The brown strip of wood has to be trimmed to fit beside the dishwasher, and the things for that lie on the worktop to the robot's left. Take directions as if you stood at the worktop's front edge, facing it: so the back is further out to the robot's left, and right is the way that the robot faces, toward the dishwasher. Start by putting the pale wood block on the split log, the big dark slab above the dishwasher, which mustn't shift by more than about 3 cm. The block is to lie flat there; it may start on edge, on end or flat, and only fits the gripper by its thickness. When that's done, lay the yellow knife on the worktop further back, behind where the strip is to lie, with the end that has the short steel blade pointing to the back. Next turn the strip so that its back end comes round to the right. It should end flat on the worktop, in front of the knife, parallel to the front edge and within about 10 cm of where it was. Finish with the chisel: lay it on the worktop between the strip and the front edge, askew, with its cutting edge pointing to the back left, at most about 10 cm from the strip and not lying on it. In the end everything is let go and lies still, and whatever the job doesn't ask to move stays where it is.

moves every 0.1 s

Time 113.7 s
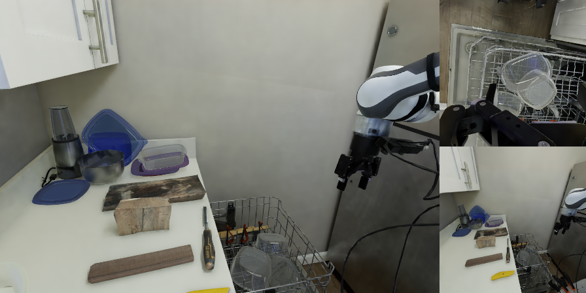C522 R601602400487599489408484463088e636497297

R485501500498507503500
R469502500497514507500
R470502501497514506500
R463503502496516507500
R458503502495520508500
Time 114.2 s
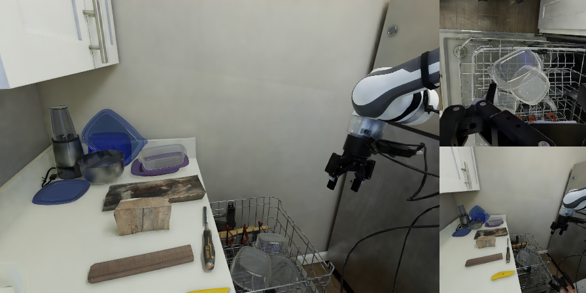C522 R592602400479597488406477477088e635496299

R466502502496516507500
R463502502495518508500
R458502503494520509500
R466502503495516507500
R463503502494517507500
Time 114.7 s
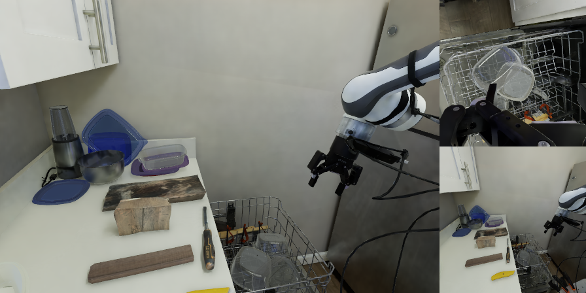C522 R580603400468594487406467496088e634495302

R459503502493520508500
R466502502494516507500
R463502502493517507500
R459502502491519508500
R467502503493516507500
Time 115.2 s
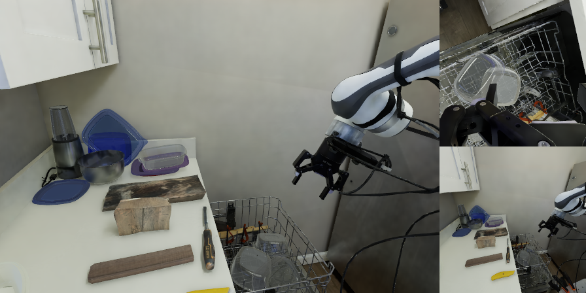C522 R566604400455589487411458519088e633494307

R463502503491516507500
R458502504490518508500
R466501504492515506500
R462501505490516507500
R457500506488518508500
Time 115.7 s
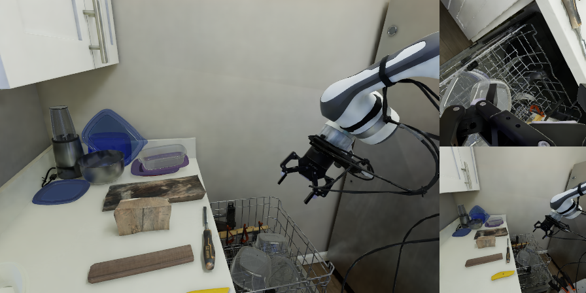C522 R555605399446583487419454537088e631494311

R465500506491515507500
R461501506489515507500
R456501506487517508500
R464500507490514506500
R461501507488514507500
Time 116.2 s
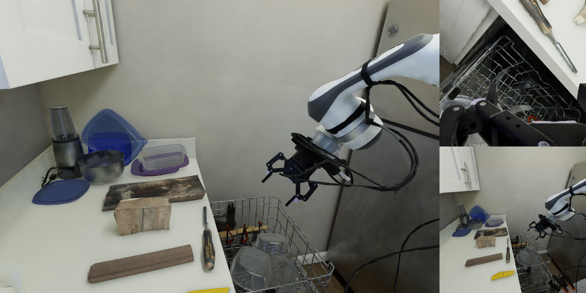C522 R542605400436576487432452556088e628493317

R456501507486516508500
R464501507489513507500
R461502507488514507500
R456502508485516508500
R464501508488513506500
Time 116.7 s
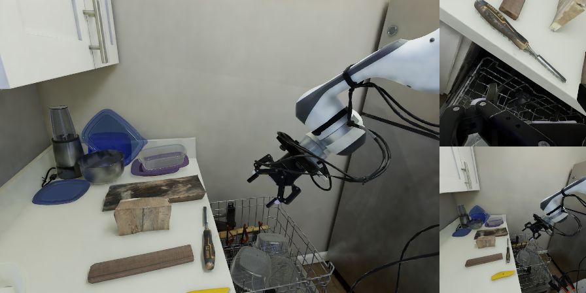C522 R529605400426567488447455572088e623493323

R460503508486513506500
R456502508484514507500
R464501507487512506500
R460503507486512507500
R456502507483513508500
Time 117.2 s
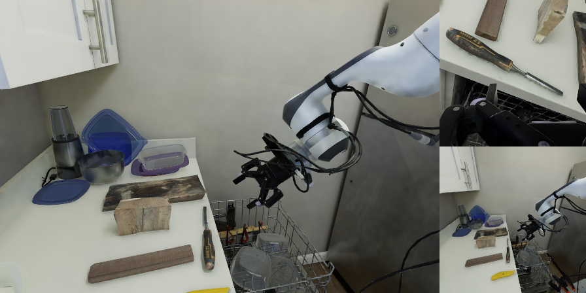C522 R515606400419557488463465586088e616495330

R464501507486511507500
R460502506484510507500
R455501505482511509500
R462500505485509508500
R459503504487508507500
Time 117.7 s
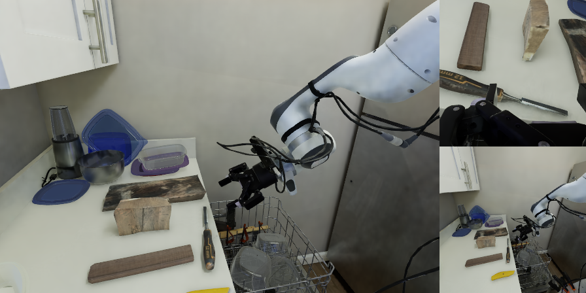C522 R504607401413548489475476594088e610497336

R457504503488507506500
R457503503489506505500
R459503502491505504500
R463504502493504503500
R469504503495504502500
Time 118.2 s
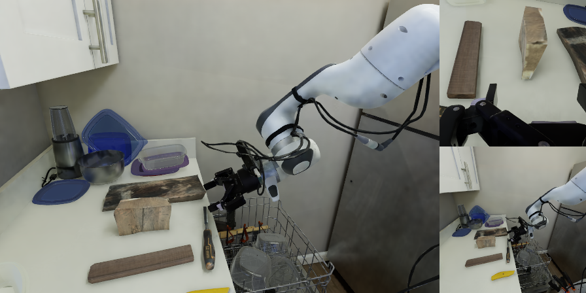C522 R490609399410542489481485597088e603500342

R474504504496503501500
R478503505496503500500
R481503505497504500500
R483502505497504500500
R484503504497504500500
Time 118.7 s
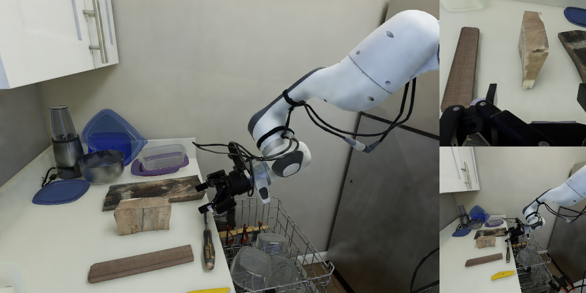C522 R485609399409541489482486597088e600502344

R484503504497503500500
R485503504498503500500
R488502505498503499500
R491502505498503499500
R493501505498503499500
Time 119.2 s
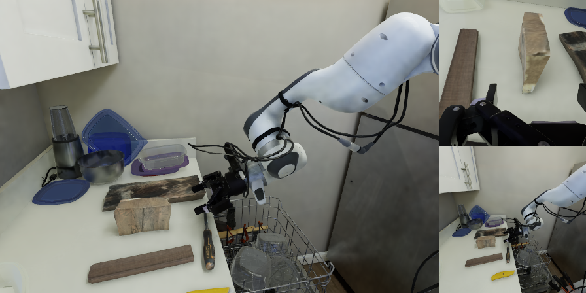C522 R482610399409540489482487597088e598503345

R494500505498503500500
R495500505498503500500
R495500504498503500500
R495501503498503499500
R496501502
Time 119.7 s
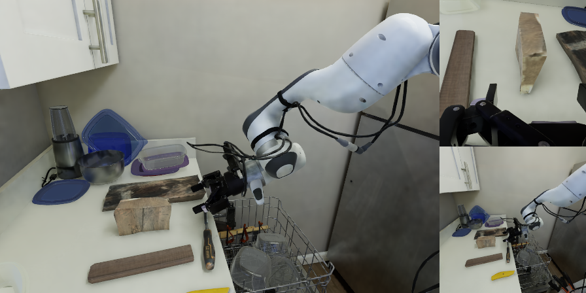C522 R480610400409541490484488598088e598503345

R498500501
hold
hold
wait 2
R491505499
R482510498
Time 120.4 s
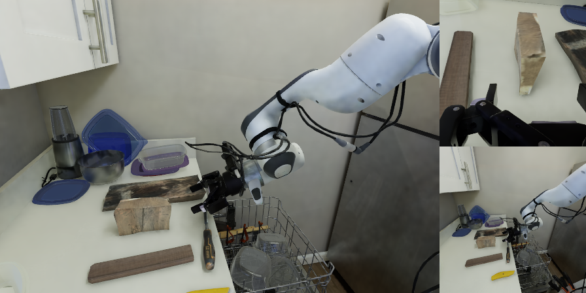C522 R479610400409541491485489598088e597504346

R473514497
R467518497501501500500
R465520498
R465520499
R465520500503500501500
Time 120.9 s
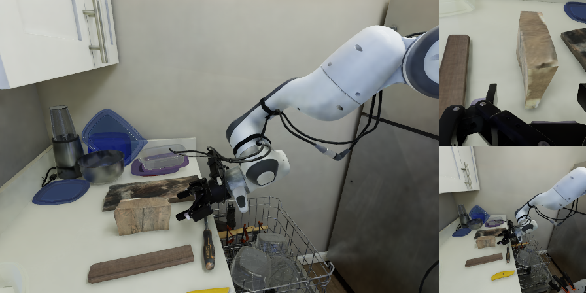C522 R468616398409541491487491599088e590508349

R466519501503500501500
R470517502504500501500
R475515503504500501500
R483510503504500500500
R489506504504499500500
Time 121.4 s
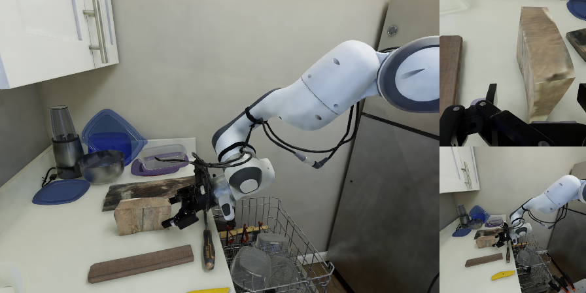C522 R459621397409541492488492599088e583514352

R494503504504499501460
R497501503504499501460
R499501502504499501460
R499500502503499501460
R499500502503499500460
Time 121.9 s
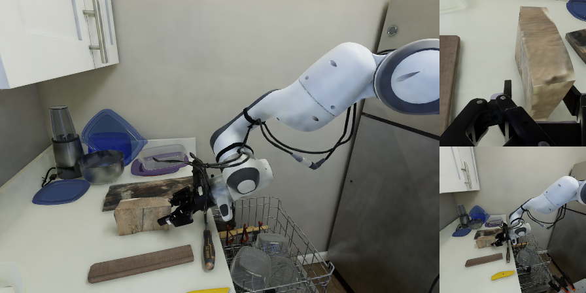C522 R458621398409541493488491599053e582515352

R500500502503499500460
R500501501502499500460
R500501500501499500461
R500501500501500500464
R500501500500500500464
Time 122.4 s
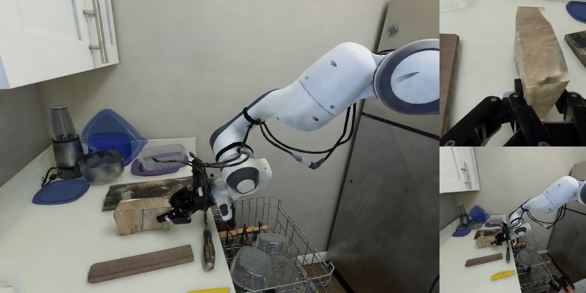C522 R458621398409541493487488599037e582515352

R500501500500500500464
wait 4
R501489500
R501476500
R501464500
R501452499
R502455498
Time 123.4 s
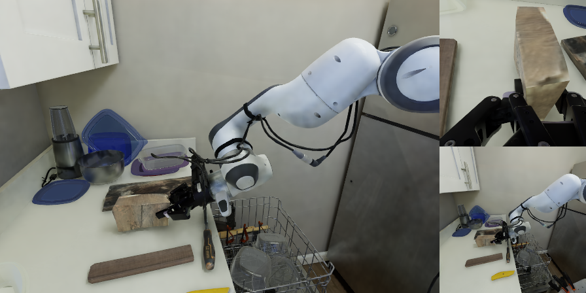C522 R457617399409541494488487598037e583513351

R503464497
R505476496
R506485495
R506488495497499499490
R506488495497499499490
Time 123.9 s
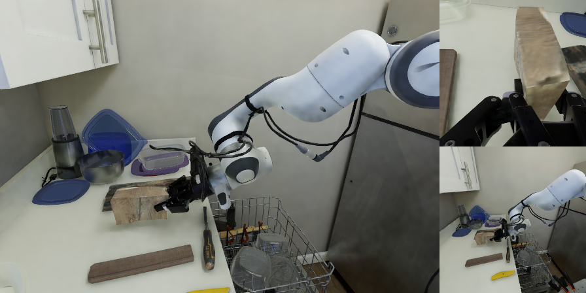C522 R457612399409541494488487598037e585511350

R506488495
R506489496
R505493497
R503497498
hold
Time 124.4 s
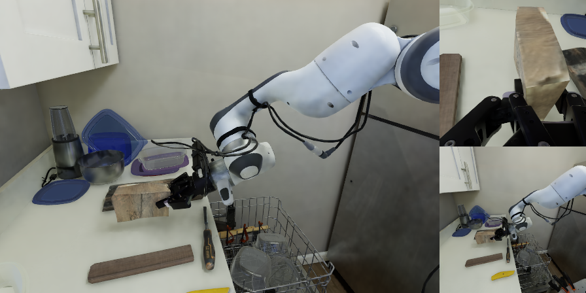C522 R458609398409541493488488599037e587509348

R499502500
R498502500
R498501501
R497501501
R497501501
R497501501
R497501501
R498501501
R498501501
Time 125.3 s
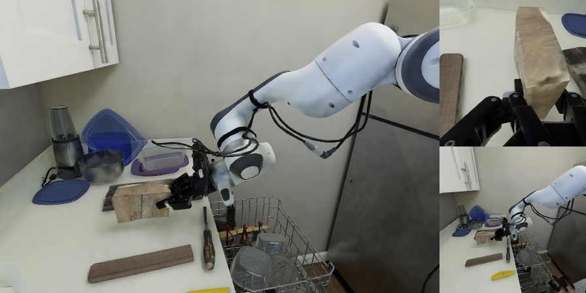C522 R459609398409541493487489599037e588509348

R503500511508498503490
R509498521515497506490
R514497531521496508490
R518497536524497509490
R520497536525498509490
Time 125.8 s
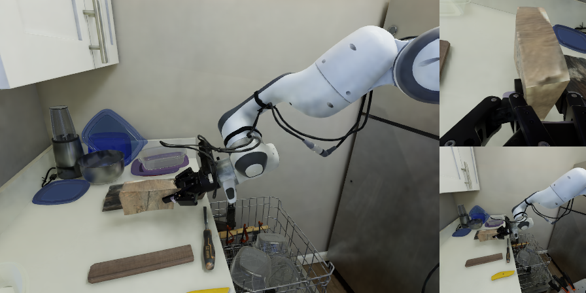C522 R462608406407536495483470594037e589510351

R521497534526498508490
R520497532526499508490
R520497532527499508490
R520498532527499508490
R520499532527500507490
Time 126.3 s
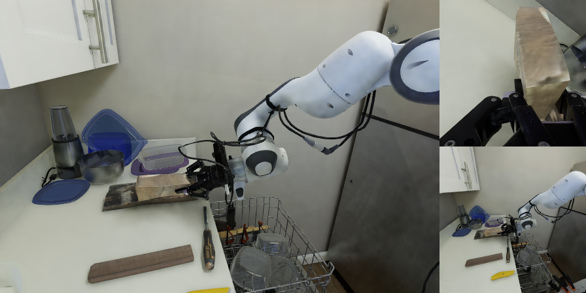C522 R469607418404528501484441579037e590511354

R520500533527501507490
R520501533527501507490
R520502533528501506490
R520503534528502506490
R519504534528503506490
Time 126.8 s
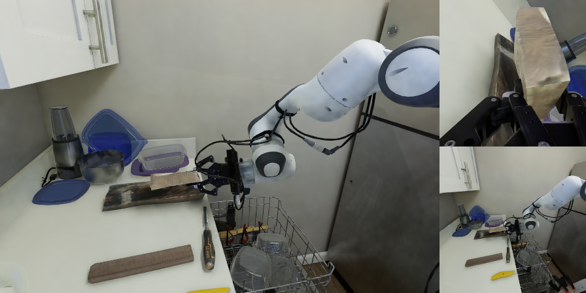C522 R476608430402519507488418556037e591513358

R519505534528503506490
R518506535528504505490
R518507536528505505490
R517508538528505504490
R516508538528505504490
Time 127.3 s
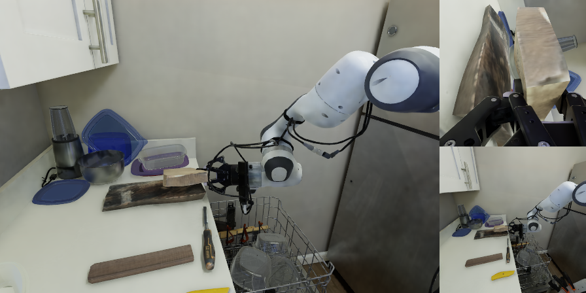C522 R483610439401510513494405530037e591516363

R510506530521505503490
R508506528520505502490
R506505526519505502490
R506504525518505502490
R505503523515505502490
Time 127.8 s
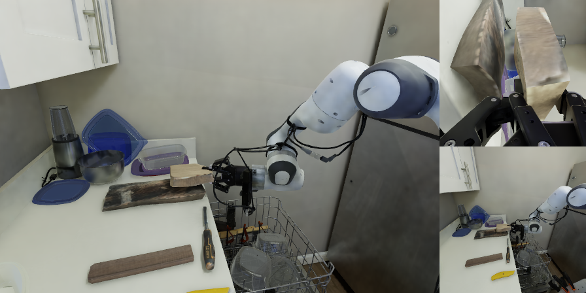C522 R488612448402504517497400507037e591520368

R503507518511504501490
R501508513507504500490
R499509510505503500490
R498508509504503500490
R498508509504503501490
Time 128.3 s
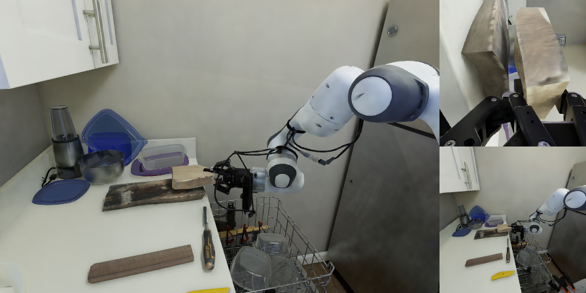C522 R489615449402503518498400503037e590522370

R499509509504503501490
R499507509504503501490
R499505509504504500490
R499503509505504500490
R499501509505504500490
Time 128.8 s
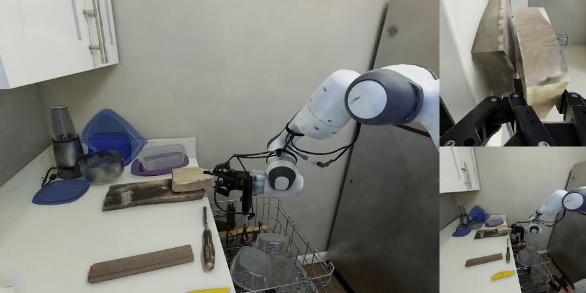C522 R489618450402502518498400503037e589524371

R499501508504503500490
R499501508504503500528
R499501508504503500528
R499500508504503500528
R500501508504503500520
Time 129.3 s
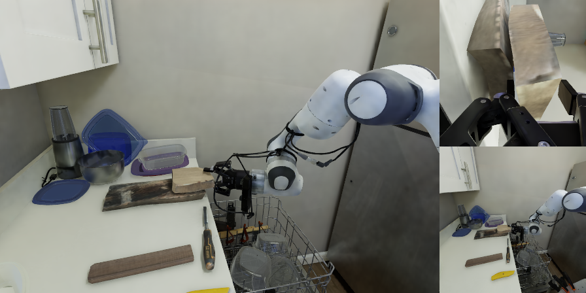C522 R489617451402501519499400501057e589524371

R500504505503503499512
R500506503
R500506501
R499505499
R499502499
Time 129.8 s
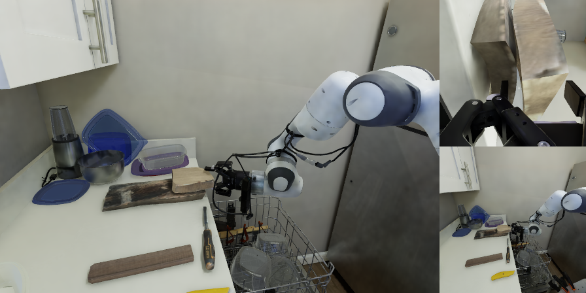C522 R489618452402501521499400499064e589525371

hold
hold
hold
hold
hold
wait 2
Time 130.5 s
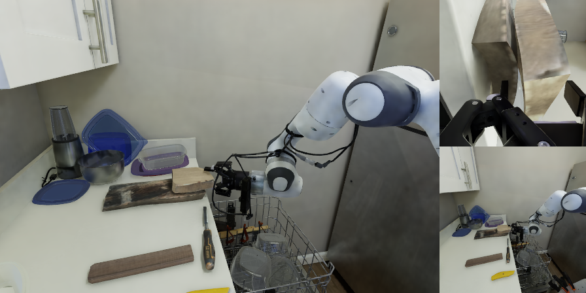C522 R489618452402502521498400499064e588525371

hold
hold
R515499502
R529498504
R531498504
R536493497502499497500
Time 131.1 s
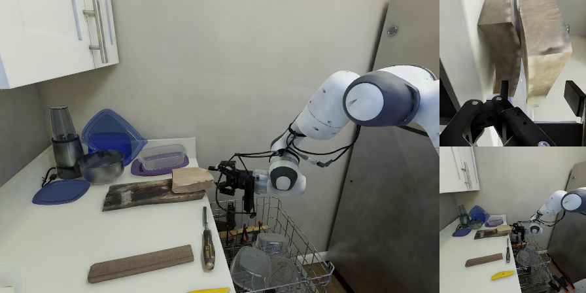C522 R494619455403503523496400498064e590524371

R537487488505497494500
R533479477509497489500
R529473470512497485500
R522470462515497481500
R517469456516496479500
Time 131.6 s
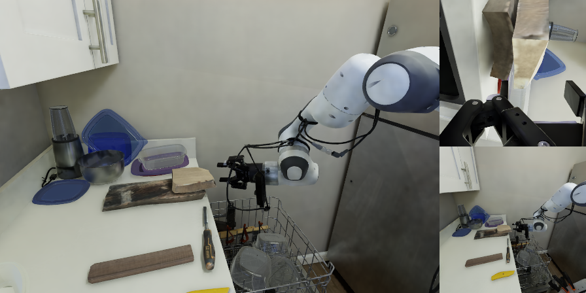C522 R502613453404515525481403486064e595515364

R513473451517494478500
R511477449517494477500
R509485448517493477500
R507491448516492477500
R504496447516490477500
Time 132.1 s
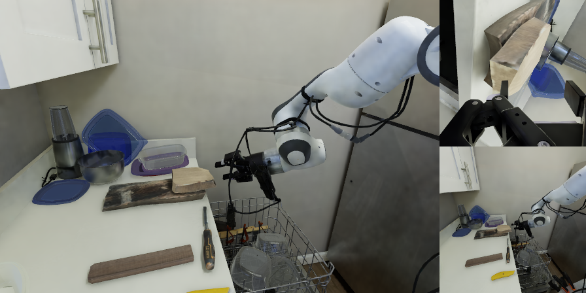C522 R503606438411538526455417467064e601503348

R502499448516489477500
R500500449516488478500
R500500450516488478500
R500500452515487478500
R499499453515486477500
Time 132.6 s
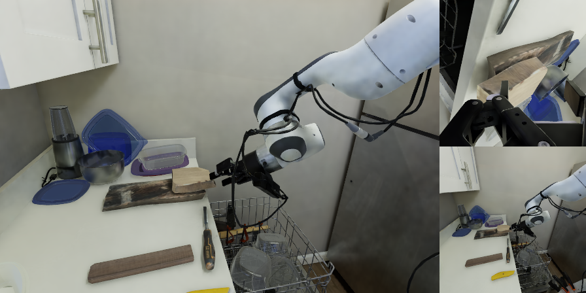C522 R500607423421556525440437450064e603499339

R499499454514485477500
R499499455512485478500
R498499455511485478500
R500500457509486480500
R502501466506490485500
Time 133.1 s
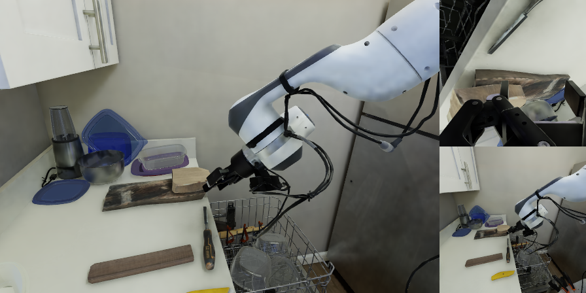C522 R496605408437574524437468429064e604497332

R504502469505491487500
R507504474503492489500
R507504473503492488500
R508504473502492488500
R507504469503491486500
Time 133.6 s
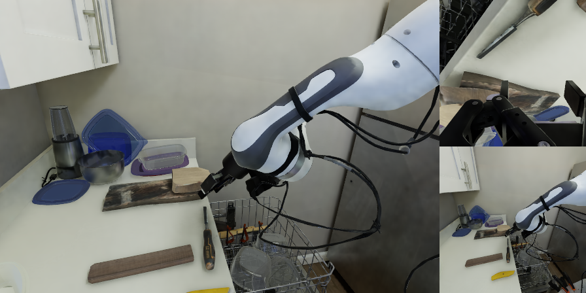C522 R494605401444580523440481422064e606497330

R509506472502492488500
R510507467502490484500
R511509463502488480500
R510508459503486476500
R509509459503485475500
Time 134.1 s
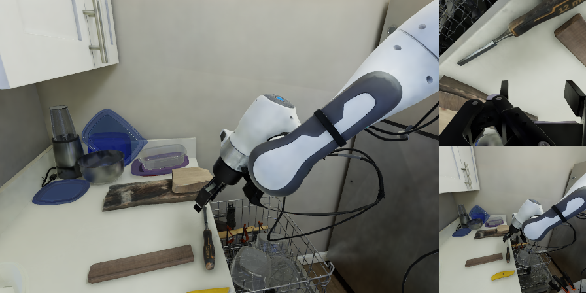C522 R492605386457588520452496412064e609496328

R507508461503484475500
R505510463503484475500
R504513464503484474500
R502515463502483474500
R499517463501483474500
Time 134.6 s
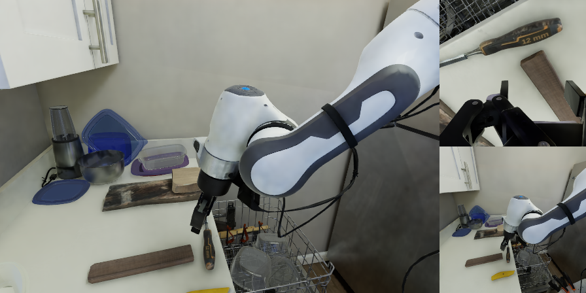C522 R491607371475596516471508405064e608496326

R497519465500482475500
R496519466500481475500
R496519468499480475500
R496518468498479475500
R496517471498480476500
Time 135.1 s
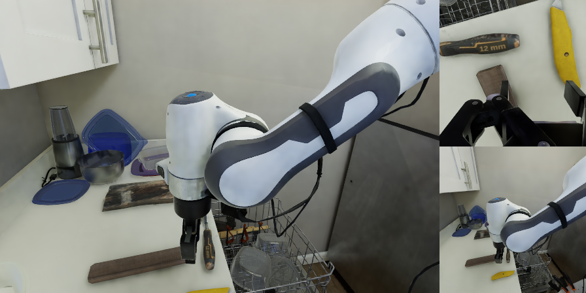C522 R488611352500599510498510401064e597499328

R497515477497482478500
R498513483498484481500
R500510494499489485500
R501508497499490487500
R503506498499491488500
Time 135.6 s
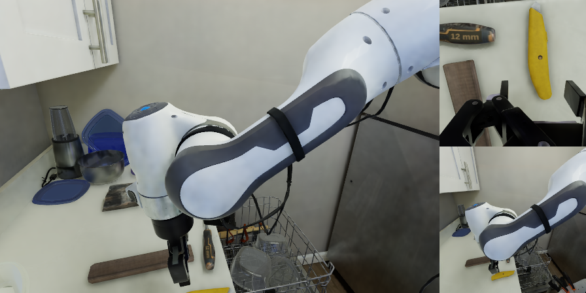C522 R485615343513599507514505401064e588504330

R504505498500492489500
R505505498500492489500
R505505499500493490500
R505505500500493490500
R505505501500493490500
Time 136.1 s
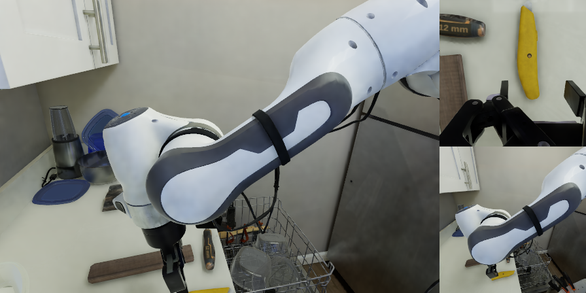C522 R484616339519598505520501402064e584506331

R506504502501494491500
R506503505501495492500
R507503507502496493500
R508502509502497494500
R508501510502497494500
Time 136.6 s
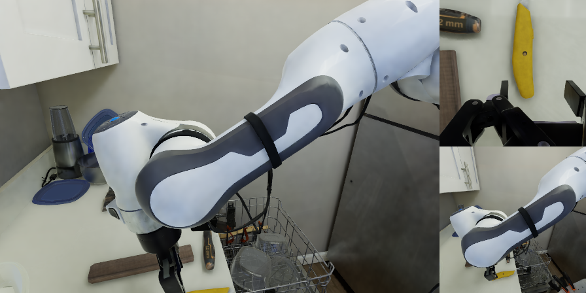C522 R484616337522597505523499403064e581508331

R509501510502497494500
R509501510502497495500
R507502508502498496500
R505502505501499497500
R503501503
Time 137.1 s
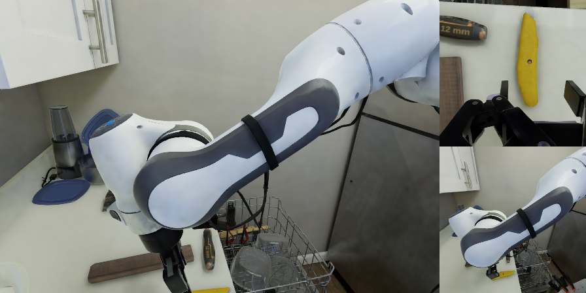C522 R486617339526596507526500403064e580509331

hold
hold
hold
hold
hold
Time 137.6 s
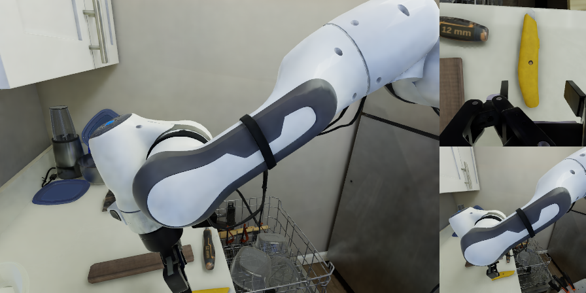C522 R486617339527596507526500403064e580509332

hold
R503512501
R506525503
R509538504
R511546505500499501500
R510541505
R509533504
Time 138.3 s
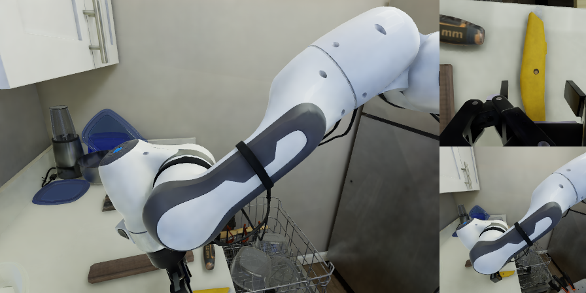C522 R488629340528596507527499404064e577511334

R506520503
R504511502
R503505502501501503482
R502503502501501503482
R502503502501501503484
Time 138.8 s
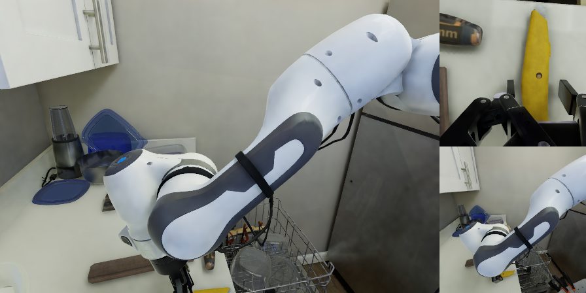C522 R489632340528596506527498404049e577512335

R503503502501501502494
R504502502
R504500502
R503498501
R502497499
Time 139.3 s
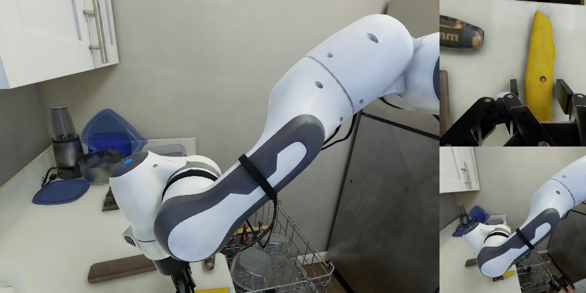C522 R490633342527596507527499404046e577511334

R501497498
R500499498
hold
R499501499500501500460
R499501499500501500460
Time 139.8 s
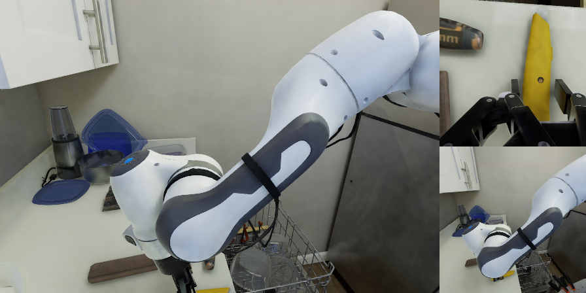C522 R490632341526596507527500404039e578511334

R499501500500501500460
R499501499500500500466
R499501500500500500468
R499501500500500500468
R499501500500500500468
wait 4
R499488500
R499475500
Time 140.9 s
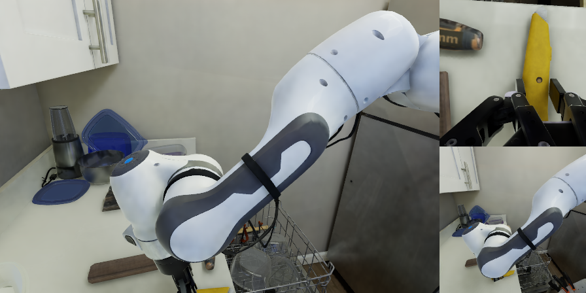C522 R490632341526596507527500404033e578510334

R499462500
R500451499
R502458498
R503469496
R504482495497499498490
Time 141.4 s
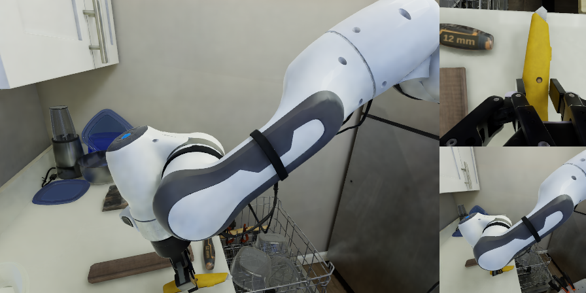C522 R489622342524596510526503403032e582508332

R504490495497499498490
R503493495496499497490
R503493495496499498490
R502493496497499498490
R500493498
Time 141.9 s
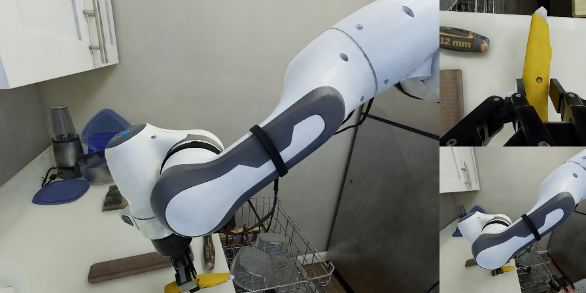C522 R490621341526596508526501403032e582507332

R500495500
R500497501
hold
hold
hold
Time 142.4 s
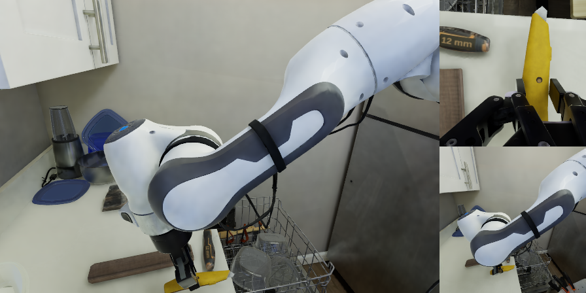C522 R490619341527596507526500404032e582507332

hold
hold
R500501499505519502490
R500501500510538503490
R500501500515554504490
R500501501518561504490
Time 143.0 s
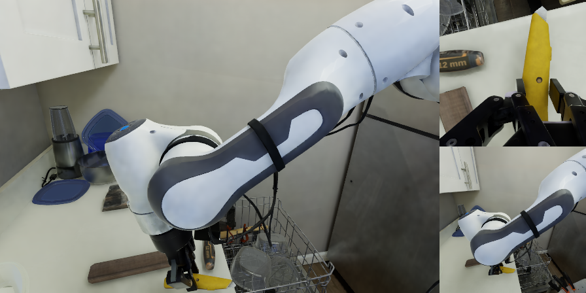C522 R490619341527596506499506400032e582507332

R500500501519564505490
R499500500520565505490
R499499500520566505490
R499499500520566505490
R499500500520566505490
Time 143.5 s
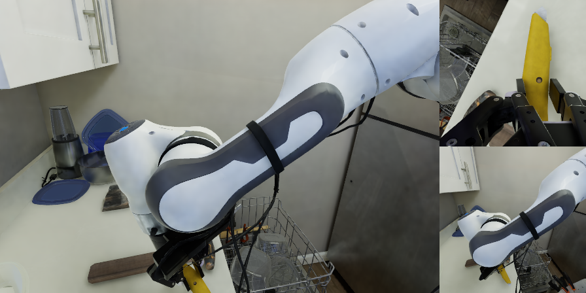C522 R490620341527596506423526442032e582507330

R499500500520566505490
R499500500519566505490
R499500500519566505490
R485500507514553507490
R471500513510541509490
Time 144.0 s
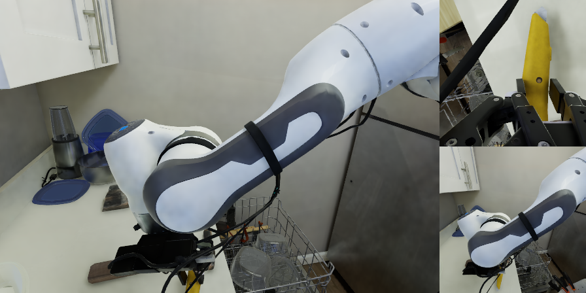C522 R489619341526596505405525517032e581507328

R469501514506527509490
R461503517504523510490
R455507517503522510490
R460508514503518508490
R456509516502519509490
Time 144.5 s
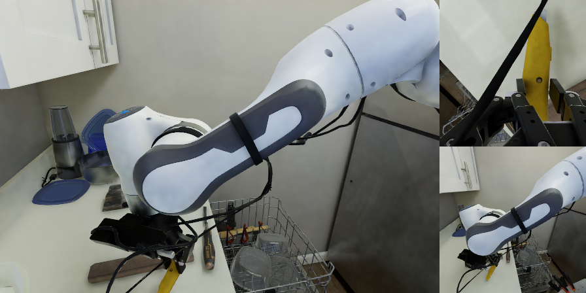C522 R479617347517598503410515540032e579509330

R452509517502521510490
R458509515502518508490
R456509516501519508490
R452509517500521509490
R458508515500518508490
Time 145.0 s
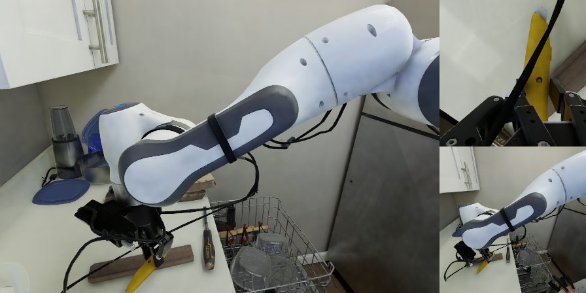C522 R464618353507600501420505560032e573514332

R455509518500519509490
R452510519500520509490
R458509516500518508490
R455512518499519508490
R452513519498521509490
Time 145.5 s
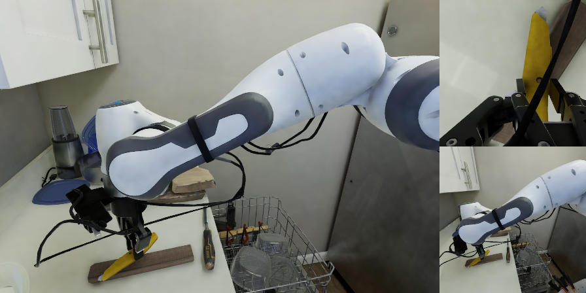C522 R452618359497600498434500575032e567521334

R457513517498518508490
R454516519498519508490
R451518519497520509490
R456517517498518508490
R454519518497519508490
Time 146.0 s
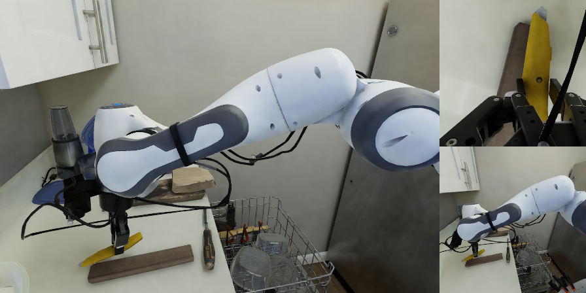C522 R439621365487599495451498587032e561529337

R451519519496521509490
R455517517497518508490
R456518517497517507490
R459517515497516507490
R461516513497515506490
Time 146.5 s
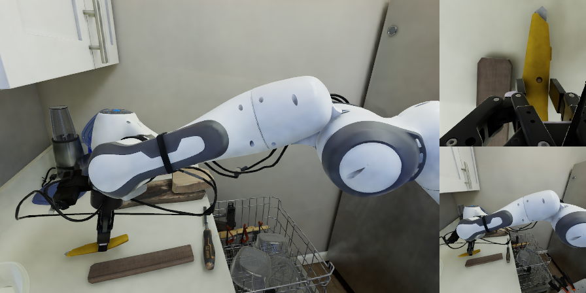C522 R427624370478597493468500595032e556541340

R465515512498514506490
R472513509499511504490
R480516505500508503490
R486517502500506501490
R491518501501504501490
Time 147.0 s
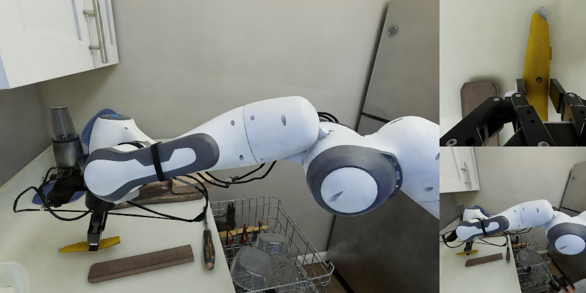C522 R421627373474596492475501597032e552549342

R492518501501504500490
R493517500501504500490
R493517500501504501490
R494515500501503501490
R494513500501503501490
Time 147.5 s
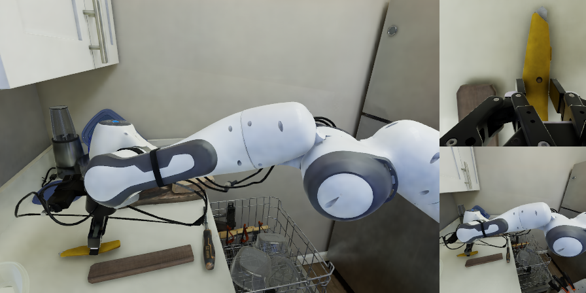C522 R421630373474596492476502597032e552551342

R493512501501503501490
R493511501501503501490e495510492
R493510501502503501490e495510492
R494510500502502501518
R493509498503501501518
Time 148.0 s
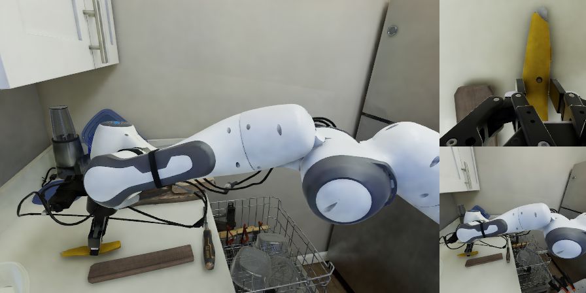C522 R421631373474596492478503598036e551552341

R494509498503501501518
R494509499502501501511
R496508500
R498506501
R499503503
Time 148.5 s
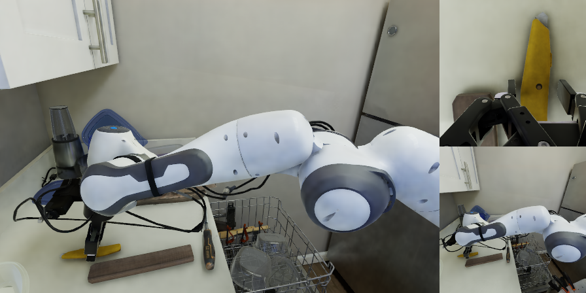C522 R419633373473596494478500597050e550554340

R500500502
hold
R501498500
hold
hold
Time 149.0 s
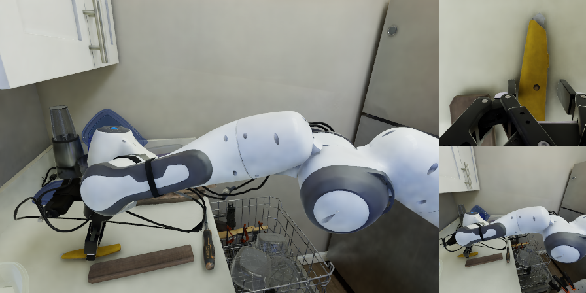C522 R419633373473596494479500598050e550554340

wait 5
R502500499
R502500499
R502500498
R502500498
R502500498
R502500498
R502500499
hold
hold
hold
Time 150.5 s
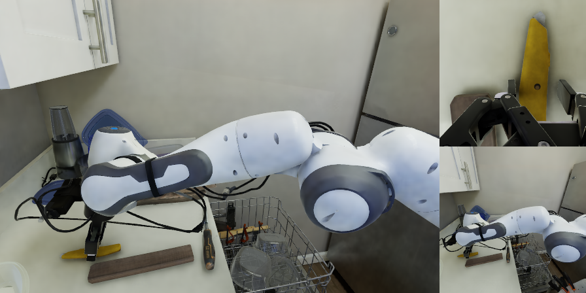C522 R419633373473596494479501598050e550554340

hold
hold
hold
hold
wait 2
R502489501
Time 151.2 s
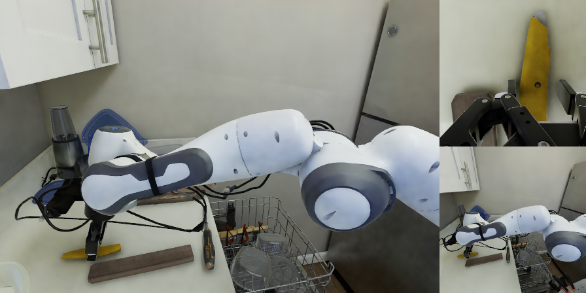C522 R419633373473596493479501598050e551553340

R505478502
R509468502
R512462502
R512472501506480500500
R511485500512460500500
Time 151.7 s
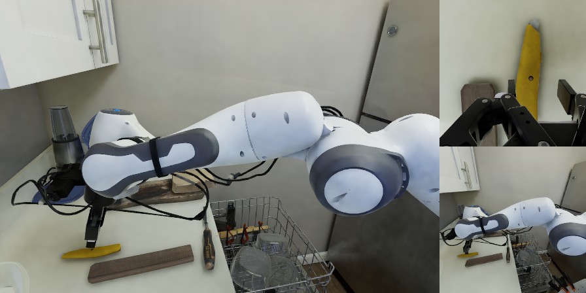C522 R420622373471596494470497596050e553546340

R509497501516445501500
R507503502519438502500
R505505503520436502500
R503503504520435503500
R502501504520434504500
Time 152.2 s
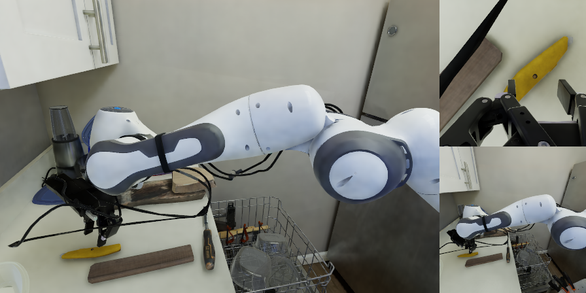C522 R422621372473596493413479545050e554544342

R501500505520433504500
R501501507521433504500
R501501507521434504500
R501503508521434504500
R501503508520434504500
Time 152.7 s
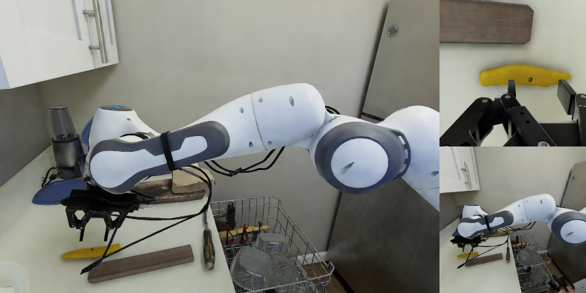C522 R422621371473596493413473459050e556544345

R501504509520434504500
R501505510520434504500
R512505507517447501505
R523504505513460497505
R533502502511469494510
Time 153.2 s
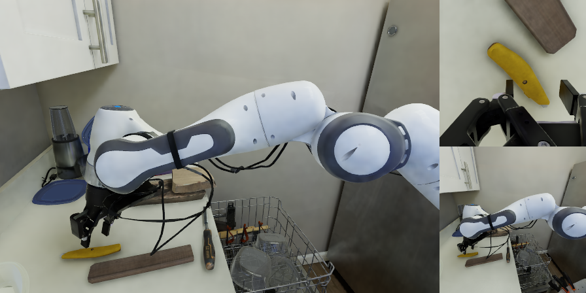C522 R424621370474596492459482411055e557543348

R540497501511473492506
R545494500510474491509
R547493500510475490505
R548493501509475490509
R548494502508476490505
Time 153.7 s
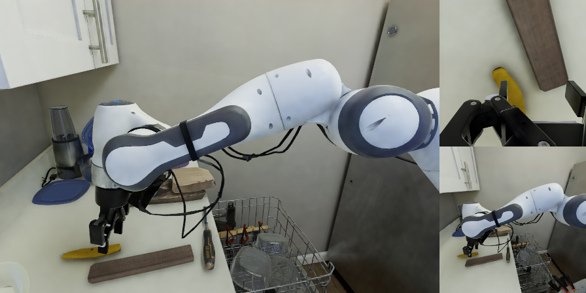C522 R436619366485599494490493401066e562533347

R545495503507477491509
R540496505506480492505e517475494
R534497507506483493505e514479494
R524497509505488495500
R520497511504490496505
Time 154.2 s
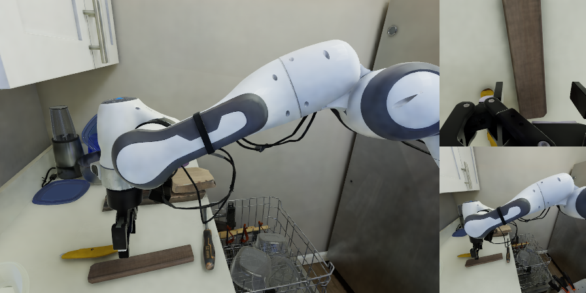C522 R448617362494600496514497401076e568525346

R517498513504492497505
R516498513504492497505
R515498513504493497500
R514497513504493497500
R513496513504493497500
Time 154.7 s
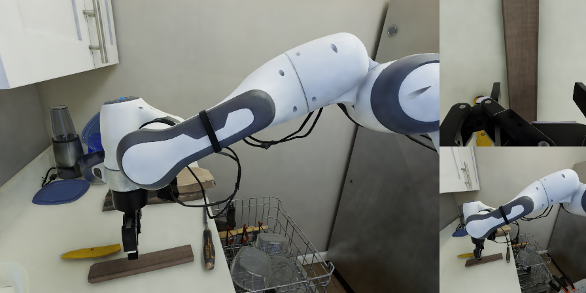C522 R454617361498600497523498403081e570522345

R512496513504493497500
R509497514503495498500
R506497514503497499500
R503498515503498499500
R502498514
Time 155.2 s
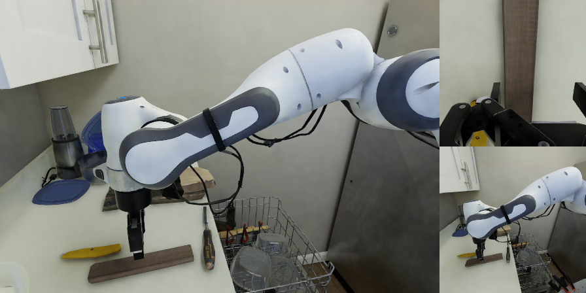C522 R456617361500600498528498404081e571520344

R501498514
R501498514
R500498513
R499498509
R498498506
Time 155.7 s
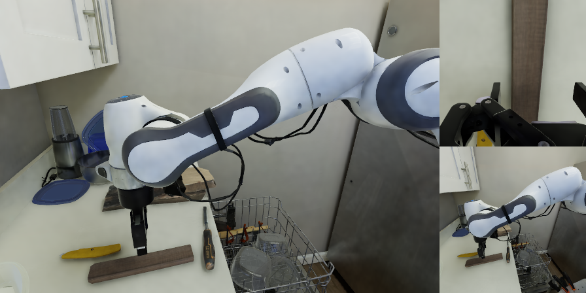C522 R457616364500600500529500404081e572520345

R497499502
R497499501
R497500500
R497501500
R497501499
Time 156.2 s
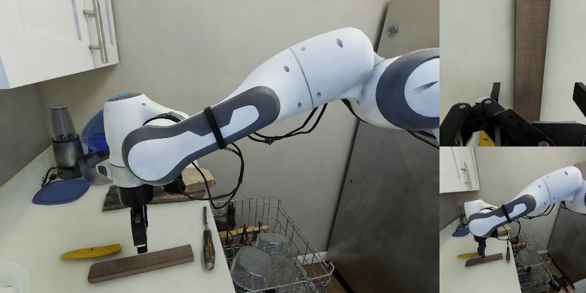C522 R457616364500600501529500404081e571520345

R498502499
R498502499
R498502499
R498502500
R498502500
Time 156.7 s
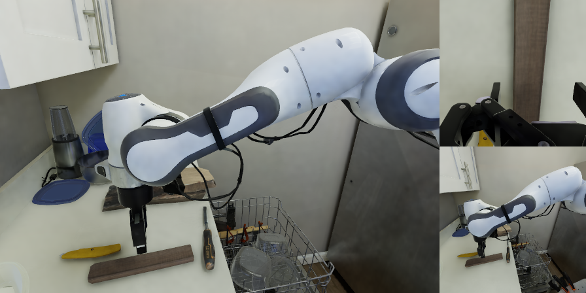C522 R456616364500600501529501404081e571520344

hold
hold
hold
hold
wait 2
R501514499
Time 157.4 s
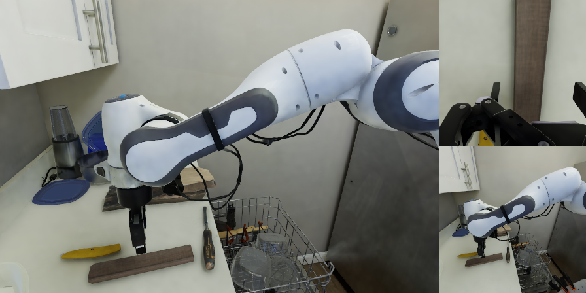C522 R456616364500600500529500404081e570521345

R501529500
R500542500
R499551501500501501500
R499544500
R500534500
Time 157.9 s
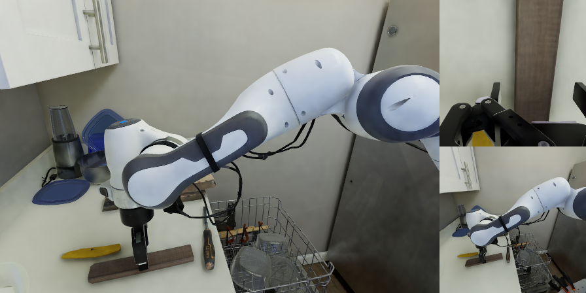C522 R456630364502600499529498404081e567526347

R500519500
R500509500501502502500
R501503500501502502483
R501500500502502502483
R501500500502502502486
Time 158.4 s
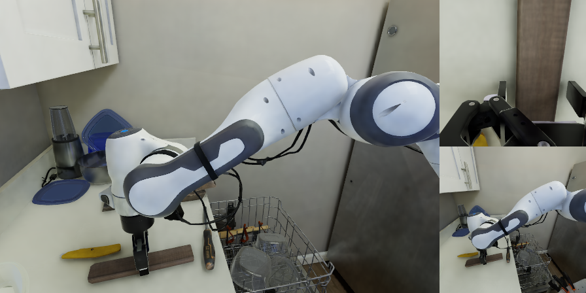C522 R456634364502600499529498404066e566528347

R501500500502502502495
R501500500501502502500
R502501499501502502500
R503500499
R504499500
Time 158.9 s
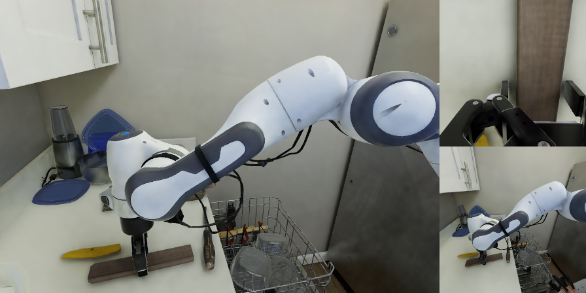C522 R455635364500600500528499404064e566527347

R504497500
R503496500
R502497500
R501499500500500500460
R500501501500500500460
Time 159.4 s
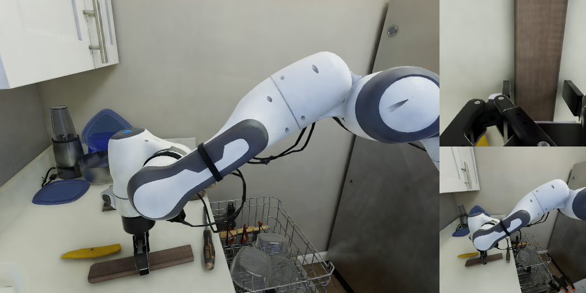C522 R456634364500600500528500404056e567526347

R499502501500500500460
R499502501500500500460
R499502498499500500460
R499502498499500500460
R499502498499500500460
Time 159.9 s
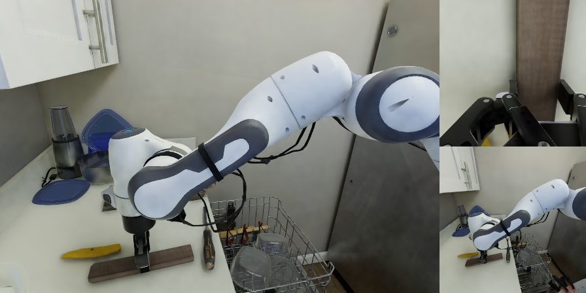C522 R456634365500600501528501404048e567526347

R499502498
R499502499
R499502498
R499502498
R499489499
R499476499
R499463499
R500451499
R501456499
R501467499
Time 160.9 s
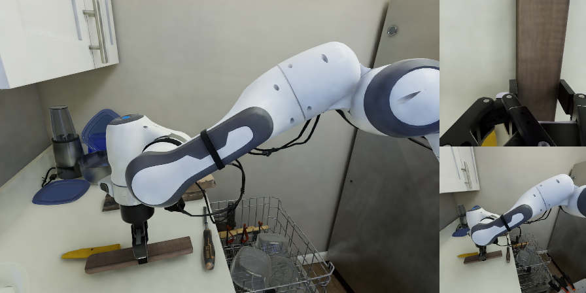C522 R456626365499600501528502404048e569523346

R501479498
R501487498
R501490498
R500490498
R500490499
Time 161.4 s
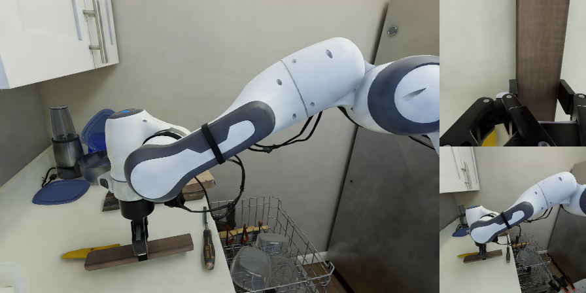C522 R456623364500600501527501404048e570522345

R499491500
R500493501
R500497501
hold
hold
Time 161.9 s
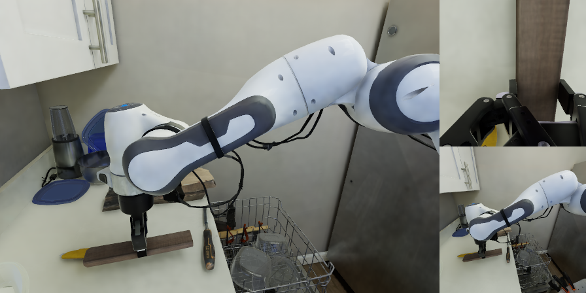C522 R456621364500600500527500404048e570522345

hold
hold
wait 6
R500502500500520500490
R500501500500539500490
R500501500501555500490
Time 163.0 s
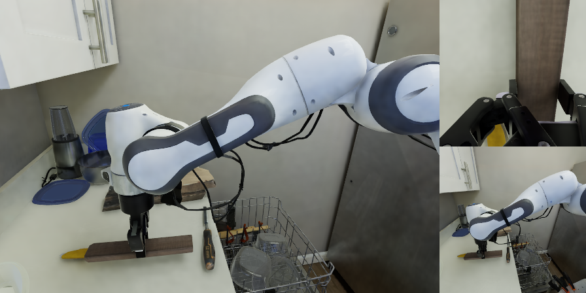C522 R456621364500600498507498400048e570522345

R499500500502563499490
R498498500502566499490
R498496500503567500490
R497494501503568500490
R497493502503569500490
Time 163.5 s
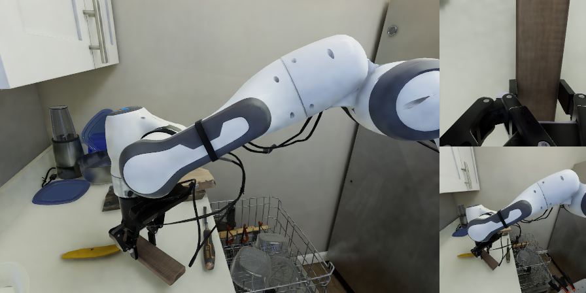C522 R457623364502600498439499421048e569522342

R492494505503555501490
R487495509503541501490
R482501511503530501490
R479507512502526501490
R478517511502522500490
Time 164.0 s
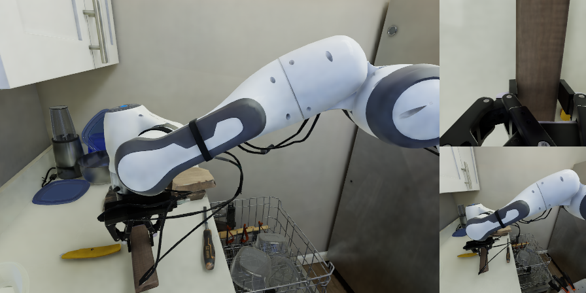C522 R454622366500600499407500464048e567523340

R479522510502519499490
R481523508502516499490
R484518506501513499490
R487514504501509500490
R490511502502506500490
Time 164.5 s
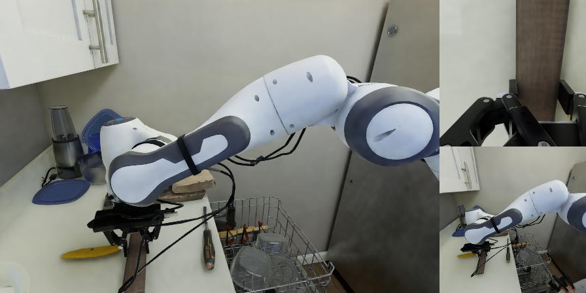C522 R450629368501600498403500477048e562530341

R492509502502505500490
R493508501502504500490
R492509501502504501490
R492510502503504501490
R492509502503504501490
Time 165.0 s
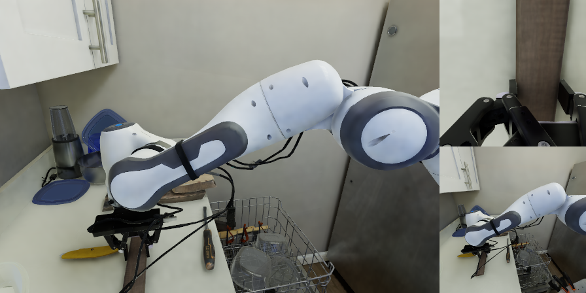C522 R450633368502600498402501478048e561531342

R492507502503503501490
R492505502503503501490
R492504502502503501490
R492504502502503501518
R492504502502503501518
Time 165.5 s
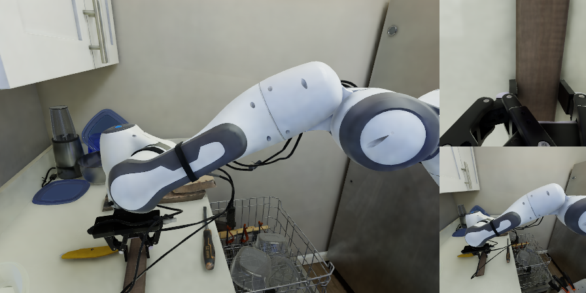C522 R450633368502600498402501479051e561532342

R492504502502503501518
R493504502502503501512
R495503501
R498502501
hold
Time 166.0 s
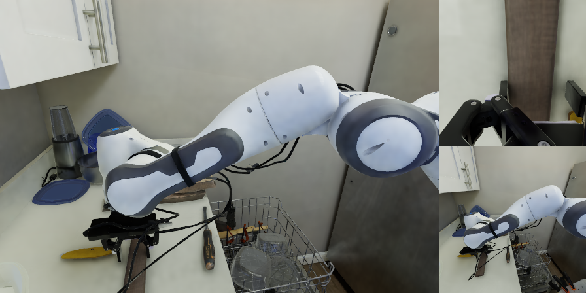C522 R448634369501600500402501481066e560533341

hold
hold
hold
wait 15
R504484500
R507469500
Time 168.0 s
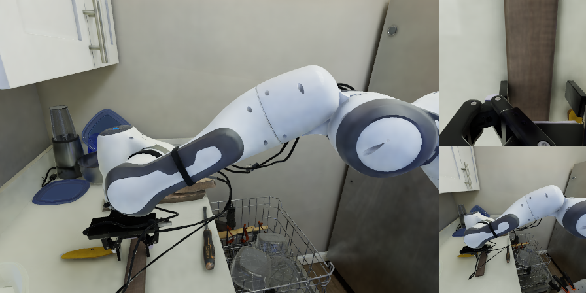C522 R448634369500600500402500481066e560533341

R520462500
R533461500500501499500
R547471500499502498500
R556480499499502498500
R553488498
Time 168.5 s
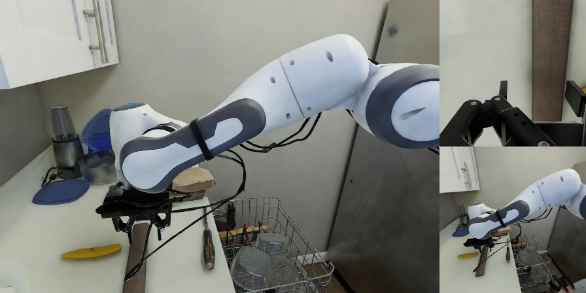C522 R456622371500600501401501483066e567522340

R553493497499502500500
R553494496499503500500
R552495496498503501500
R553494497499503501495
R553493499499503502495
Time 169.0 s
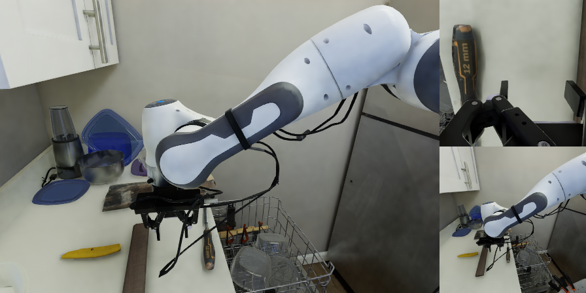C522 R473620372502600501401502487065e579511338

R550492499
R538493498
R532493498499501502500
R526494498
R523495499
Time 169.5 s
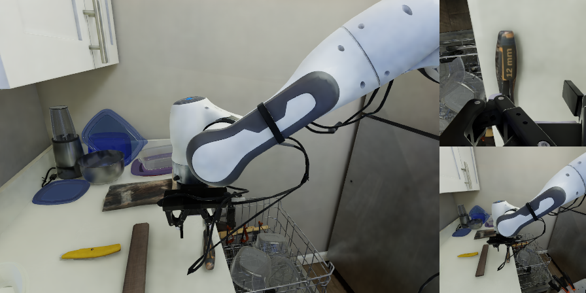C522 R489618372502600501400502490061e591503334

R520496500
R516496500
R513496501499499502500
R510496501
R509496501
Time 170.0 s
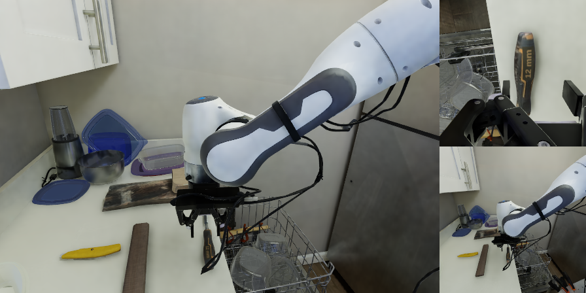C522 R495618372502600501400502491061e595501333

R508495501
R507495500498499502500
R504496500
R501496500
R499497501
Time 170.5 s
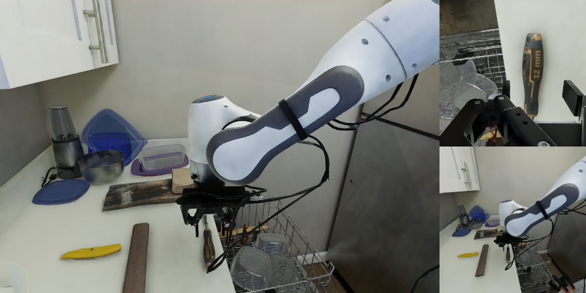C522 R497617372502600501400502492061e597500332

R498497501
R497497501
R497497501
R498497501
R499498501
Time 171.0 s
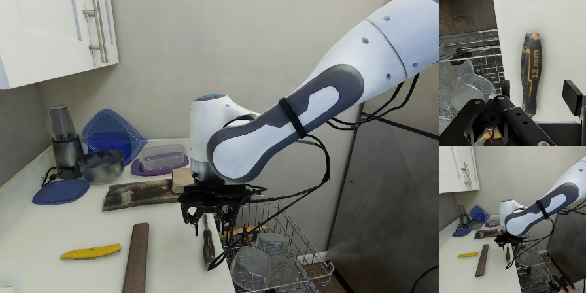C522 R497617372501600500400501491061e597500332

hold
hold
hold
hold
R500514499
R499528500
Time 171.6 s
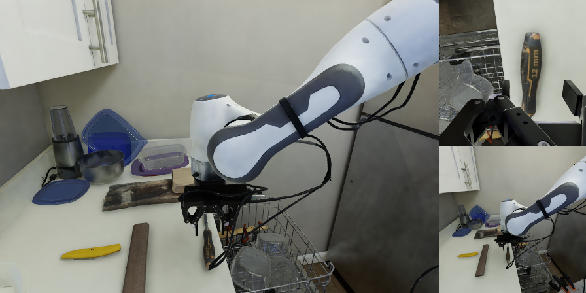C522 R497617372500600500400500491061e598500332

R499541500
R498550500
R497545501
R496536502
R496522503
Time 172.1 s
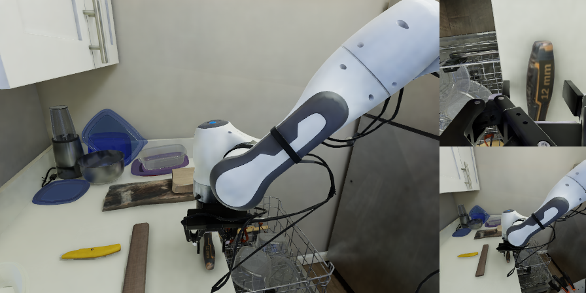C522 R498631372500600499400500491061e592502335

R495513503
R496506503501500499485
R496504503501500499485
R496503503501500499487
R496503503
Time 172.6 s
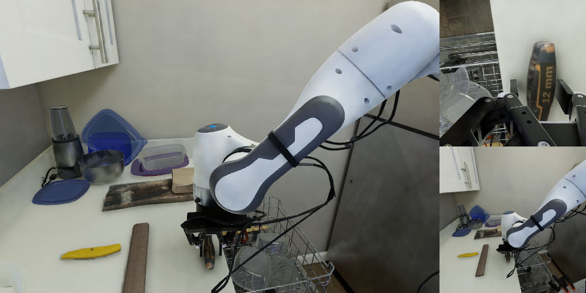C522 R498633372500600499400500491046e591503335

R496503502
R496503503
R496503503
R496503503
R496503503
R497502502
R498501501
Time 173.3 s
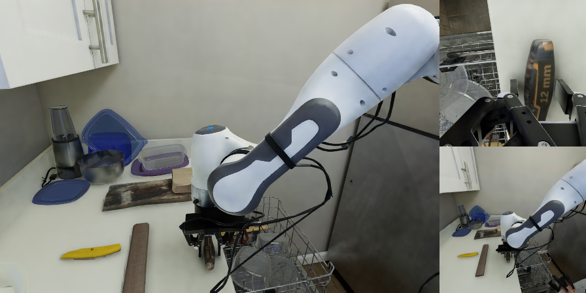C522 R497634372500600500401500490046e590504336

R500500500501501500460
R500499499501501500460
R501498499500501500460
R501498498500501500466
R501499498500501500471
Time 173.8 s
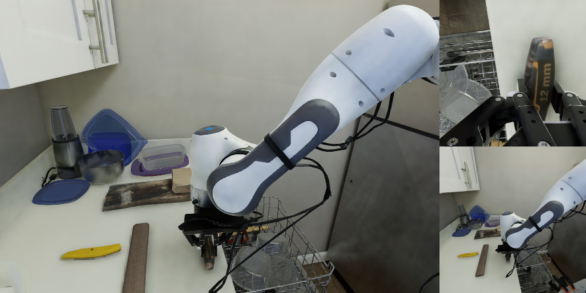C522 R497634373501600500400501491030e589504336

R501499498500500500471
R501499499500500500471
R501499499
R501499500
R501499500
R501499500
R501486500
R501473500
R502461499
R502453499
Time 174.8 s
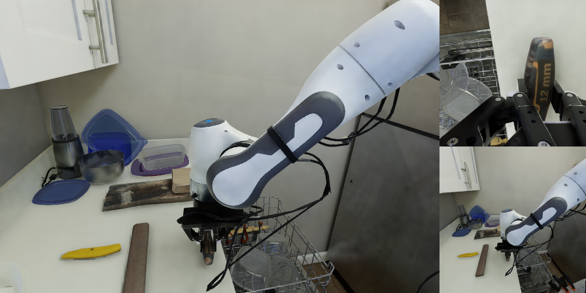C522 R496628373500600501400500491030e592503335

R503463498
R503477497
R503491497
R502499497
R502502497
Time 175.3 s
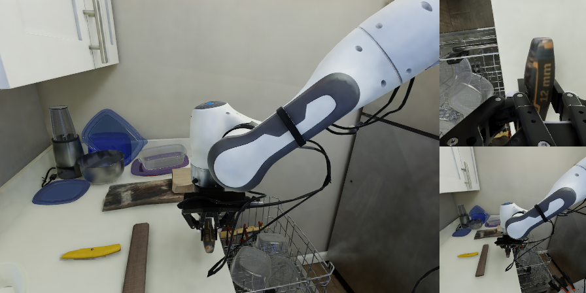C522 R497620373500600501400500491030e596500333

R501502497
R500501498
R499501498
R498501498
R498501498
R498501498
R498500499
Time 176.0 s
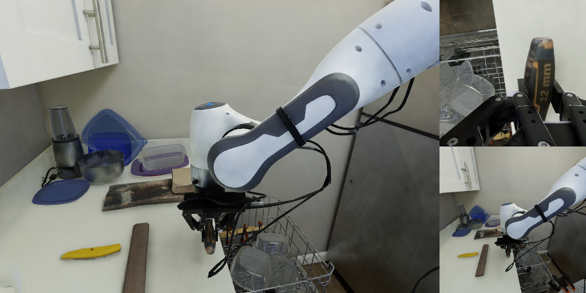C522 R497621372501600501400501491030e596500333

hold
hold
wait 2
R499500501500481500490
R499500501500463500490
R500500501500449500490
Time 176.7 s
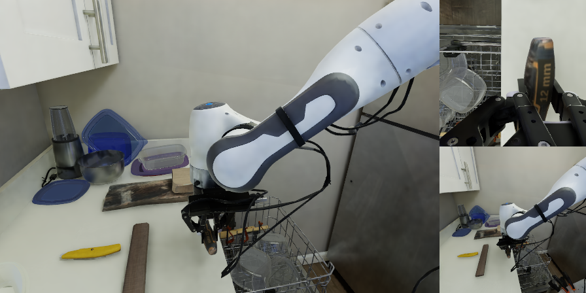C522 R497621372501600500405501470030e596500333

R501500502500443500490
R501500504500441500490
R501500504500440500490
R501500504500440500490
R501500504500439500490
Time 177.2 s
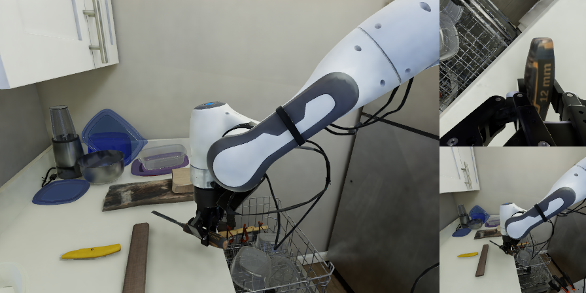C522 R497621371500600500445500416030e596500333

R501500503501439500490
R501500503501439500490
R501500504501439500490
R501500505501438500490
R501500505501438500490
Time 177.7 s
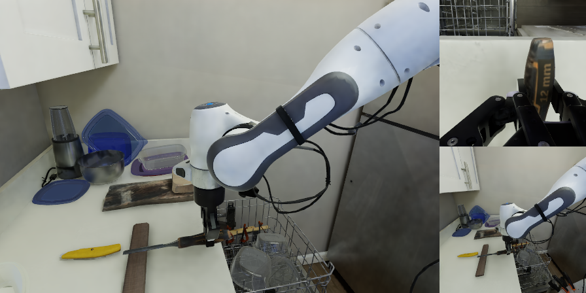C522 R497621371500600499529499404030e596501334

R501500506501438500490
R496500519502450500490
R490500534502462500490
R489500538502474500490
R486505545502478499490
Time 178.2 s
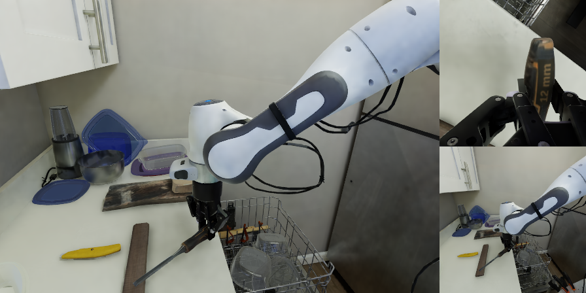C522 R495620378499600498575499434030e594502337

R485510547502479499490
R486511542503482499490
R486515539503483499490
R487516535503485499490
R488516532502486499490
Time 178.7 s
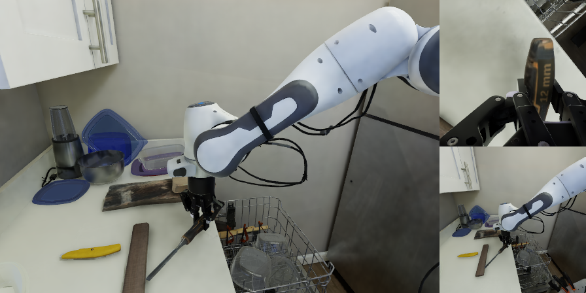C522 R490625390499600498587500451030e588507345

R490514529502488499490
R493511524503491499490
R495510518503494499490
R498510512503496499490
R499509509503497499490
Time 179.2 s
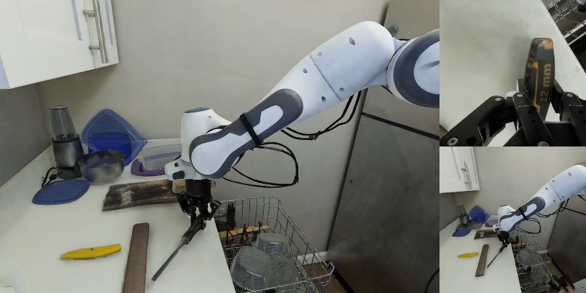C522 R488630395500600497591499458030e585511349

R500509508503498500490
R499510508503498500490
R499510508504498500490
R498509509504498501490
R497506509504498501490
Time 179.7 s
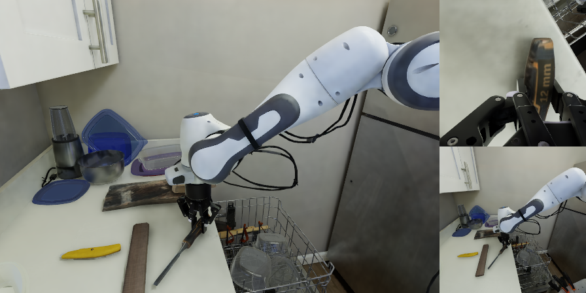C522 R489633395501600497591498458030e584513350

R497504509504499501490
R498502509504499501490
R498501509504499501490
R498501509504499501490
R498501509504499501490
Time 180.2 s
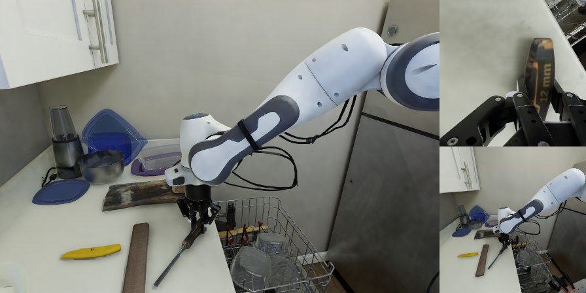C522 R489633395501600498591498459030e583513350

R498501507503499501490
R499501505
R500501502
hold
hold
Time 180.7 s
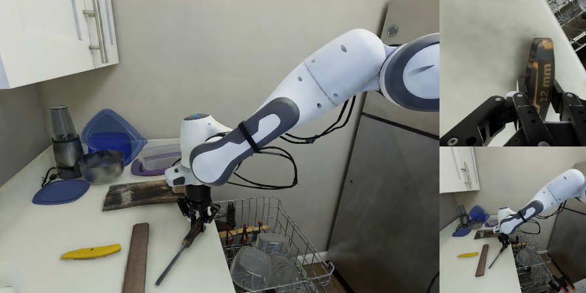C522 R488634397500600500592500460030e583513351

hold
hold
R500499499500501500521
R501499499500501500521
R501499499500500500521
R501500499500500500514
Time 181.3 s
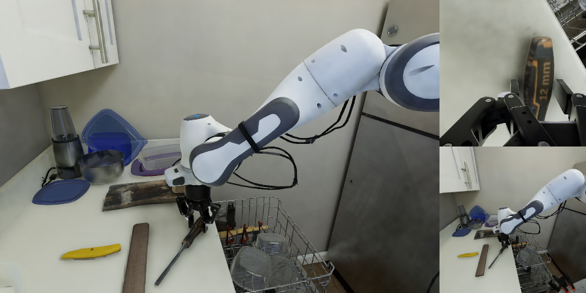C522 R488634397500600500591500459045e583513351

R501500500500500500505
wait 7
R503482500
R505463500
R513446502500500500511
R522435502500500499511
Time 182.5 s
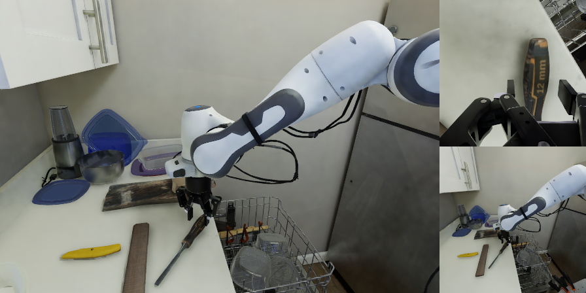C522 R488628398499600501591501459052e585511349

R532431502499500499522
R540432501498499499514
R546436499497498499527
R548438497496498500518
R536457493496497500511
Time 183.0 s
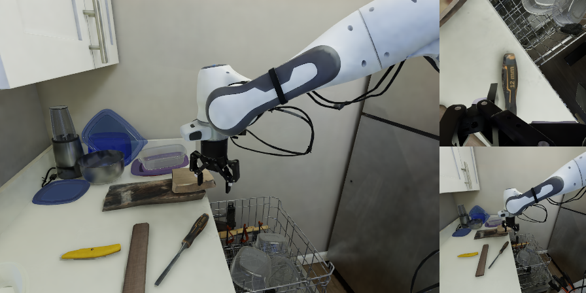C522 R501601403500600504590501457087e598502341

R523475491496497501500
R512491488495497501500
R506500488495497500500
R504502490495497500500
R502500492495498501500
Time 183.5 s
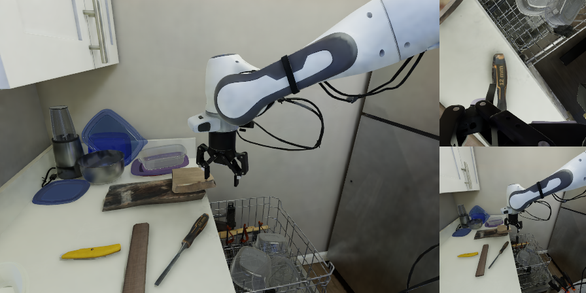C522 R505597402500600503591501458088e602499338

R502498494496498501500
R502497497
R502497499
R501498500
hold
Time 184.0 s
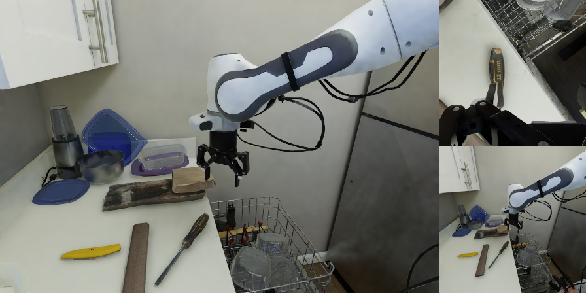C522 R505597401500600500591500460088e602499337

hold
hold
hold
hold
hold
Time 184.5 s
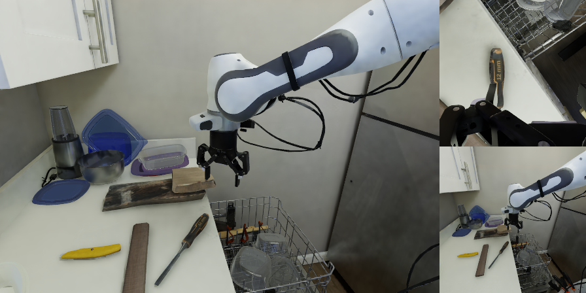C522 R505597401500600500591500460088e602499337

hold
hold
hold
hold
hold
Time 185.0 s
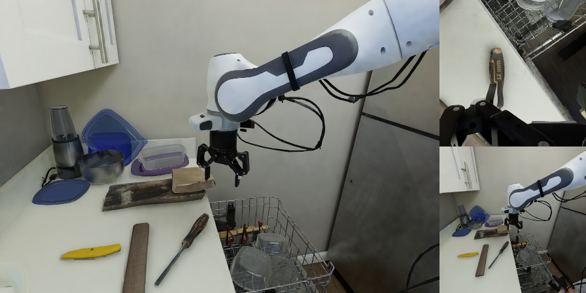C522 R505597400500600500592500460088e602499337

hold
hold
hold
hold
hold
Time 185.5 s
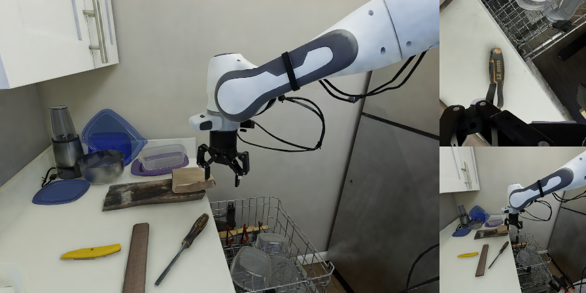C522 R505597400500600500592500460088e602499337

done
